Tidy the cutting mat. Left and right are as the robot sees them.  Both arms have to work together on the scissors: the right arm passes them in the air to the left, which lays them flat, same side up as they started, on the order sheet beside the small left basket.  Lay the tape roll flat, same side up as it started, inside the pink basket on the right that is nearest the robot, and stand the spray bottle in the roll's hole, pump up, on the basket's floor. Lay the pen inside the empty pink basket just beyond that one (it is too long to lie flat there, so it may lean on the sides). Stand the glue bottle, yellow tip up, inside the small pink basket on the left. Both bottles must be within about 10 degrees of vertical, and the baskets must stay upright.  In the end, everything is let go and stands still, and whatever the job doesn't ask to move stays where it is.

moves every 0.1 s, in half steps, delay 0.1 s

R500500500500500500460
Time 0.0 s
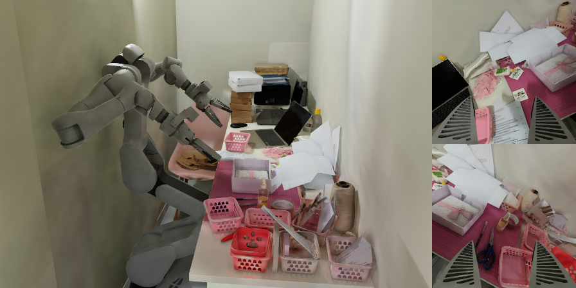C520 R503647631577564494525461411119e385614586 L519644757577563490463532413119e404592834

R500500500500500500460
R500500500500500500461
R500500500500500500486
R500500500500500500494
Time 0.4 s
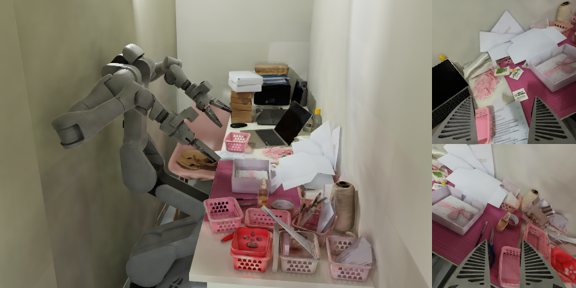C520 R503647631577564494525461411064e385614586 L519644757577563490463532413119e404592834

hold
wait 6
R504508502504502502500e500502500
R515528508512504503500e498504502
R528554513525508505500e494506505
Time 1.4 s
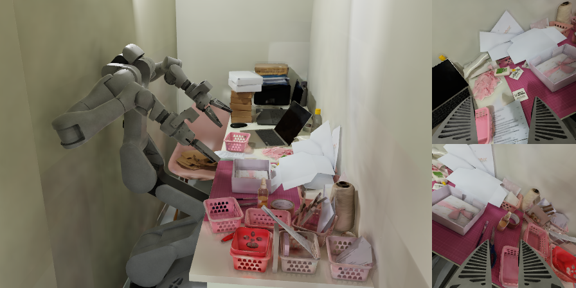C520 R504649632576565495525464410060e385614586 L519644757577563490463532413119e404592834

R530584517531512509500e491508507
R530608513533516511500e491508507
R521622510531516511500e489504507
R511626505525514509500e484502506
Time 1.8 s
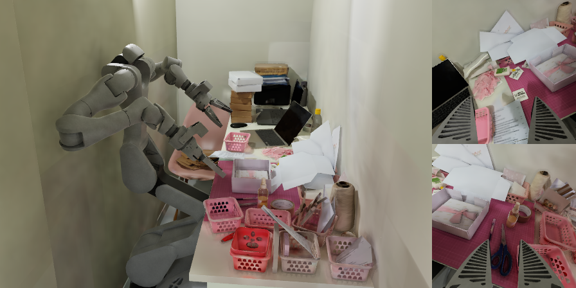C520 R510670635571570504518488402060e382616588 L519644757577563490463532413119e404592834

R496620504517510508500e486500505
R490598503511506507500e488500503
R490562501506502503500e492498503
R496524498e496498500
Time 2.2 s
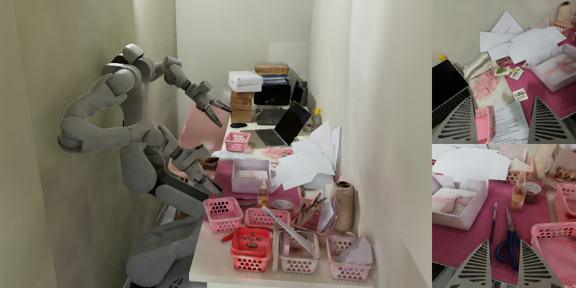C520 R509688636569572507514497401060e380616589 L519644757577563490463532413119e404592834

R496508498
hold
hold
hold
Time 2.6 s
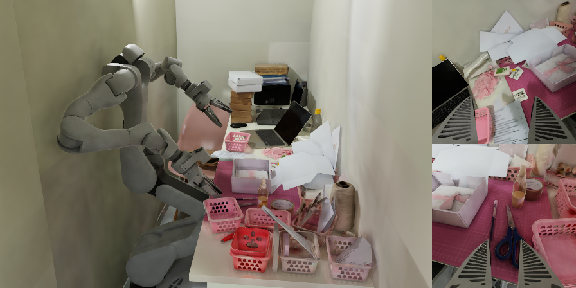C520 R508690636568573508514498401060e379616589 L519644757577563490463532413119e404592834

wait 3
R504512500e506500497
R506534499e512502497
R506538501e512502497
R508518499e508502497
R508500499
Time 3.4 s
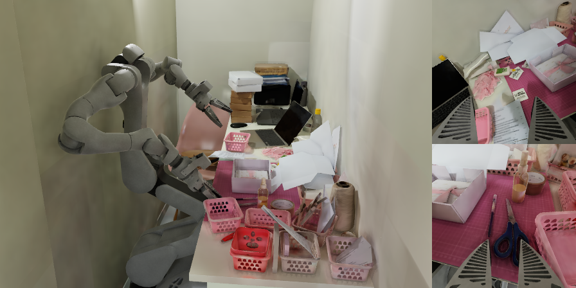C520 R509696636568573508513498401060e380616588 L519644757577563490463532413119e404592834

R504498500
hold
hold
R502498502500498500460
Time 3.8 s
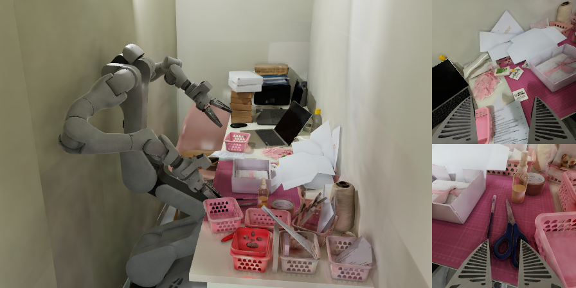C520 R509696636568573508513498401060e381616588 L519644757577563490463532413119e404592834

R502498502500498500460
R502498500500500500460
R502498498500500500460
R500500498500500500460
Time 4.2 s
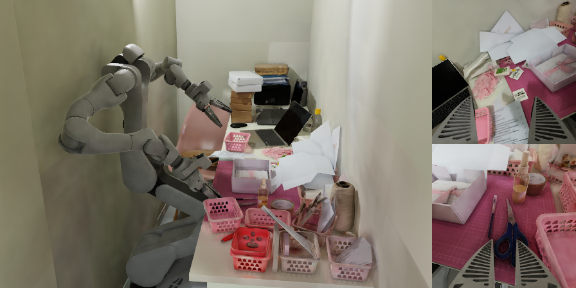C520 R509696636568573508514498401043e381616588 L519644757577563490463532413119e404592834

hold
hold
R498476500
R498450500
R494424505
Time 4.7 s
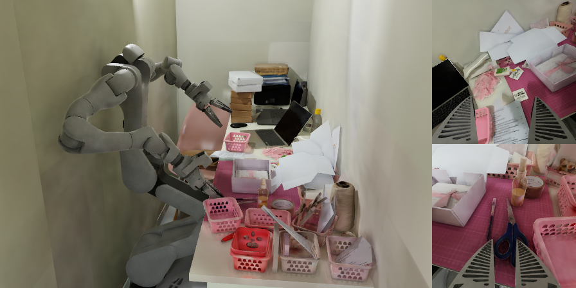C520 R510692635569572508514498401043e381616588 L519644757577563490463532413119e404592834

R492410505
R492404505
R494404505
R498442502
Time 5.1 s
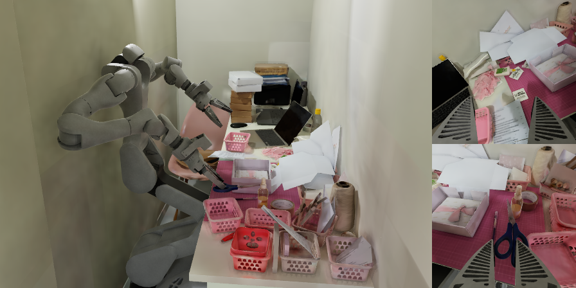C520 R509671636568573508513499401043e382614587 L519644757577563490463532413119e404592834

R500482502
hold
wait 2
R505494506500498498490e504500500
R518484518501492494490e510504499
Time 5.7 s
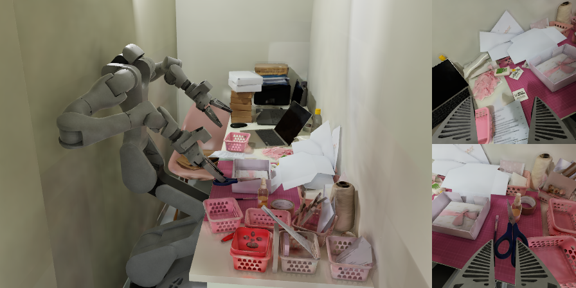C520 R509669636568573508514498401043e383614586 L519644757577563490463532413119e404592834

R536468538501486486490e518510498
R552452555500480480490e526516497
R562432576499472474490e534518498
R568414589499466468490e540520498
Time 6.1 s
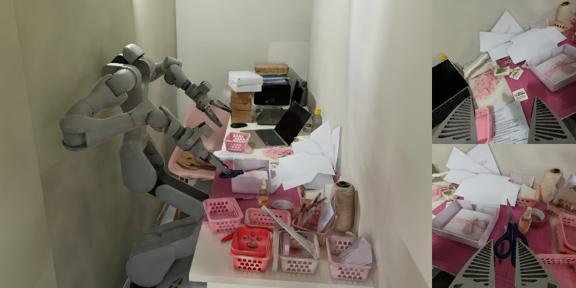C520 R518661646575564519527496404043e388616586 L519644757577563490463532413119e404592834

R563404604496460464490e544520497
R556396613492456461490e550518497
R543390620488454459490e556514496
R527392622486450459490e560510496
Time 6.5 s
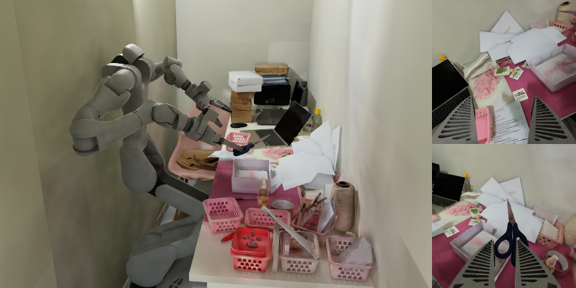C520 R527643669580546539552481417043e397620586 L519644757577563490463532413119e404592834

R510400620480448460490e560506496
R495416609474450462490e564502493
R484426598470452465490e564496493
R476442583466454465490e562492494
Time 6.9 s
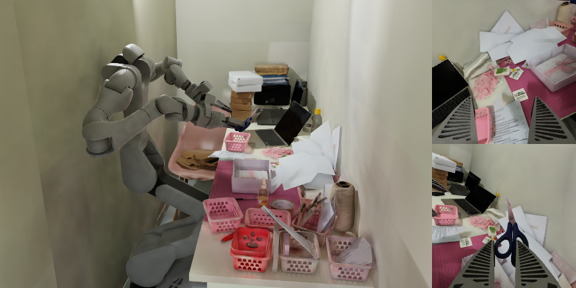C520 R526628691571536560570454445043e408621585 L519644757577563490463532413119e404592834

R475460567462458468490e556488494
R475478551461464472490e554484494
R481482532463470474490e548482493
R486490518465474477490e540482494
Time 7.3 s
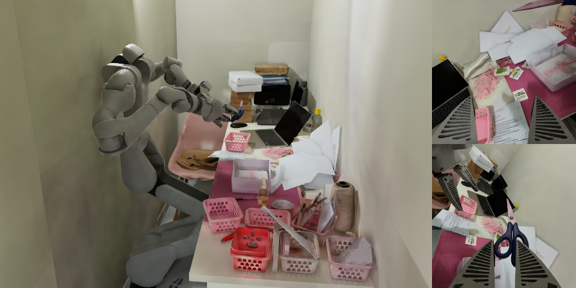C520 R521624701562540568569430479043e418619584 L519644757577563490463532413119e404592834

R489498507468480483490e534482494
R492500501472486485490e528484495
R498498496479490488490e520488498
R500502498487494493490e512492499
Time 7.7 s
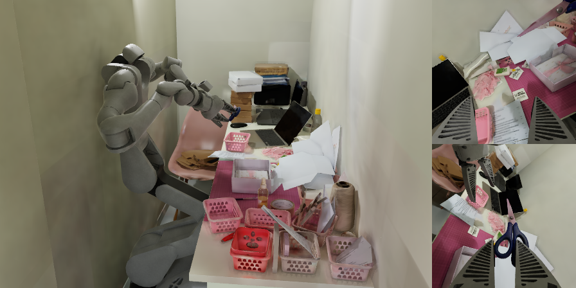C520 R519625702558548566563422501043e423616583 L519644757577563490463532413119e404592834

R502498500496498496490e504496500
hold
hold
hold
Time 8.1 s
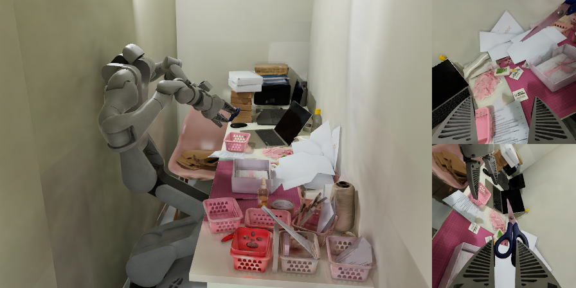C520 R519625702558548565562421503043e424615583 L519644757577563490463532413119e404592834

hold
L502498498e500500500
L509492491500504496500e502498500
L518482480499508492500e504496502
L523474467501514490500e508492501
L528464457501518488500e514490503
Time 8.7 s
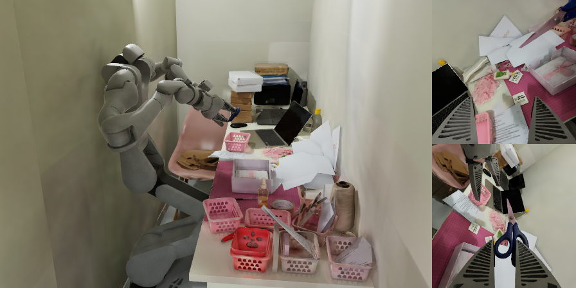C520 R519625702558548565562421503043e424615583 L521642755579560487460533414119e405592835

L531454449502522484500e516488502
L532448442504526481500e516486502
L527446435506530481500e520486502
L521446429508532481500e522484502
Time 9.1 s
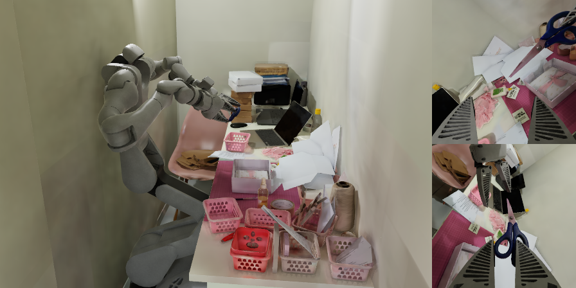C520 R519625702558548565562421503043e424615583 L527631742582550473450541424119e408589835

L514446426512534481500e524482501
L504450425514538482500e524482501
L499454428518538482500e522482500
L491462435520536484500e522482500
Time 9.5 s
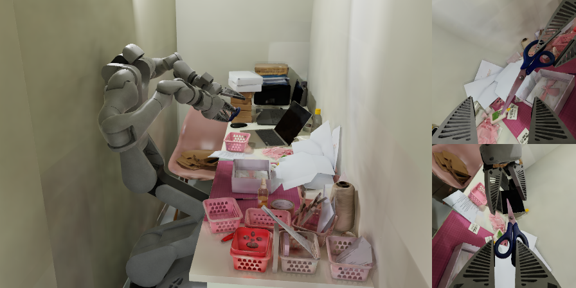C520 R519625702558548565562421503043e424615583 L528622729580544459440554441119e412586835

L486468441523536486500e522482500
L481476450525534485500e520482500
L480486460525530487500e520482498
L478496466525526491500e522484498
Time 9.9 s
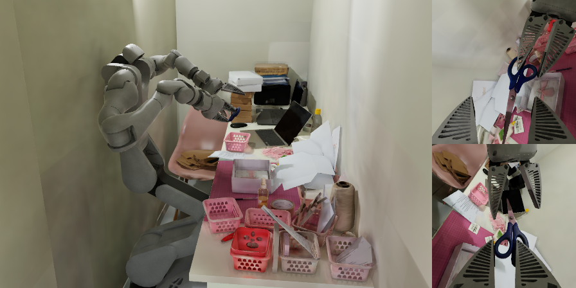C520 R519625702558548565562421503043e424615583 L524617718572544447435570469119e416582835

L479500476525522491500e520486498
L486496485523518490500e516488498
L487500489519514494500e512490499
L489500493514510497500e508492499
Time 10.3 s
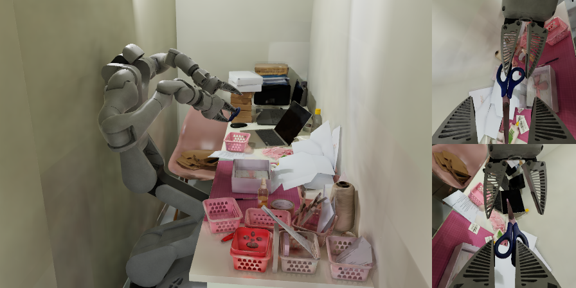C520 R519625702558548565562421503043e424615583 L520618714567549445436576490119e419580835

L496498496508506495500e502496500
Le500498500
L496504498
hold
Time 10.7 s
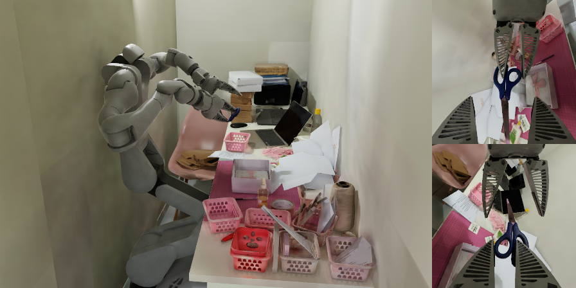C520 R519625702558548565562421503043e424615583 L519618714567550445437578494119e420579835

hold
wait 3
L510506495e514492499
L529522489e536484494
L533530489e540484494
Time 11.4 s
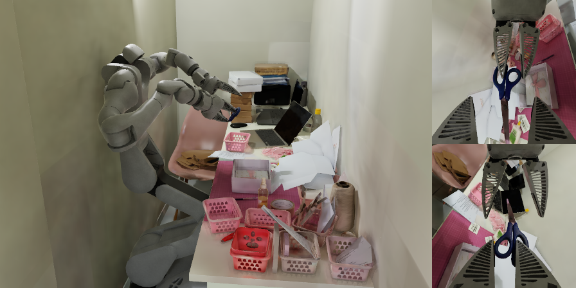C520 R519625702558548565562421503043e424615583 L522620713567549445438578494119e421579835

L517518492e524490496
L506506497
hold
hold
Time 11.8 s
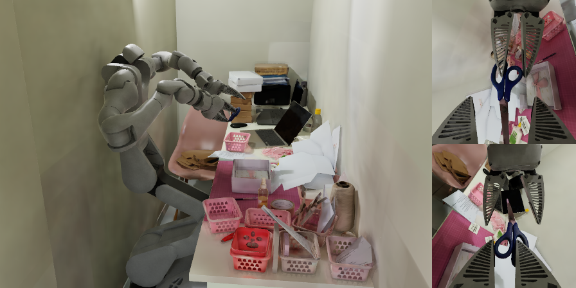C520 R519625702558548565562421503043e424615583 L524622712567550445437578494119e425577834

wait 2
L500500500498498500460
L500500500500498500460
L498502500500500502460
L500498500500500500460
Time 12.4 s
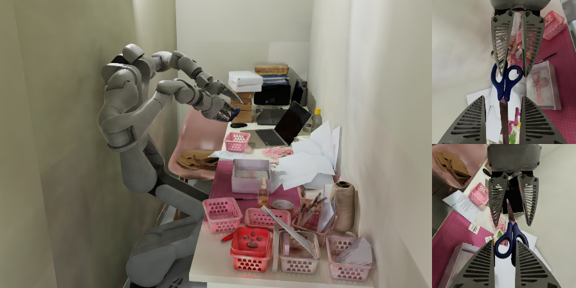C520 R519625702558548565562421503043e424615583 L524622712567550445437577493070e425577834

L500498500500500500460
L502498500500500500460
L502498502500500500472
L502498502500500500473
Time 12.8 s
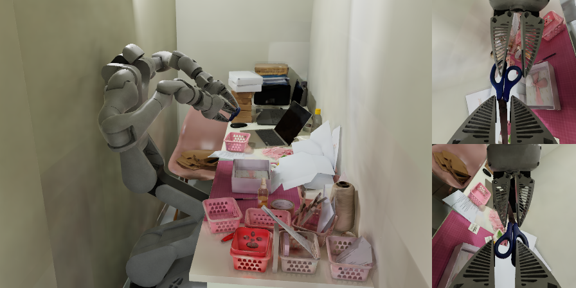C520 R519625702558548565561421503043e424615583 L524622712567550445437577494028e425577834

L502498500500500500473
L502498500500500500473
hold
hold
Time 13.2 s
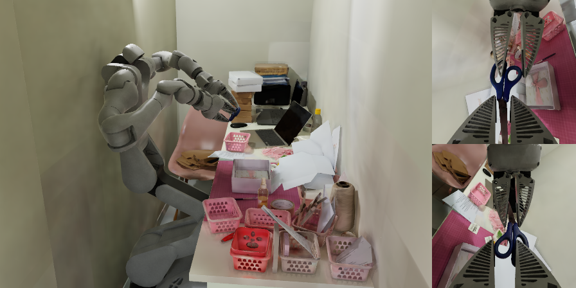C520 R519625702558548565561421503043e424615583 L524622712567550445437577494028e425577834

hold
hold
R498500500500500500514
R498500500500500500509
R498502500500500500508
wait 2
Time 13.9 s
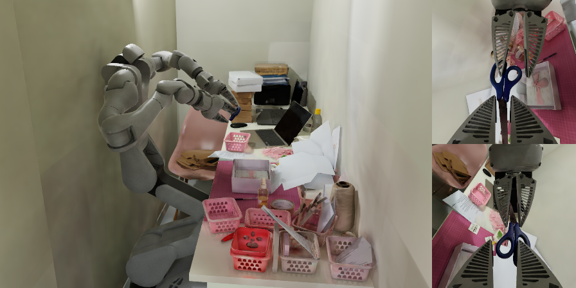C520 R519625702558548566561421503051e424615583 L524622712567550445437577494028e425577834

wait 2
R475478493
R450456487
R431464489
R429464489e492538517
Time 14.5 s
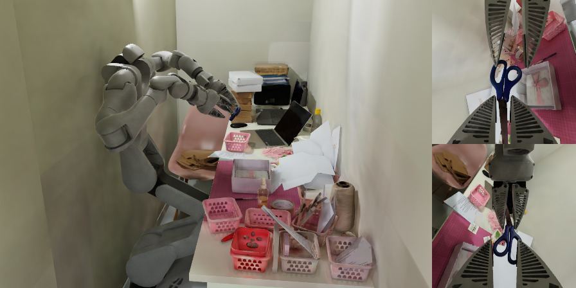C520 R513618700559547565560420504051e422616583 L524622712567550445437577494028e425577834

R457480496
R486494501
hold
hold
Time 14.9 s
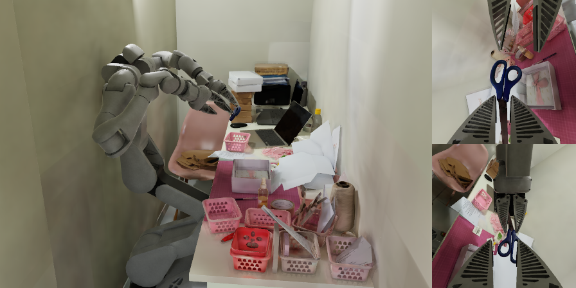C520 R506615699559548565561421503051e421620585 L524622712567550445437577494028e425577834

hold
L500504502498498500490e496504500
L507510509492494505490e496506500
L516520520487486511490e494508503
L523532532482480518490e494510503
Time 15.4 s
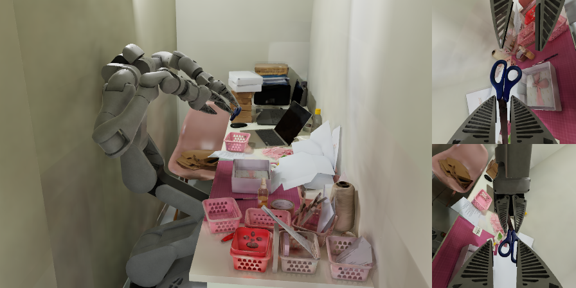C520 R506615699559548565561421503051e421620585 L525623713567550445436576489028e425577834

L531538545478474522490e492512503
L534552557473466527490e490516503
L536564571473460529490e488518503
L531578583473456533490e488520503
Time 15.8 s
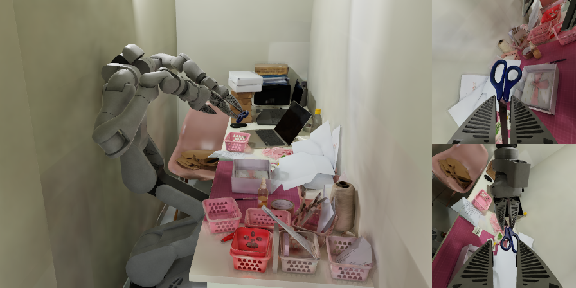C520 R506615699558548565561421503051e421620585 L531631721569552450429560464028e423580834

L524590592473452535490e486520503
L512602599476450537490e484520502
L497610603480450538490e484522502
L481614605482450540490e484522502
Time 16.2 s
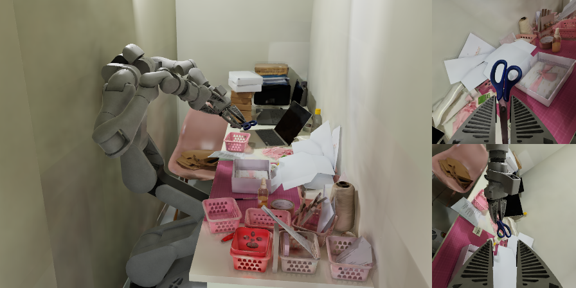C520 R506615699558548565561421503051e421620585 L536649740570562463435533432028e421584835

L466612598486452538490e482520502
L455608589490456537490e484518502
L444602578492462535490e486516499
L447584566493468531490e484514500
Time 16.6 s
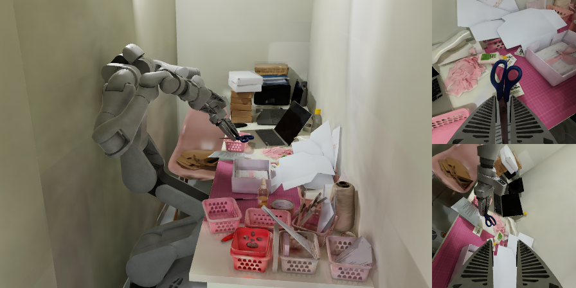C520 R506615699558548565561421503051e421620585 L529674761559578479457509410028e418588835

L445572552495474527490e488512499
L458550537498480518490e490510499
L472532521497488512490e494506501
L489514507499496506490e498502500
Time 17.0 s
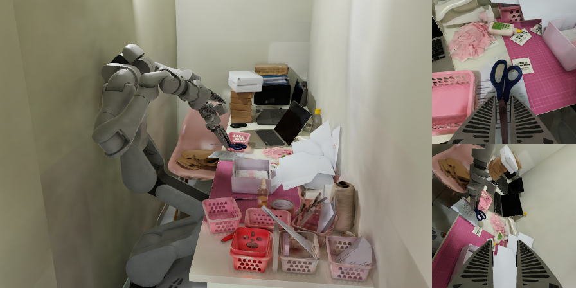C520 R506615699558548565561421503051e421620585 L522684769551585485469502405028e416590835

L496504502
hold
hold
hold
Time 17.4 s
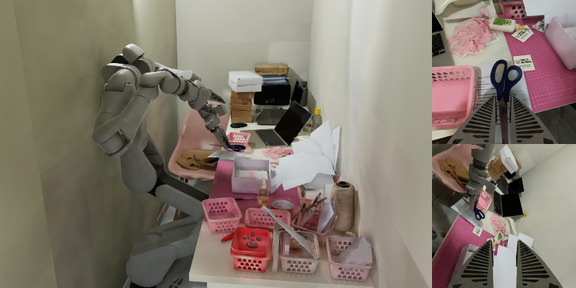C520 R506615699558548565561421503051e421620585 L521686769549586485470501405028e417591835

L500520502e500506500
L500552502e506512499
L502556498e508510499
L502528498e504504500
L502506498
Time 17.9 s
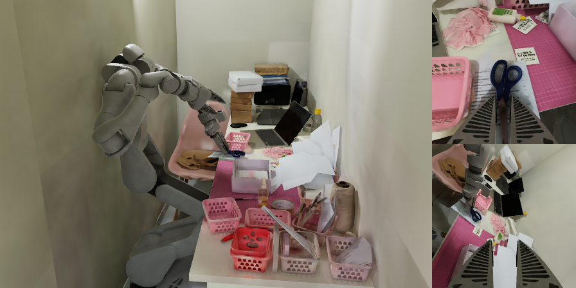C520 R506615699558548565561421503051e421620585 L521694770549586485470501405028e418592835

hold
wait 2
R500500500500500500486 L500500498498500500523
R500500500500500500486 L500500498498500500523
R500500500500500500494 L502500502500498500522
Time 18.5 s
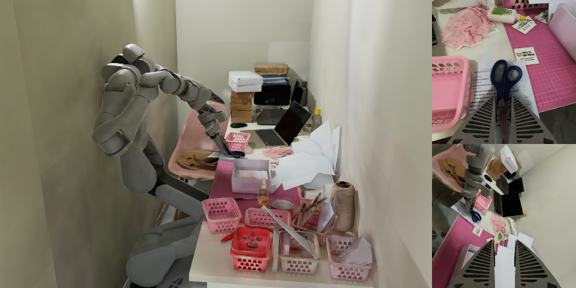C520 R506615699558548565561421503039e421620585 L521695769549586485470500405037e418592835

hold
hold
hold
hold
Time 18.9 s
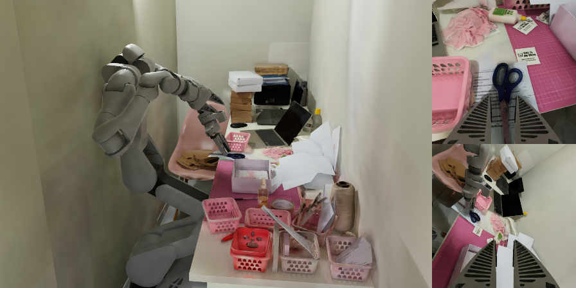C520 R506615699558548565561421503035e421620585 L521695769549586485471500404049e417592835

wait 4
L498474500
L494450501
L490424503
L486412503
L486406503
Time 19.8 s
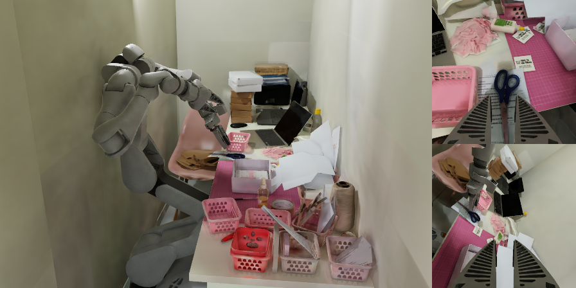C520 R506615699558548565561421503035e421620585 L521682770550586485471500404049e415590835

L484406504
L488446503
L494488503
L496504500
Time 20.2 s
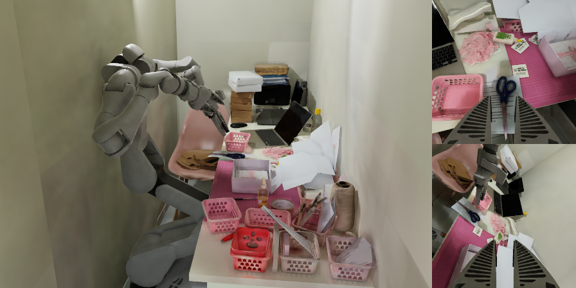C520 R506615699558548565561421503035e421620585 L519667770550586485471500404049e412587835

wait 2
R506500497500500502500e504498500
R523498486504504504500e506500501
R547492471507510507500e510504503
R570492457511514511500e521506506
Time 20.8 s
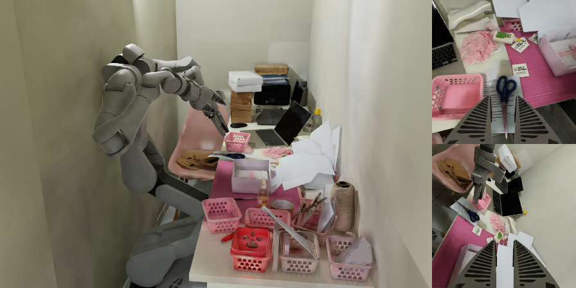C520 R510615696559548565564423499035e422621585 L519668770549586485471500404049e412587835

R592490440515520512500e523508508
R607498427518524514500e525512509
R620506413518526518500e533510511
R627518402518528522500e541508512
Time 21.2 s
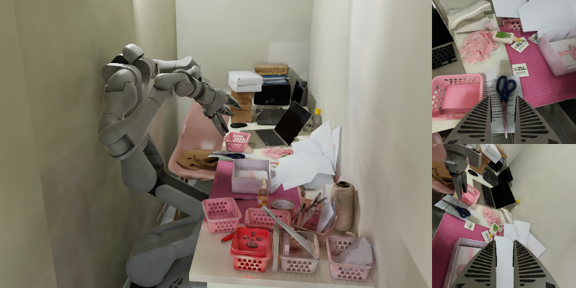C520 R526615685562548562571431483035e426622587 L519668770549586485471500404049e412587835

R628532392517530524500e544506514
R625548388517532526500e546506515
R619564387517532528500e546504515
R609580386515532531500e548500517
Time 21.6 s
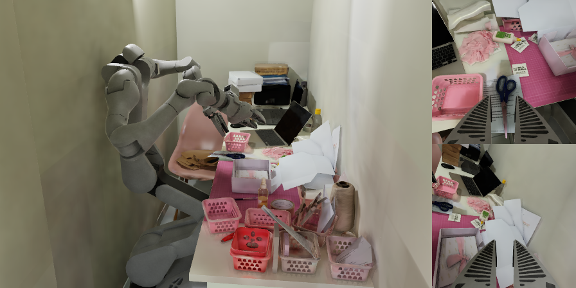C520 R553628662563555555577453458035e435624590 L519668770549586485471500404049e412587835

R597592387513532533500e550498517
R581600391509530533500e550494517
R567602392507530531500e548490515
R554602396505530532500e546488515
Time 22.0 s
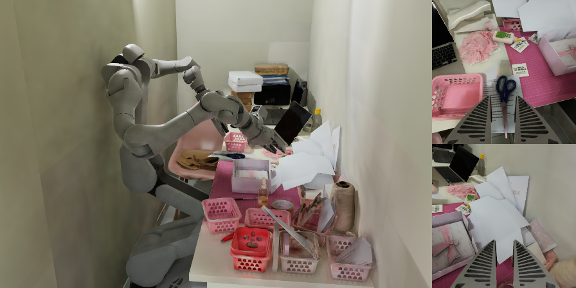C520 R569651641559566546575476439035e444624593 L519668770549586485471500404049e412587835

R540600399503528530500e544486516
R528590405501524528500e542484514
R517582410499522524500e537484512
R509566417496522521500e531484511
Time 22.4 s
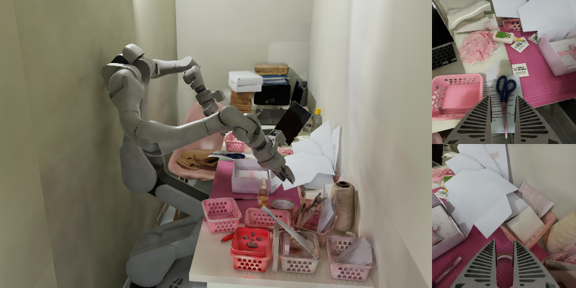C520 R574670625551577539568491427035e451622596 L519668770549586485471500404049e412587835

R501556428496520519500e527486509
R500542440495516515500e523486508
R499530454497510510500e519488506
R501514470499506506500e512492503
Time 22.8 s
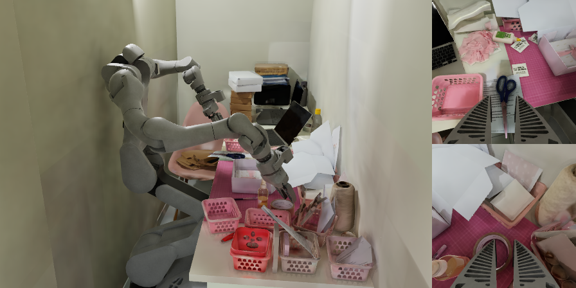C520 R573682612545583532560498420035e455620597 L519668770549586485471500404049e412587835

R503502486e506496501
R503498494
R502500496
R502500496
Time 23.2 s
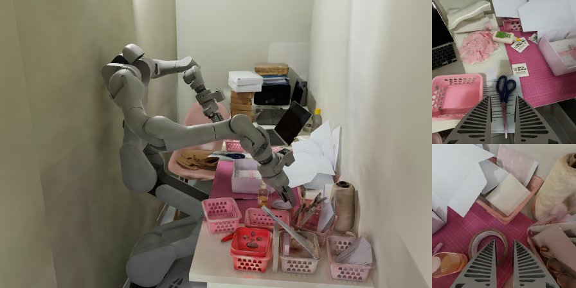C520 R573683610544584531558499419035e456619598 L519668770549586485471500404049e412587835

R502498496
R502498496
R502498498
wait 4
R502520500e498508504
R504558502e497522514
R500572504e496528517
R494548505e497518510
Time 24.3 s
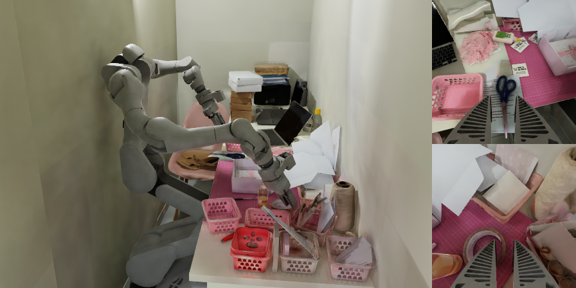C520 R574688609545584530558498419035e457621599 L519668770549586485471500404049e412587835

R496518502
R500504500
hold
hold
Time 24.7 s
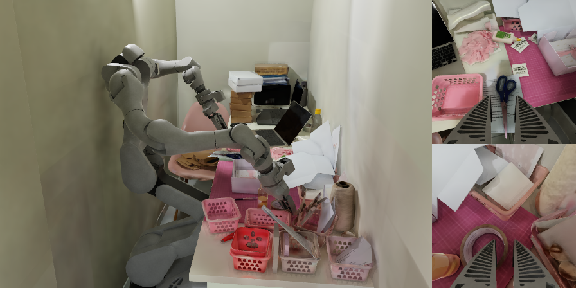C520 R574692610544584531558499419035e456622600 L519668770549586485471500404049e412587835

hold
R500502498500500500465
R500502498500500500465
R500502500500500500485
R498502500500500500493
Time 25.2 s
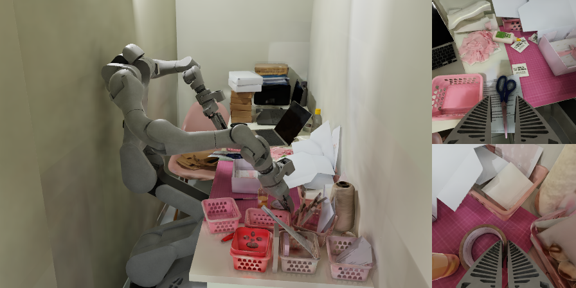C520 R574692610544584530558499419008e456622600 L519668770549586485471500404049e412587835

R498502500500500500493
R498502500500500500493
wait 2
R498478500
R498456500
R503424490
R508404481
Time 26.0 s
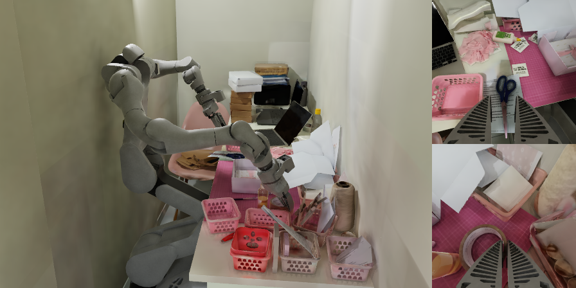C520 R573687610544585530558499419008e457620599 L519668770549586485471500404049e412587835

R514406458
R518414444
R516444458
R510470485
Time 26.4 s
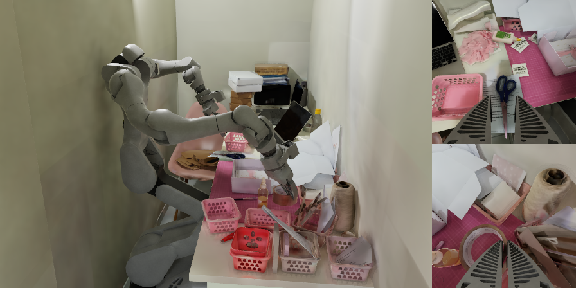C520 R575672602544585530558499419008e460613597 L519668770549586485471500404049e412587835

R502494500
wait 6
R500500502e498500500
R503502506504502498493e494506499
R505504514508506495493e488514497
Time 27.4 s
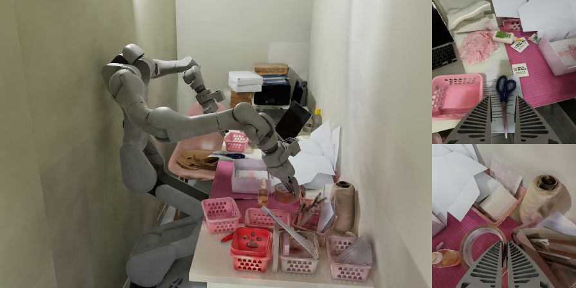C520 R576670602545584531558499418008e460612596 L519668770549586485471500404049e412587835

R504510520511508493493e479524496
R500518524513510493493e472532497
R498522522515514492493e465536496
R492522519519516492493e457540494
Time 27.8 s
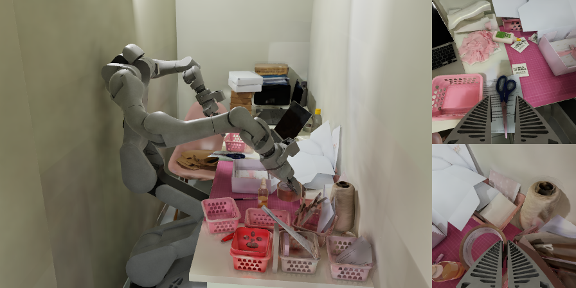C520 R579670606553577535552503415008e455617595 L519668770549586485471500404049e412587835

R485522510519520492493e449542491
R476524502517522494493e441542490
R467524495518524496493e434538489
R456520484518528498493e427536490
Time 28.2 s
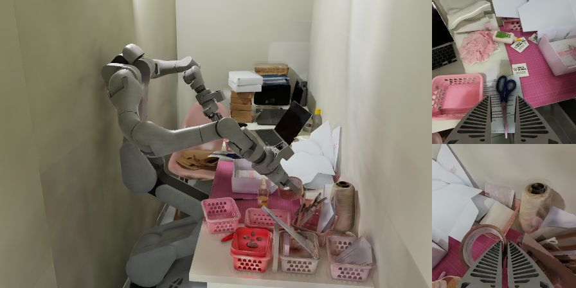C520 R577669606565567536539511408008e445623594 L519668770549586485471500404049e412587835

R445520476514528501493e420532488
R431524471510528503493e416526487
R420520468509528505493e412518487
R410522467507526509493e412510487
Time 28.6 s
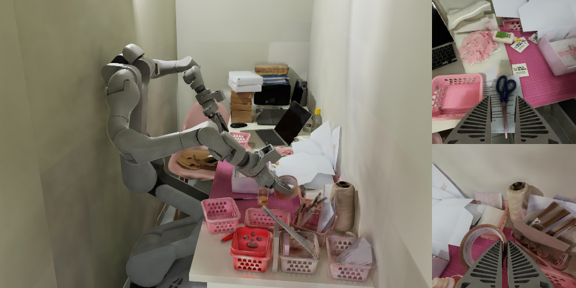C520 R569667600573563528521519404008e432628591 L519668770549586485471500404049e412587835

R400520468503522512493e412502487
R394516471499520514493e414494487
R389516479496518517493e414486487
R386514486494514517493e418478486
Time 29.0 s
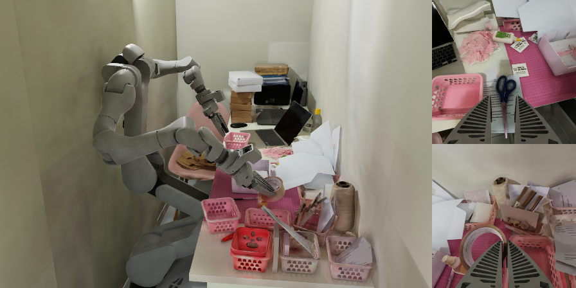C520 R552665593573566517504522402008e416627588 L519668770549586485471500404049e412587835

R385512494492510519493e422472488
R385512500490508521493e430468487
R390508505486506520493e438464488
R396506509486502520493e445464490
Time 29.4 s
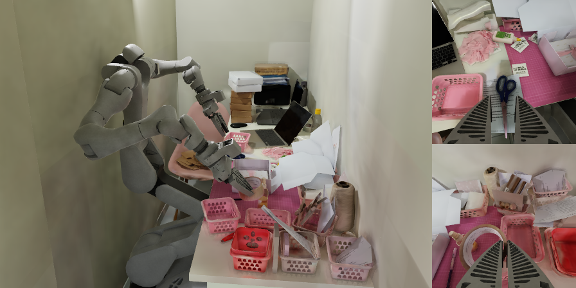C520 R530662590567574505492514401008e401621585 L519668770549586485471500404049e412587835

R401508514486498520493e455462491
R411504513486498518493e461464492
R419506516488498517493e469466493
R431504513490496515493e477470494
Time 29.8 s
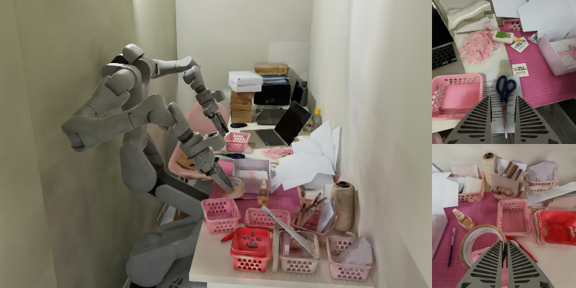C520 R514661593559581498491504400008e393614584 L519668770549586485471500404049e412587835

R445502512491496513493e483474496
R459502510493496509493e487480495
R475504507495496507493e492488499
R486506503e498494498
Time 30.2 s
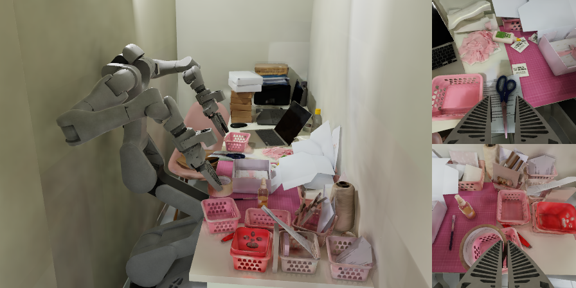C520 R507661594554584496493499400008e390610583 L519668770549586485471500404049e412587835

R494502501
hold
hold
hold
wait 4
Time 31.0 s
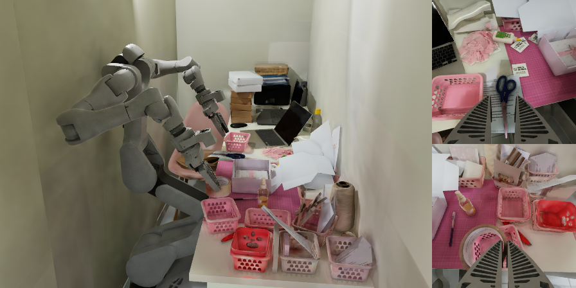C520 R505661594553585495494498400008e390610583 L519668770549586485471500404049e412587835

R502508498e496502502
R505530493502504500493e494508505
R509562489502506502493e489514507
R511584487e485516510
R511594489e481518512
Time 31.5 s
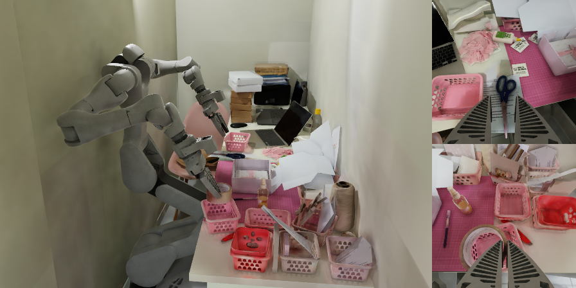C520 R507670593552585495492499400008e389611584 L519668770549586485471500404049e412587835

R505594493e477520514
R504584498500498498493e479518512
R502568500e481512512
R498544504500498498493e487508507
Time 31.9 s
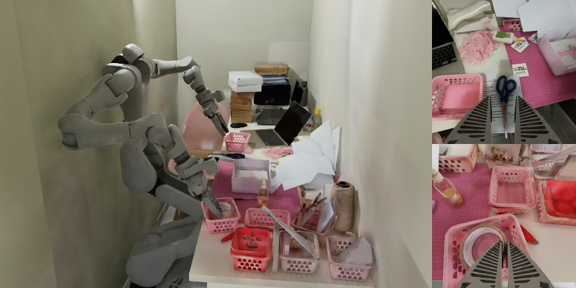C520 R508687591553585495493498400008e386615586 L519668770549586485471500404049e412587835

R500518502e492504505
R500506502
R500504502
R500504502
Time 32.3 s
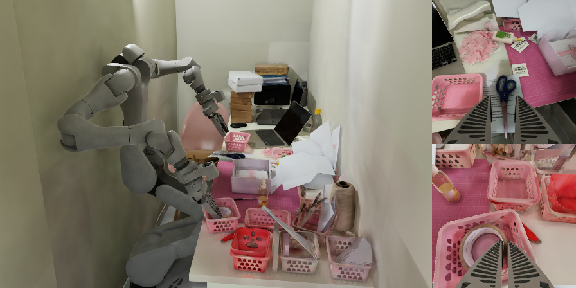C520 R508691591553584495493498400008e384615587 L519668770549586485471500404049e412587835

R498504502
R498504502
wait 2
R500502502502500500515
R500502502502500500515
R500502500500500500514
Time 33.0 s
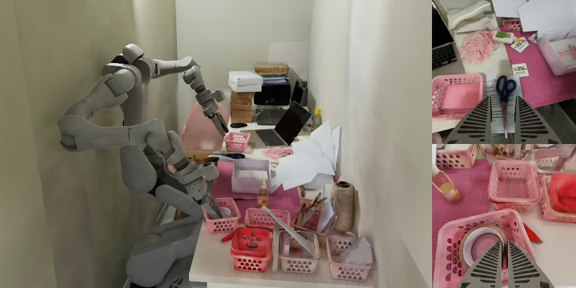C520 R507691592553584496493499400019e384616587 L519668770549586485471500404049e412587835

R500498498
hold
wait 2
R502456500
R502414500
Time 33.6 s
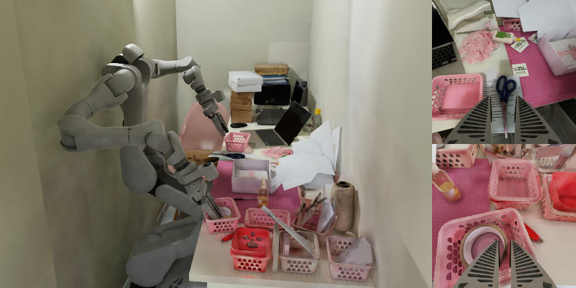C520 R508688591554584495493499400022e385615586 L519668770549586485471500404049e412587835

R498400504
R498400504
R498442502
R498486500e503484494
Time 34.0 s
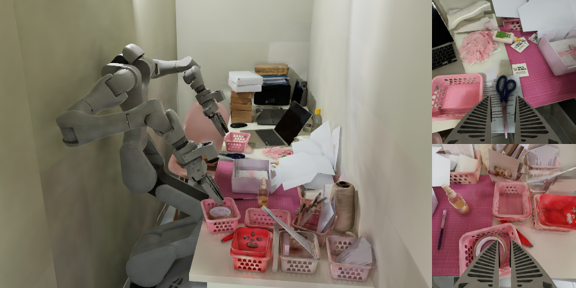C520 R508671591554584495493499400022e387611584 L519668770549586485471500404049e412587835

R496502502e500490496
R498502504
hold
hold
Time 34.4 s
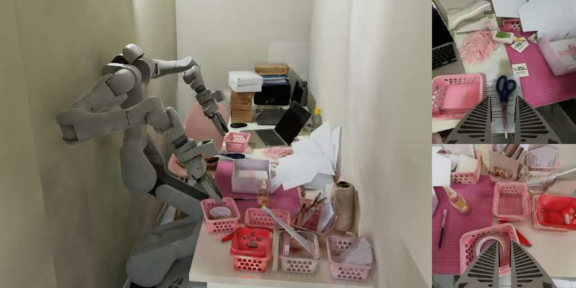C520 R507670591553584495493498400022e388610584 L519668770549586485471500404049e412587835

hold
R507502505e504502500
R522506514504494496500e510510501
R545510525505490489500e517522504
R568510537505486485500e525530505
R586504551506480481500e537536504
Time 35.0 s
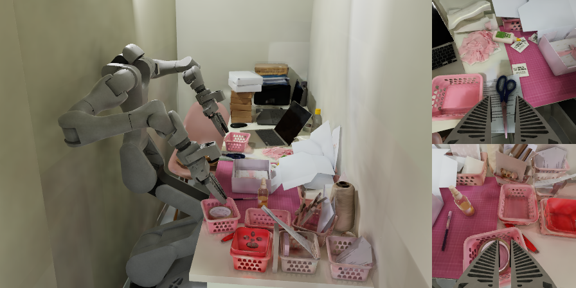C520 R513673596556583500499501400022e390613584 L519668770549586485471500404049e412587835

R595496561504474479500e543538506
R596492570504472479500e549536507
R594488575502468480500e551534507
R584484576500466480500e551528507
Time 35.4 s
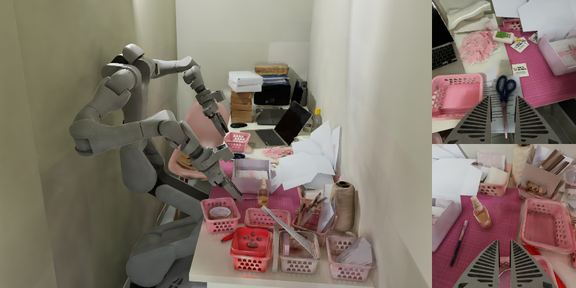C520 R528677610564576514518504402022e397620585 L519668770549586485471500404049e412587835

R572482571498468482500e549522505
R555484563497472486500e543516504
R541484546495478490500e536510502
R527486527497486494500e524506501
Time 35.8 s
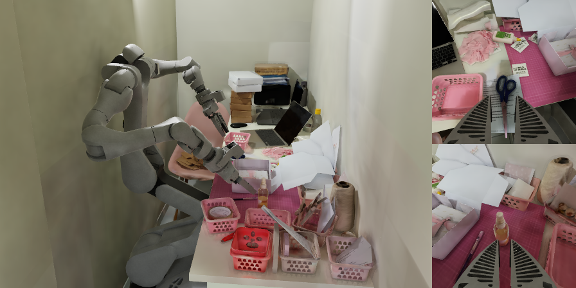C520 R540676625565570529541499409022e406624587 L519668770549586485471500404049e412587835

R515490508498494496500e512502501
R506494499
hold
hold
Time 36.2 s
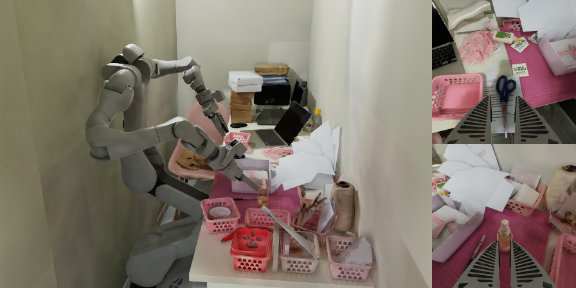C520 R542675626566569530543498410022e408625587 L519668770549586485471500404049e412587835

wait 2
R510506503500500500540
R519512508500500500540
R524510503500502498533
R522504502500502498515
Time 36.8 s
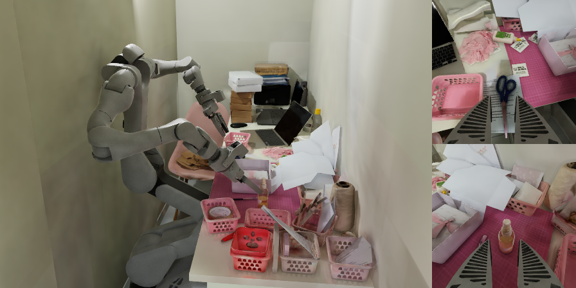C520 R543677627565570530543498410061e410625587 L519668770549586485471500404049e412587835

R518506502500500498507
R518508502
R517508504e513514509
R514506503e513516509
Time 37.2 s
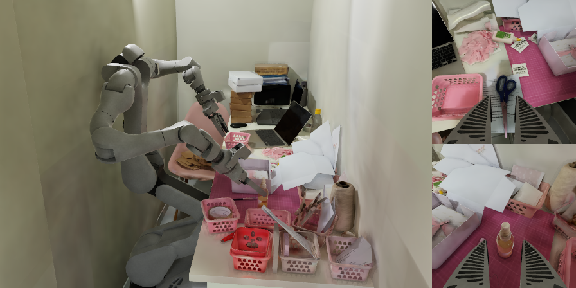C520 R547679628566569530543497410071e412627588 L519668770549586485471500404049e412587835

R511508505
R508510503
R508506501
R508504499
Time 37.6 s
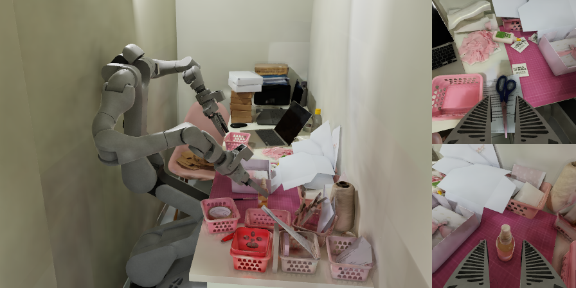C520 R548681629566569530543498410071e414629589 L519668770549586485471500404049e412587835

R506506501
R506506501
R508504501
R508504501
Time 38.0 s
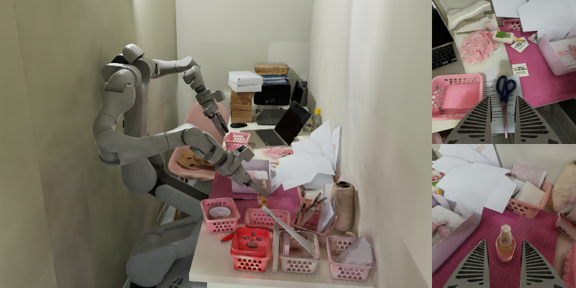C520 R549682630566569530543498410071e415629589 L519668770549586485471500404049e412587835

R508504501
R506504499
R506502499
R506504499
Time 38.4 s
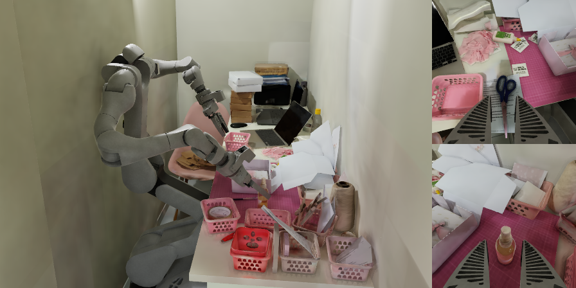C520 R550683630566569530543498410071e416630590 L519668770549586485471500404049e412587835

R506504499
R506504499
R506504501
R506504501
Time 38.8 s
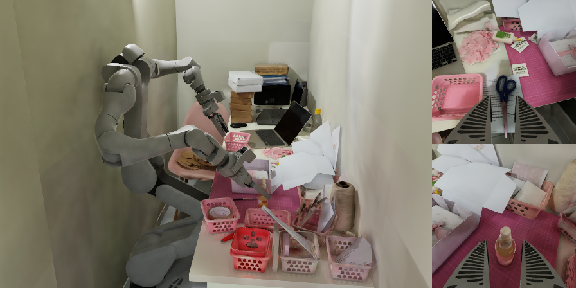C520 R551684630566569530543498410071e416630590 L519668770549586485471500404049e412587835

R506504499
R506504499
R504502500
hold
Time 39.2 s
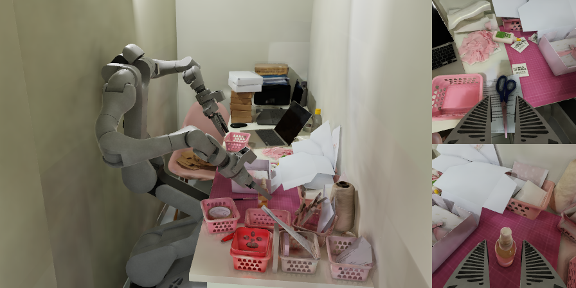C520 R552684631566569530543498410071e417631590 L519668770549586485471500404049e412587835

hold
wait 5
R500502500500500500460
R500502500500500500460
R500500500500500500460
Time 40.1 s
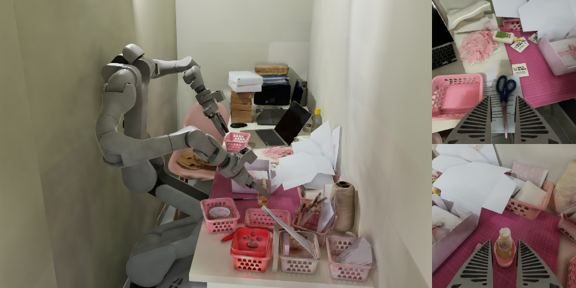C520 R552684630566569530543498410042e417631590 L519668770549586485471500404049e412587835

R500500500500500500460
R500500500500500500460
R500500500500500500460
hold
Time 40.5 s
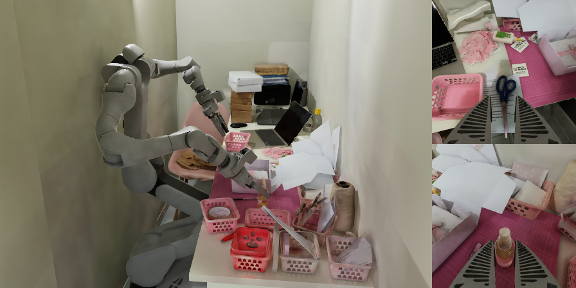C520 R552684630566569530543498410042e418630590 L519668770549586485471500404049e412587835

hold
R500458500
R500414500
R502390500
R500392500
R502434500
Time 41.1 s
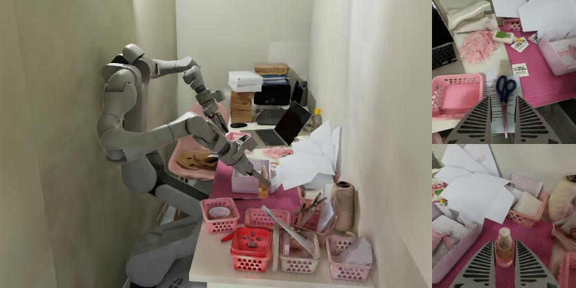C520 R552669631566569530543498410042e421627588 L519668770549586485471500404049e412587835

R502474500e509480489
R498496502e499486492
hold
R496502502
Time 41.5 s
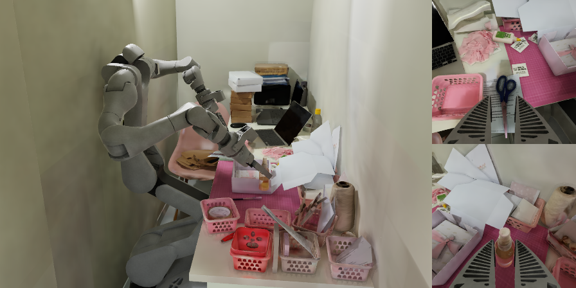C520 R552663630566569529543497410042e423624587 L519668770549586485471500404049e412587835

R498502502
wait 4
R498500502e498502500
R494496503504498498490e490508503
R488492503510496495490e475514507
R482494500512494495490e461520508
R467500493512494495490e447522510
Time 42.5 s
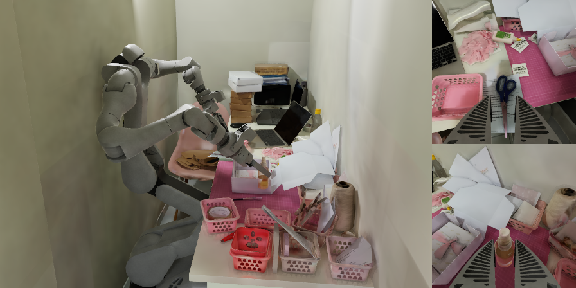C520 R551661630567566534545500411042e419625587 L519668770549586485471500404050e412587835

R456500480509492493490e433522511
R436508468508492495490e419520512
R419516456504492498490e413512513
R406524445500490502490e407504514
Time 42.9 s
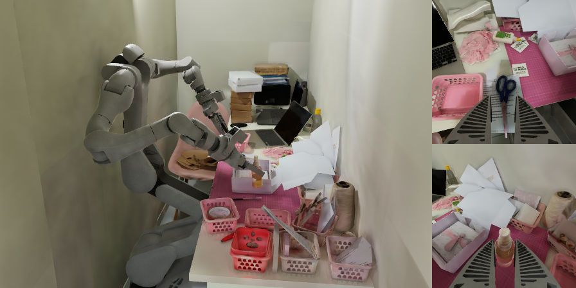C520 R540658623569559541550502414042e405628589 L519668770549586485471500404050e412587835

R393532439495490507490e409494512
R388532433491492509490e411488511
R387534439489492511490e417482511
R396530446489494511490e429480509
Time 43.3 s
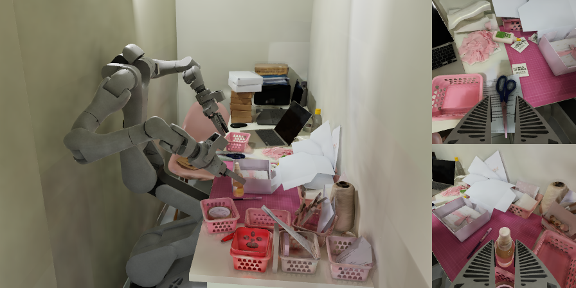C520 R520662610564564542556499417041e390627591 L519668770549586485471500404050e412587835

R417524458491496511490e446482508
R447518473495498509490e468488505
R477508488e486494501
R493502495
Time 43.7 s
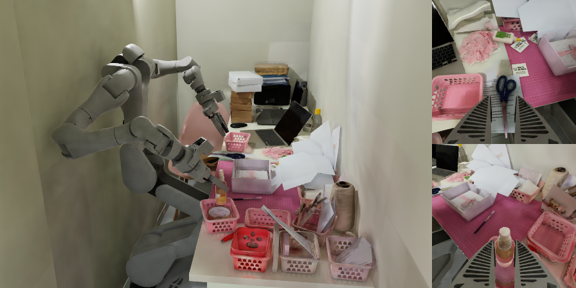C520 R509665605559569541558499418041e382624592 L519668770549586485471500404050e412587835

R500500496
R500498496
R500498496
R500498496
hold
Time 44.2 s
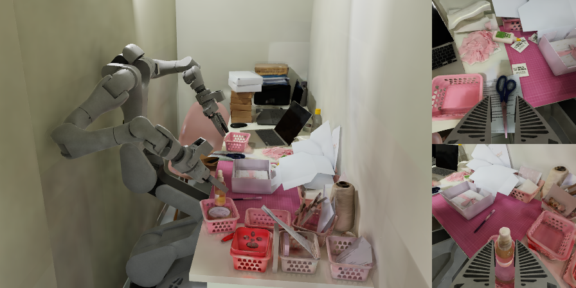C520 R509665604560569541558499418041e381624592 L519668770549586485471500404050e412587835

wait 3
R504522498e496506504
R508574495e492516515
R506618497e486526524
R504598498e488522521
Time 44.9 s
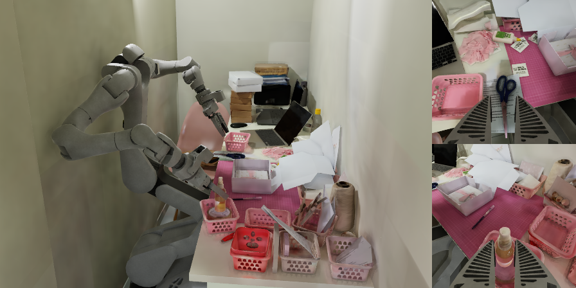C520 R509678604559570541558499419041e380626594 L519668770549586485471500404050e412587835

R504542498e495510511
R504506498
hold
hold
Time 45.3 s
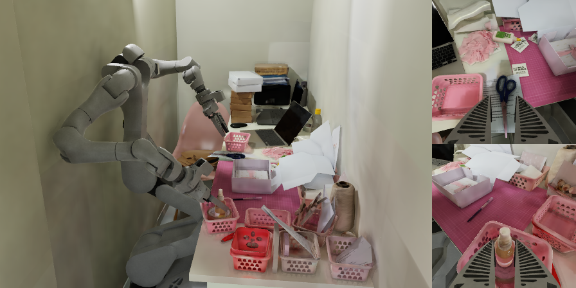C520 R509684604560569541558498418041e379628596 L519668770549586485471500404050e412587835

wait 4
R502500500500500498522 L500500500500500500528
R500500500500500500522 L500500500500500500528
R500502500500500500521 L500500500500500500516
R498502500500500500505
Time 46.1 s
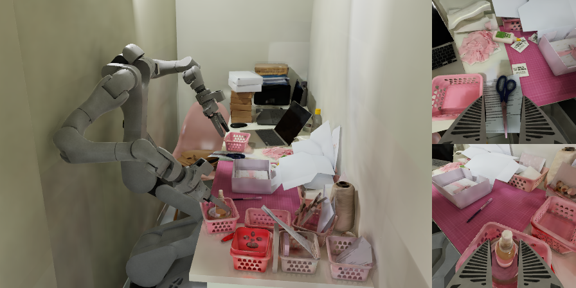C520 R509683604560569541558498418061e379628596 L519668770549586485471500404076e412587835

hold
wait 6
R500472500
R500446500
R500414504
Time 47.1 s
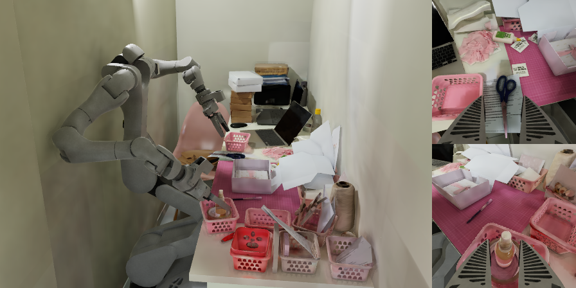C520 R510680603560569540557497418061e379627595 L519668770549586485471500404077e412587835

R499396506
R497390506
R497390506
R501434506
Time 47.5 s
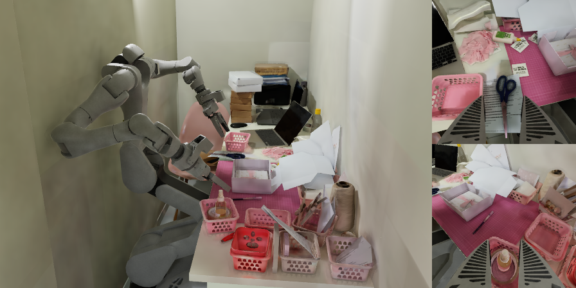C520 R509656603560569540557498418061e382623591 L519668770549586485471500404077e412587835

R503478506
R500496504
R500498504
R500498504
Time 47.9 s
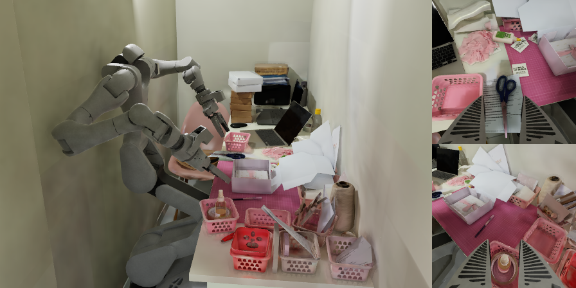C520 R509654604560569540557497418061e384621589 L519668770549586485471500404077e413587835

hold
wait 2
L502500500e498504500
L510500499498500498500e500508500
L520502498494500497500e502514500
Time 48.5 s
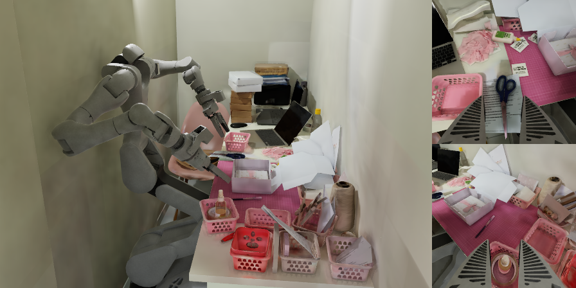C520 R509654604560569540557498418061e384621589 L519668770549586485470500404077e413587835

L530504495490500497500e506520499
L540504494488500497500e512526499
L552504493487500495500e518532498
L559504490485500493500e522538496
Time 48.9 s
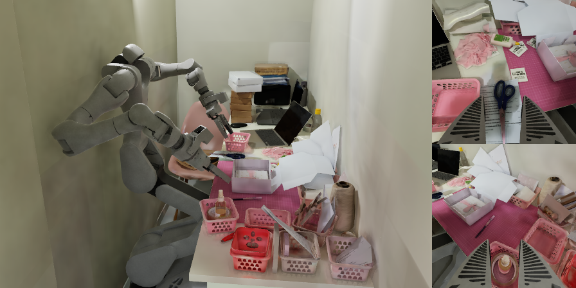C520 R509654604560569540557498418061e384621589 L525670768550583478470493405077e415592835

L565502485483500494500e526540495
L571502483481502494500e534542494
L574502478481504494500e541544492
L576502474481506496500e547544489
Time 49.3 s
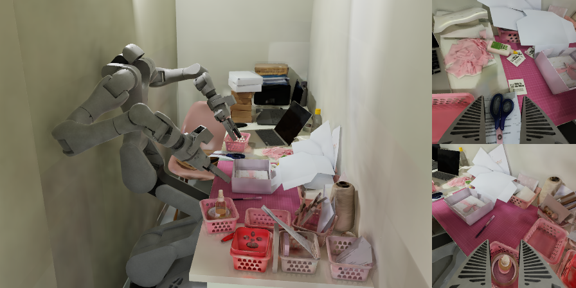C520 R509654604560569540557498418061e384621589 L535673765551580468468483407077e420599834

L577502468481508496500e555542488
L579500466481510496500e561538486
L574500460483512496500e565534483
L570498457486514497500e570528481
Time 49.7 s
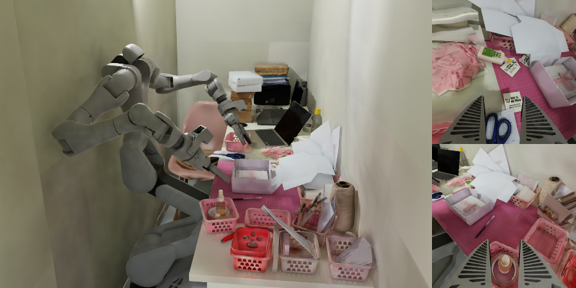C520 R509654604560569540557498418061e384621589 L548678758549575455462472412077e431607831

L565498453486516499500e578522478
L564494455488516501500e582514475
L558492456492518501500e584504473
L552488458494520503500e584494473
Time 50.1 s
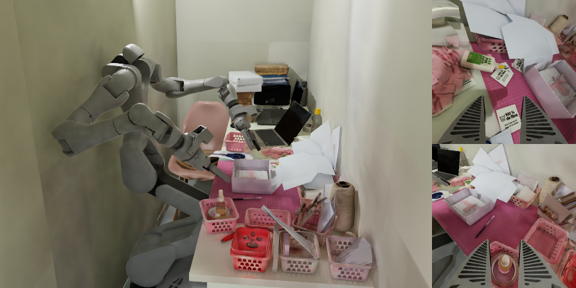C520 R509654604560569540557498418061e384621589 L557682748540572443452464420077e446611827

L547486465498520504500e583484471
L545482473500518504500e581476471
L540476482502518504500e576470472
L535474492504516504500e570464473
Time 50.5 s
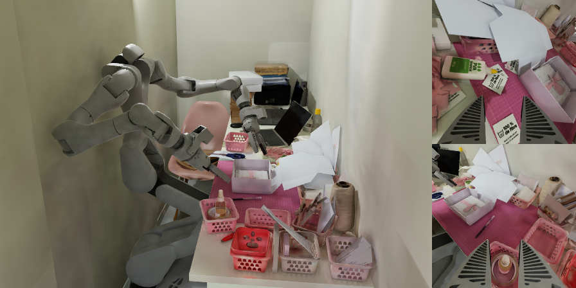C520 R509654604560569540557498418061e384621589 L563684741526574438442461429077e463608820

L534472498507514505500e566458473
L531470509509512505500e560454474
L530464515509510505500e552452475
L526464521511508505500e544452477
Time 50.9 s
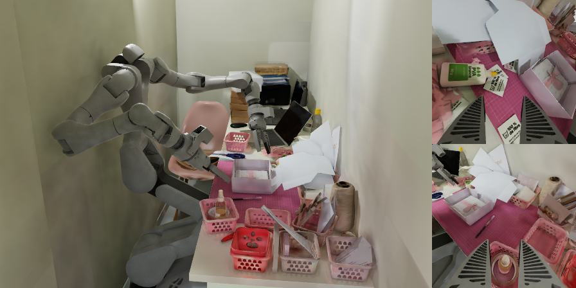C520 R509654604560569540558498418061e384621589 L566682742515579441438461432077e475600815

L525462524510506503500e538454480
L523462524508504503500e528456483
L519468526508502503500e525462485
L516470522506502501500e517468488
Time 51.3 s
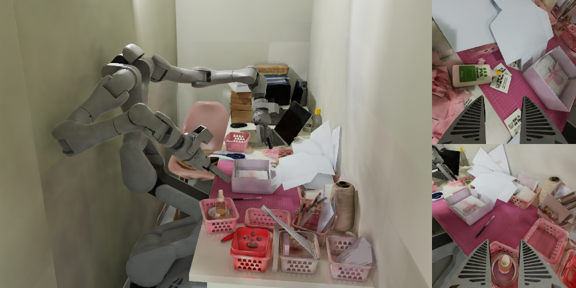C520 R509654604560569540558498418061e384621589 L569678747510583446437463432077e481593812

L512476515e511476493
L509484509502500500500e506486495
L505490506e504494498
L502496502
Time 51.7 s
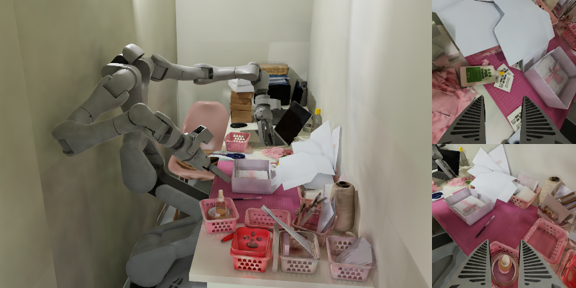C520 R509654604560569540558498418061e384621589 L571675749509585448437465431077e483589810

hold
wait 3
L502504498502504500500e504498498
L505512489508512495500e511496489
L513516472515522488500e520492480
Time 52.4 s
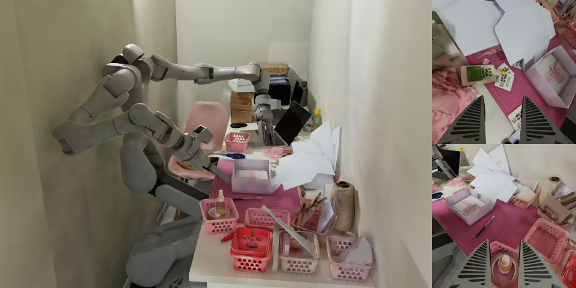C520 R509654604560569540558498418061e384621589 L571676749508586449435466432077e485589809

L520522462522534482500e529488469
L527522451528546477500e536482456
L531520447532554475500e541474448
L532514442535562472500e542468441
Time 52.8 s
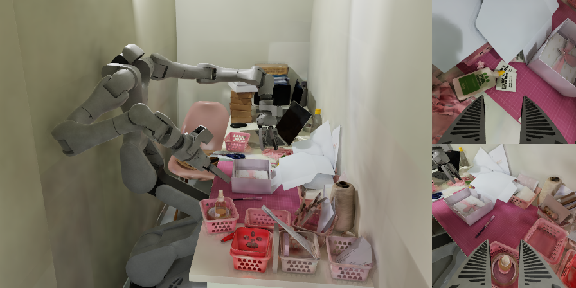C520 R509654604560569540558498418061e384621589 L572684741507594466414488450077e491586801

L535506446539568470500e538462438
L535500450541572472500e535458434
L534494460541572474500e529456435
L531490471542570478500e524456439
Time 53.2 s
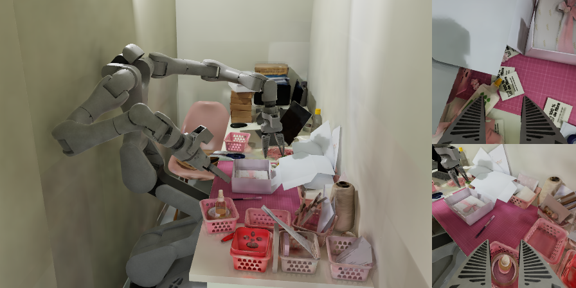C520 R509654604560569540558498418061e384621589 L576689734514599492401514497077e498579789

L528486483540564480500e518456444
L525484491537556484500e513460450
L526482497533548487500e508466459
L520484500525536491500e505474469
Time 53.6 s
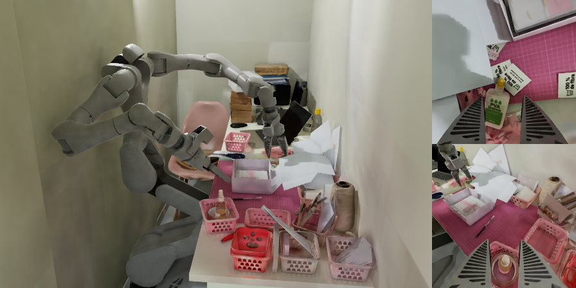C520 R509654604560569540558498418061e384621589 L579690735525596512410519540077e501572779

L510488497514522495500e502484482
L506492495506508497500e501492492
L504496496
hold
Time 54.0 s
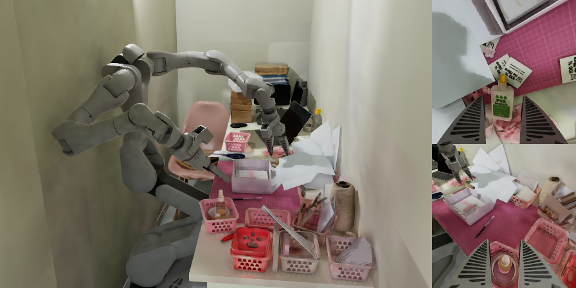C520 R509654604560569540558498418061e384621589 L580689735529595516415518549077e501570776

hold
hold
L508520501e502512496
L519558508498504500500e507536485
L519570510e506542483
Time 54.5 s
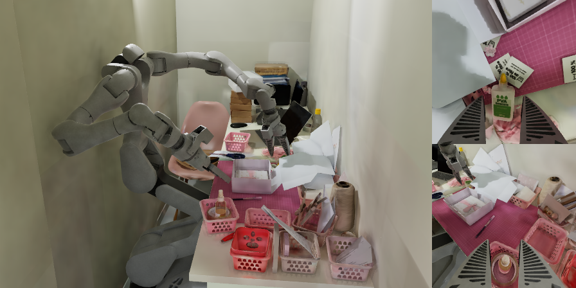C520 R509654604560569540558498418061e384621589 L582692736529594515415519550077e502572775

L505544508e505526487
L500516500
L500504498
L498504498
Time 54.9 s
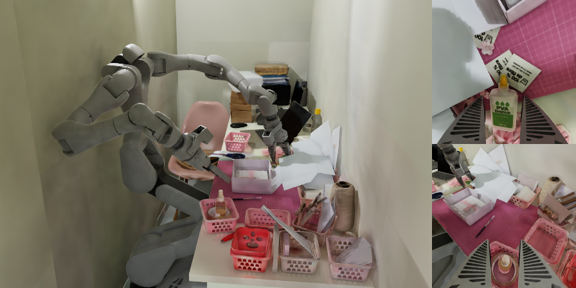C520 R509654604560569540558498418061e384621589 L583697737529595514416518550077e502575774

L498504498
L498504498
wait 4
L500500500500500500460
L500500500500500500460
L500500500500500500460
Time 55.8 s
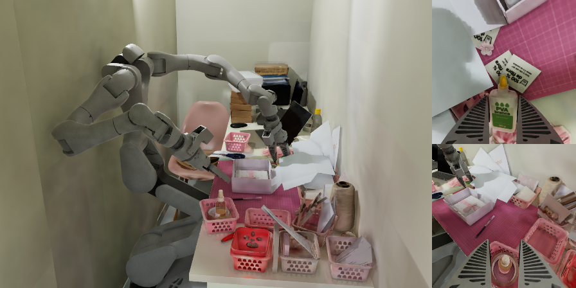C520 R509654604560569540558498418061e384621589 L583698737529595514416518551056e502575774

L500500500500500500460
L500500500500500500460
L500500500500500500460
hold
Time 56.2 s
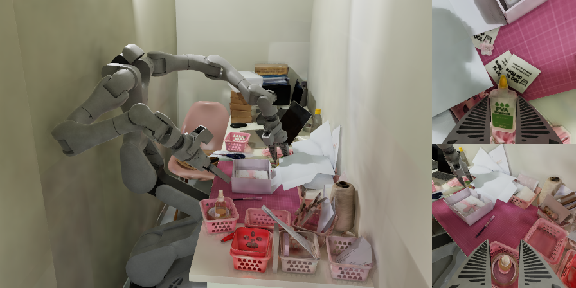C520 R509654604560569540558498418061e384621589 L583698737529595514416518550053e502575774

hold
L488476501
L476454504
L465422514
L457404516e478420540
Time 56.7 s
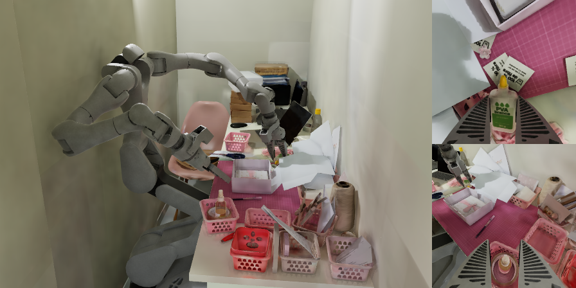C520 R509654604560569540558498418061e384621589 L578691737528595514416517551053e500569778

L455394517e472408537
L465384512
L483424508
L497470506
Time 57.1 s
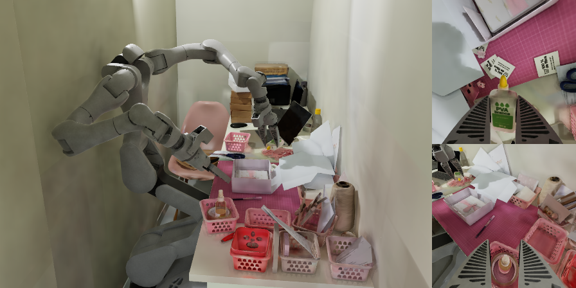C520 R509654604560569540558498418061e384621589 L569675739528595514416518551053e496557785

L503494506
L500496504
hold
hold
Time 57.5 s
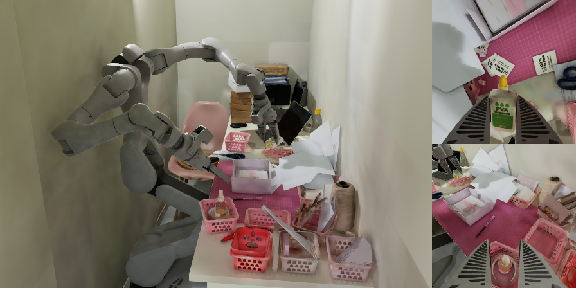C520 R509654604560569540558498418061e384621589 L569673739529595514416518551053e496556786

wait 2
L498502496498500502490e502502500
L488512483495502507490e501512506
L474522464487506511490e502524516
L461534452480508518490e499536526
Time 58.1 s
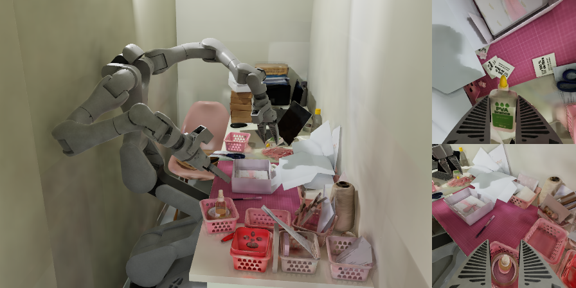C520 R509654604560569540558498418061e384621589 L567674736526596510416517551053e495558788

L450538443472510521490e496548537
L444536442466512524490e491556545
L442530446462512524490e485564552
L445520455460510522490e480568554
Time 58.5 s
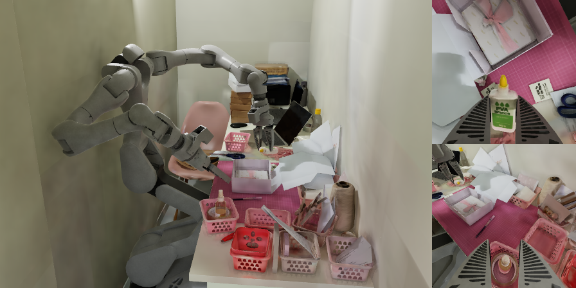C520 R509654604560569540558498418061e384621589 L558677722511598485418518554053e493567796

L447510469460510520490e470570559
L455498491459510516490e460568562
L463490514459510512490e451564565
L470482537460508506490e440556565
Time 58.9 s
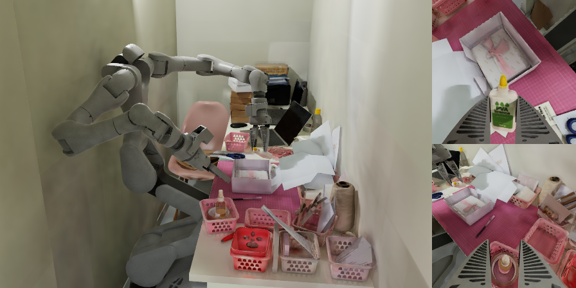C520 R509654604560569540558498418061e384621589 L551672718501591459420525554053e487578806

L474476559466506500490e432548565
L476472579471504493490e428536562
L475470593475504489490e425524554
L477468603482506486490e427514548
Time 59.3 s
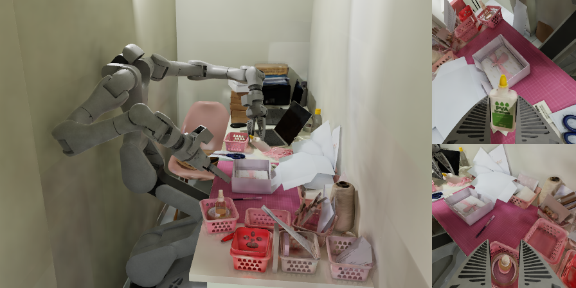C520 R509654604560569540558498418061e384621589 L548662729502578438424541550053e475585818

L475466607488506483490e432504539
L470466600492506481490e435494533
L468470594496508482490e442488526
L468472582500508482490e452484519
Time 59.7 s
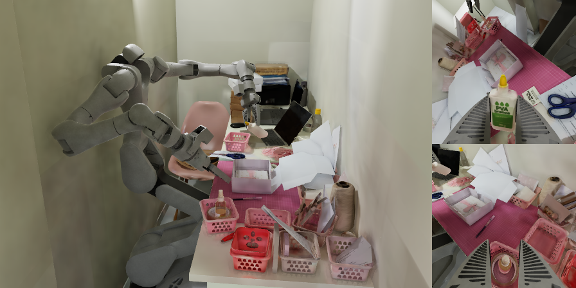C520 R509654604560569540558498418062e384621589 L544651749510571431433556548053e462585826

L475472569502508484490e459482514
L475478553503506488490e469484509
L484482538503504490490e477488506
L486494522503504494490e486492503
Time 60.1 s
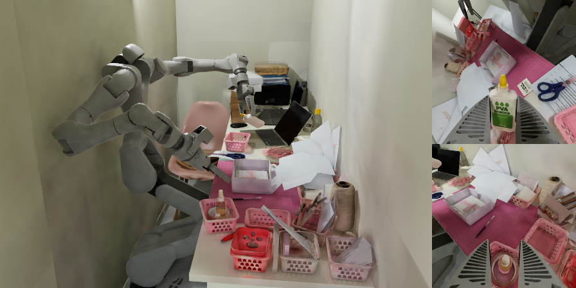C520 R509654604560569540558498418062e384621589 L539645763515571431443563552053e454582829

L493502509e496498500
hold
hold
hold
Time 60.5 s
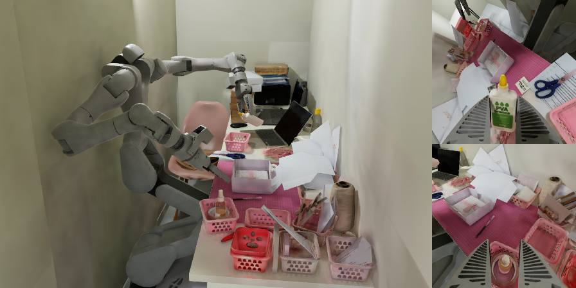C520 R509654604560569540558498418062e384621589 L539645764515571432444563553053e453582829

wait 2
L500500496498500502490e500504500
L497502490492498505490e500508500
L496502480487494507490e498516500
L495508474481490512490e494524501
L491516469476486519490e494534501
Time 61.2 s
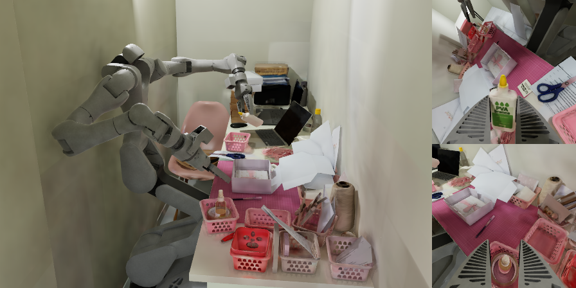C520 R509654604560569540558498418062e384621589 L538644762515567428441565548053e452584829

L489518471470484523490e490540501
L485522475466480526490e484544502
L488522485465476528490e476548502
L486530497461472534490e470550503
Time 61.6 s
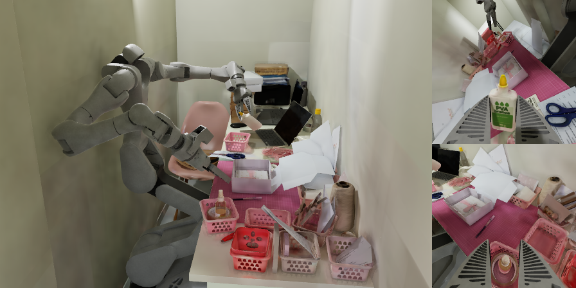C520 R509654604560569540558498418062e384621589 L538643756517550415426563523053e449592830

L487534511462470536490e462550504
L489536531462466536490e454548505
L489538547462464536490e446542506
L485546566464462538490e438536506
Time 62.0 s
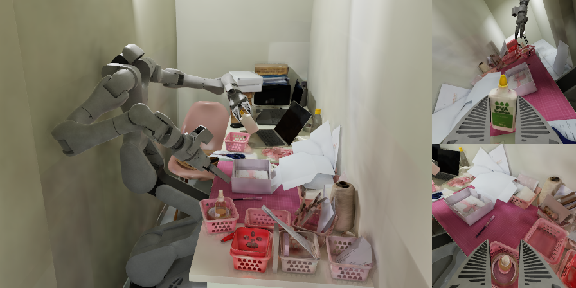C520 R509654604560569540558498418062e384621589 L538645761526533409413550493053e442599831

L482546582468460536490e434528507
L477550593469460535490e430518507
L472552599473462533490e432512507
L471548604477462531490e436504507
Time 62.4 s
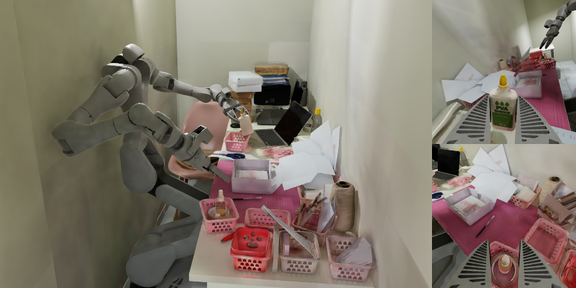C520 R509654604560569540558498418062e384621589 L537650781547519414412522457053e428604832

L468542602481466526490e440496506
L463540592484472524490e450494503
L470530580488476519490e458492502
L474524557492482515490e468492501
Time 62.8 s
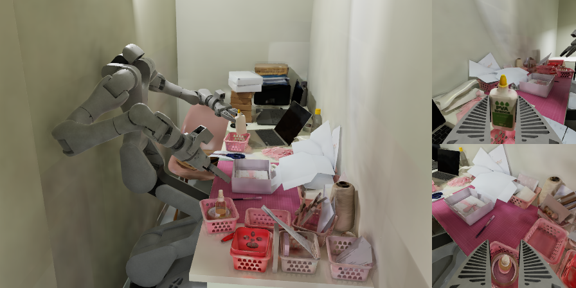C520 R509654604560569540558498418062e384621589 L533655800562517423422504438052e419604833

L484516536495488509490e480496502
L492510515498494504490e492498501
L498504504
hold
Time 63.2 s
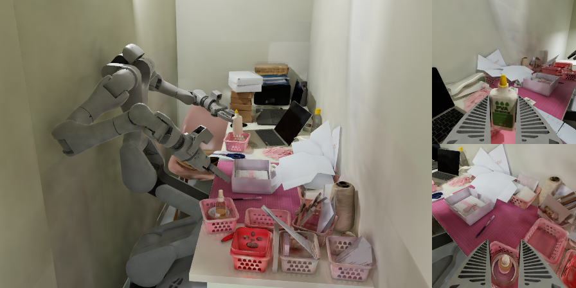C520 R509654604560569540558498418062e384621589 L531657804565518426425500434052e415603833

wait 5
L500504500e506506499
L500520502498500500490e516516496
L502540502496500498490e529530493
L504548502e539536490
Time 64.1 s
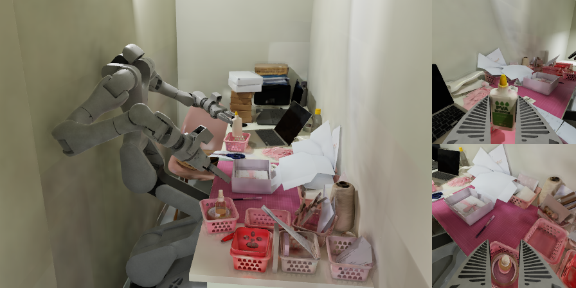C520 R509654604560569540558498418062e384621589 L530661804565518426425498434052e417605833

L510548503e543536487
L510546503e545532487
L510540503e541526488
L510530501504502498490e533518491
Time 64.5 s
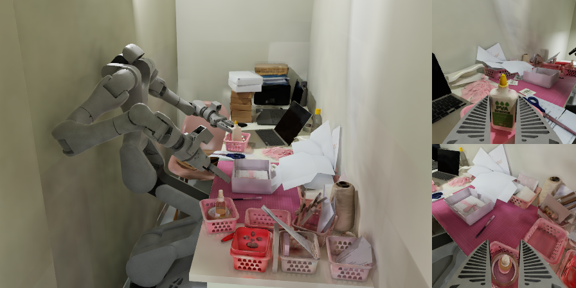C520 R509654604560569540558498418062e384621589 L530674804565517426425497434052e425612831

L510514501e521508494
L504504500e508502499
hold
hold
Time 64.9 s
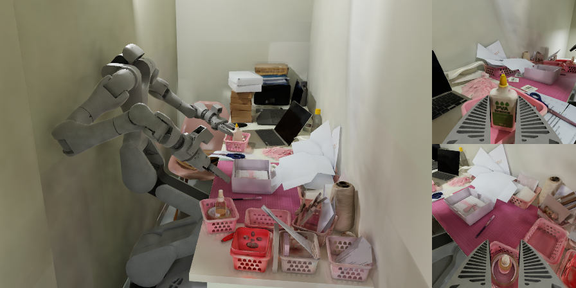C520 R509654604560569540558498418062e384621589 L531677804565518426425498434052e429614829

hold
hold
hold
hold
R500500500500500500467 L500500500502500500533
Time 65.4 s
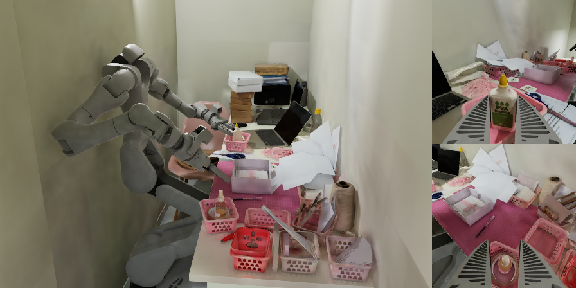C520 R509654604560569540558498418062e384621589 L531676804565518426425499434052e429614829

R500500500500500500467 L500500500502500500533
R500500500500500500484 L500500500500500500529
L500502500500500500506
hold
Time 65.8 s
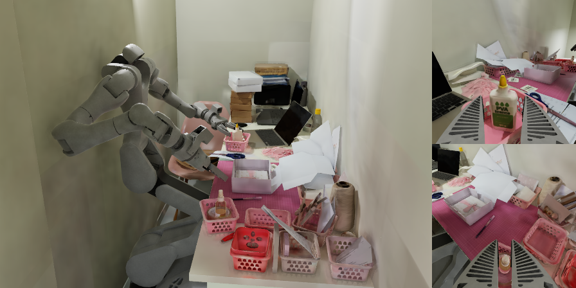C520 R509654604560569540558498418027e384621589 L531676804565518426425499434082e429614829

hold
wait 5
L496454504
L493408507
L483398506
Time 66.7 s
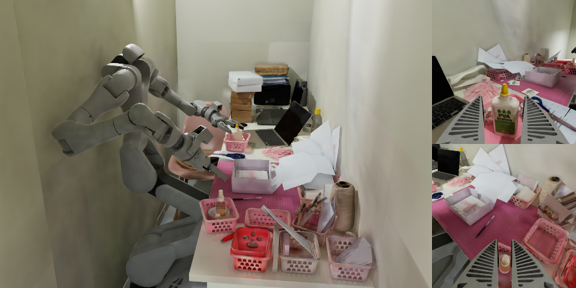C520 R509654604560569540558498418027e384621589 L533664806566515427426502433083e426607831

L472414499501502508500
L474468497501502510500
L475518495501502510500
L492510499e490504501
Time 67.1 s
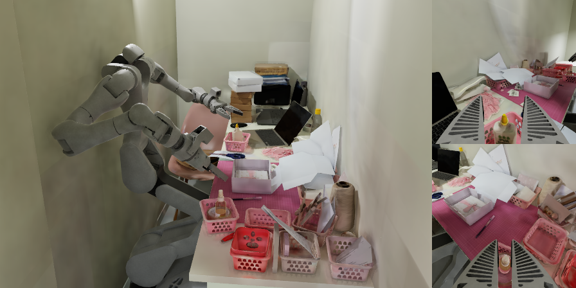C520 R509654604560569540558498418027e384621589 L529654806565518426425500434083e422593834

Le492506501
L504494502
L504496502
L504498500
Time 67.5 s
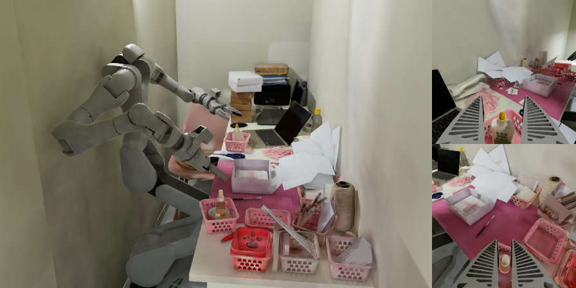C520 R509654604560569540558498418027e384621589 L529654806565518426425500434083e421593834

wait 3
R502504502e502500500
R511514509e502502500
R522528520498498496500e502506502
R534538533497498494500e501510506
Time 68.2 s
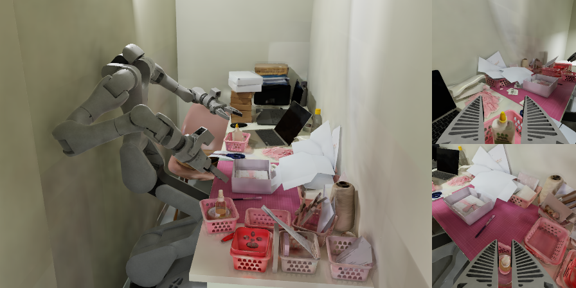C520 R511657605560569540558497418027e384622590 L530654806565518426425500434083e421594834

R539546544499500492500e503514508
R544550554499502492500e501516508
R547552564499502490500e503516510
R545550570501504490500e501518510
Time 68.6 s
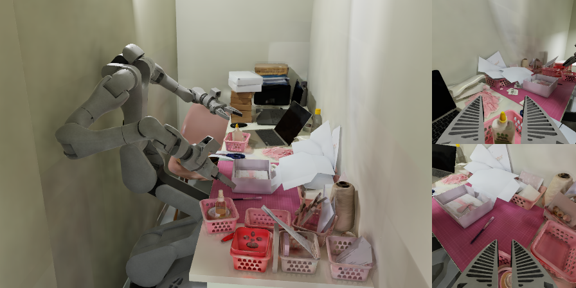C520 R518667614563567539556494418027e384624591 L530654806565518426425500434083e421594834

R542548574503506490500e499518512
R536546577505508489500e499516512
R530542575505508489500e497514510
R521538570507510491500e497514510
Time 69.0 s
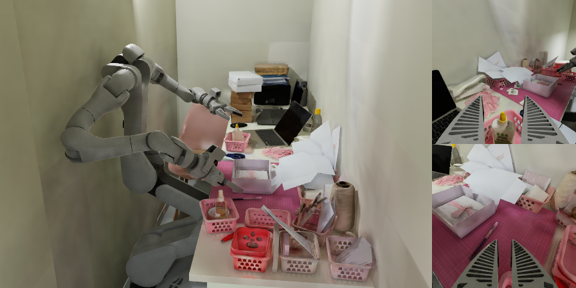C520 R526679629569562537552493415027e384628593 L530654806565518426425500434083e421594834

R515534565507512493500e497512510
R508530557508512495500e497510508
R505524548506512497500e499508506
R502518538506512499500e499508506
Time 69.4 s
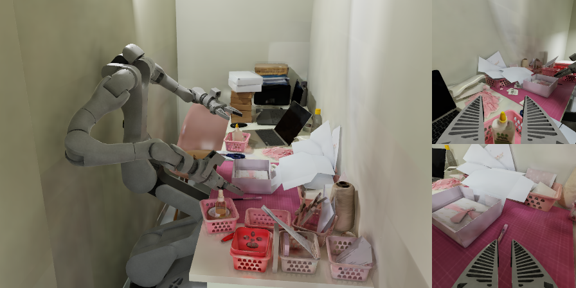C520 R527689642574558533543496410027e383630596 L530654806565518426425500434083e421594834

R499512528504508500500e498506504
R500504516e498502502
R501498508e498500500
R502496504
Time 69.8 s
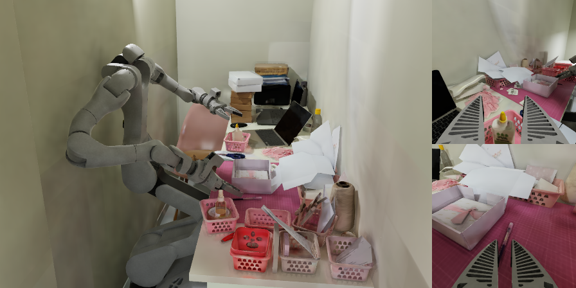C520 R527690645576558531540497408027e383631596 L530654806565518426425500434083e421594834

R500498504
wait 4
R506512503e504508504
R519538506e517518506
R526540499e521520508
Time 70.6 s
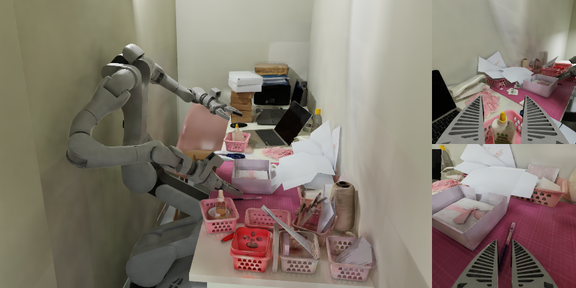C520 R527693647575558532540498408027e384632597 L530654806565518426425500434083e421594834

R521514494e512510503
R511498493
R504500496
R504500496
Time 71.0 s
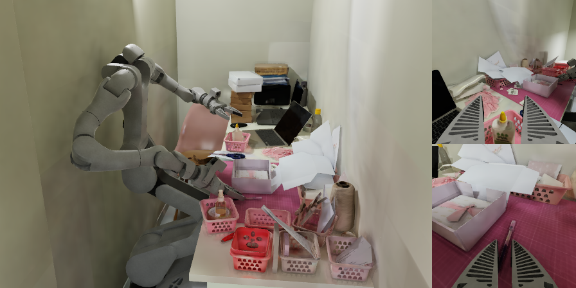C520 R530696647576557532540498408027e386634597 L530654806565518426425500434083e421594834

R504500496
R501502494
R500502496
hold
hold
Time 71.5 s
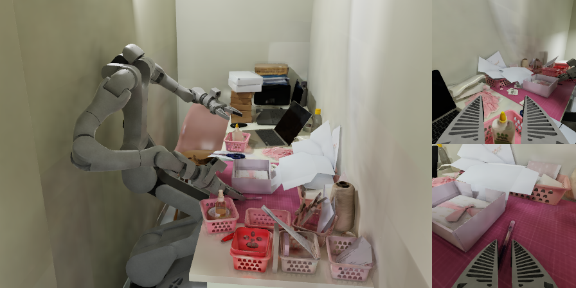C520 R530696647576557531540497408027e386634597 L530654806565518426425500434083e421594834

hold
R500500500502500500473
R500500500502500500473
R500500500500500500492
R500500500500500500495
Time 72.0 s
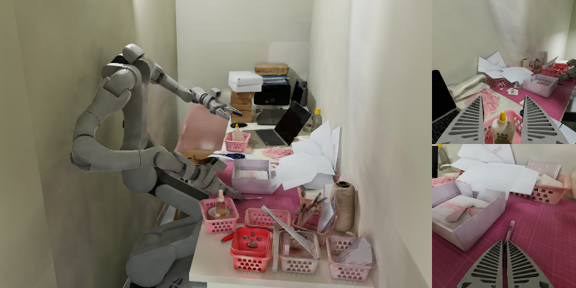C520 R530696647576557532540498408006e386634597 L530654806565518426425500434083e421594834

R500500500500500500496
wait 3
R500476500
R500454500
R496430504
R494418505
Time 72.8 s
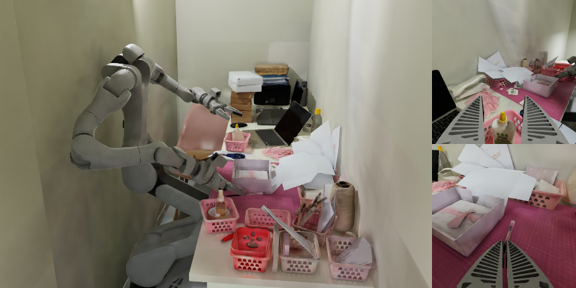C520 R531687646576557531539497408006e387632596 L530654806565518426425500434083e421594834

R495412507
R493412507
R495450507
R498486504
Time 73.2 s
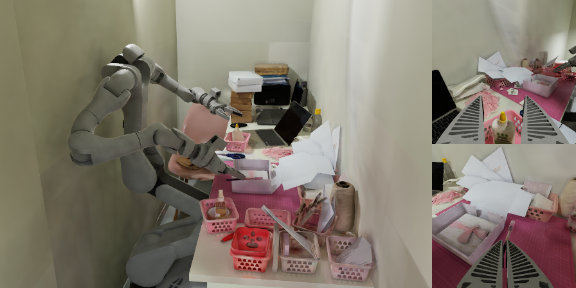C520 R530671646576557531539497408006e389630593 L530654806565518426425500434083e421594834

R498498504
R498498504
R500498504
hold
hold
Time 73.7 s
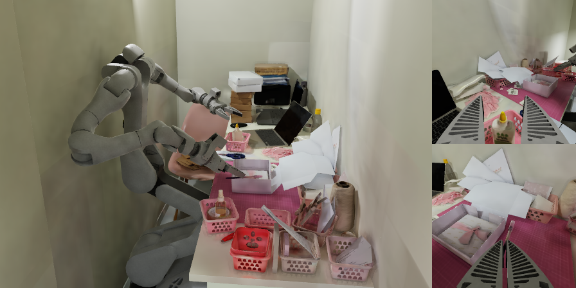C520 R530671647576557531540498408006e389630593 L530654806565518426425500434083e421594834

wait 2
R502500500e500498500
R510500495504504500496e506496495
R523498488506508501496e517494490
R534494478508514503496e529490485
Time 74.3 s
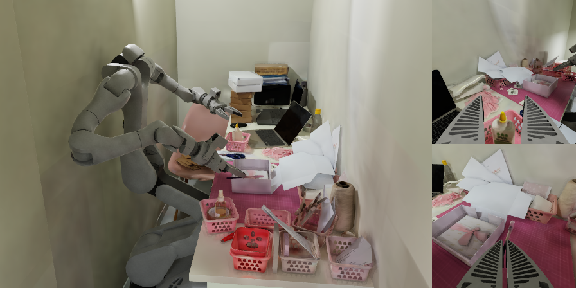C520 R532672646576557531537500407006e391629592 L530654806565518426425500434083e421594834

R545490465511520505496e538486480
R551490450511524505496e542480478
R555490434511528507496e546476475
R554492420511532511496e550470475
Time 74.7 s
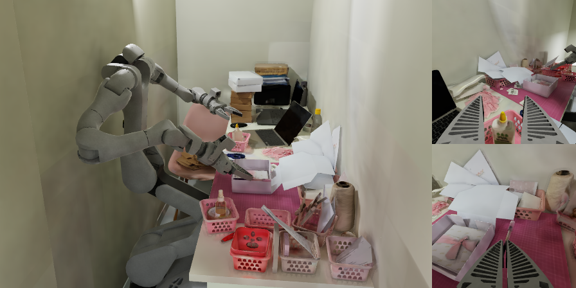C520 R540671637577559523521511403005e398625588 L530654806565518426425500434083e421594834

R552492404509538511496e550466475
R547490391507542513496e548462475
R534492382506542516496e546458477
R525488377504542516496e540456480
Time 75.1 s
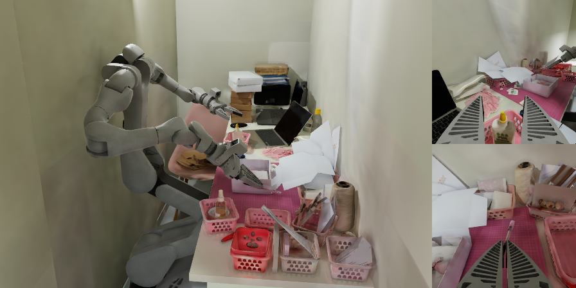C520 R547672620574566509495518402005e406620584 L530654806565518426425500434083e421594834

R514488380504542516496e534458482
R504484385503540514496e529458485
R495484398503536514496e523462488
R489488417503530512496e517468490
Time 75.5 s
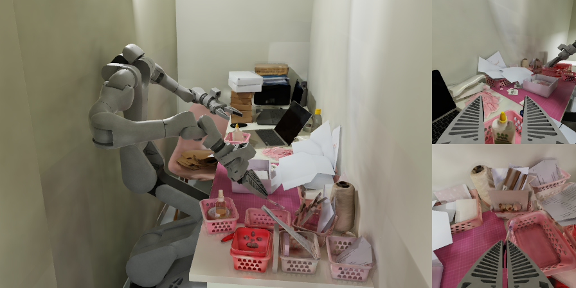C520 R548672598565575491466519408005e413612581 L530654806565518426425500434083e421594834

R493484436501522508496e513476493
R496490460500514504496e508486495
R500492484500506500496e504494498
R502496496
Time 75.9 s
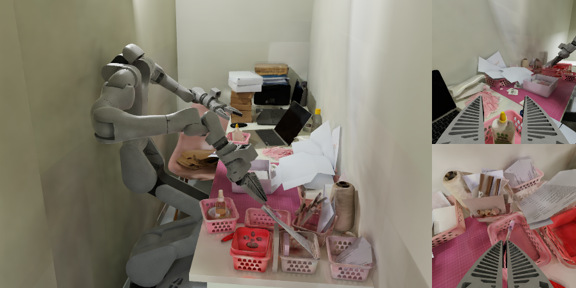C520 R546670587559579484453518414005e415608580 L530654806565518426425500434083e421594834

hold
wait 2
R503534488e498518504
R505598473e493554515
R506612477e496562521
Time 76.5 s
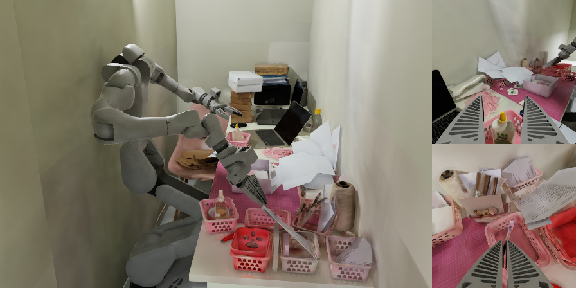C520 R546679584559579483452517414005e414610580 L530654806565518426425500434083e421594834

R506556495e499536512
R508508499
R504498500
R504498498
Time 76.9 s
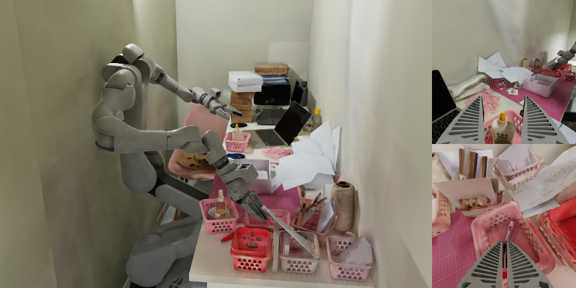C520 R546686583559579484452518414005e414616582 L530654806565518426425500434083e421594834

hold
hold
hold
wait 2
R500500500500500500526
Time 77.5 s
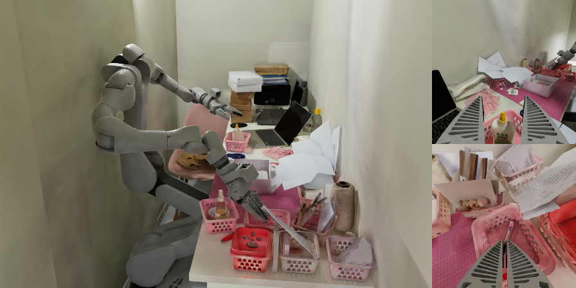C520 R547686583560579484452518414005e414616582 L530654806565518426425500434083e421594834

R500500500500500500526
R500500500500500500519
hold
hold
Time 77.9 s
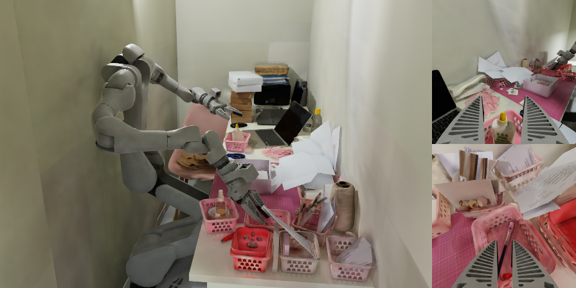C520 R547686583560579484452518414029e414616582 L530654806565518426425500434083e421594834

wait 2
R494476503
R488454503
R479432506e490492499
R469424507e492500501
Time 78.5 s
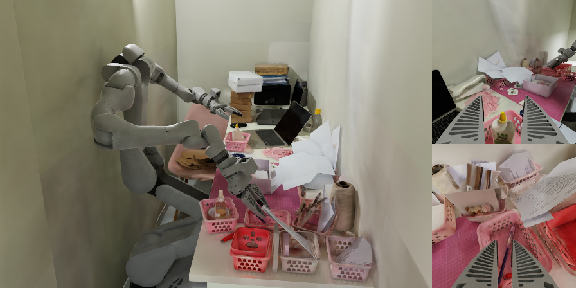C520 R546675583561577483452518414029e413613581 L530654806565518426425500434083e421594834

R465424516
R465424514
R477458510
R489494507
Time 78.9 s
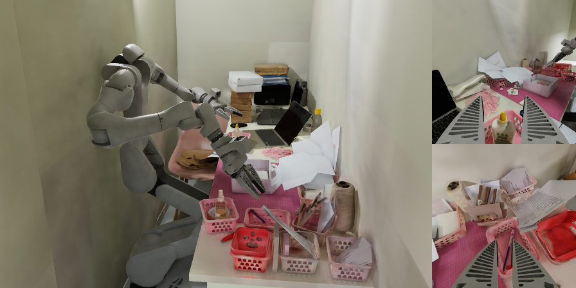C520 R542660584560578483452518414029e412612581 L530654806565518426425500434083e421594834

R494506505
R496504504
R496504504
R496502502
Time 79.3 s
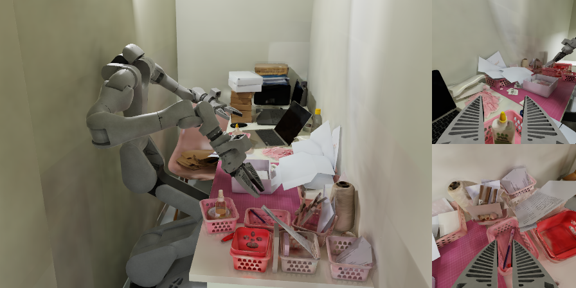C520 R541661585560578483452518414029e412612581 L530654806565518426425500434083e421594834

hold
hold
hold
hold
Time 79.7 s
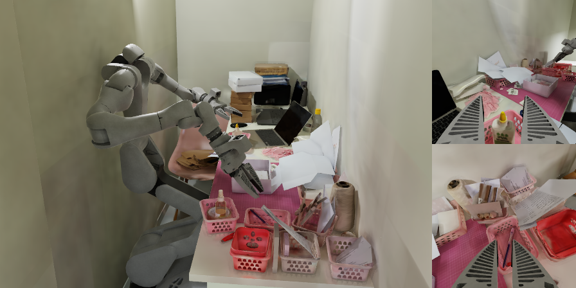C520 R541661585560579484452518414029e412612581 L530654806565518426425500434083e421594834

hold
hold
hold
hold
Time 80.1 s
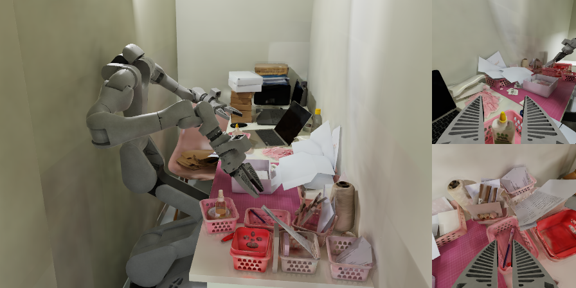C520 R541661585560579484452518414029e412612581 L530654806565518426425500434083e421594834

hold
hold
hold
hold
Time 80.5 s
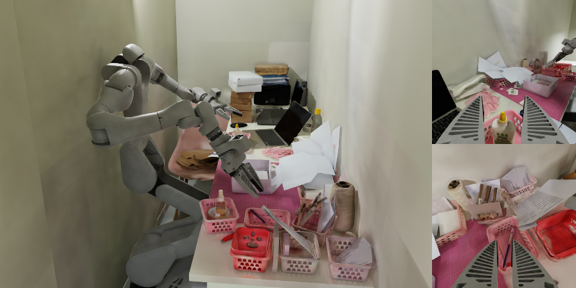C520 R541661585560579484452518414029e412612581 L530654806565518426425500434083e421594834

hold
hold
hold
hold
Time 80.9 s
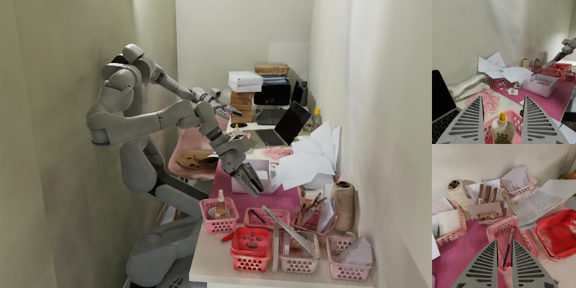C520 R541661585560579484452518414029e412612581 L530654806565518426425500434083e421594834

done
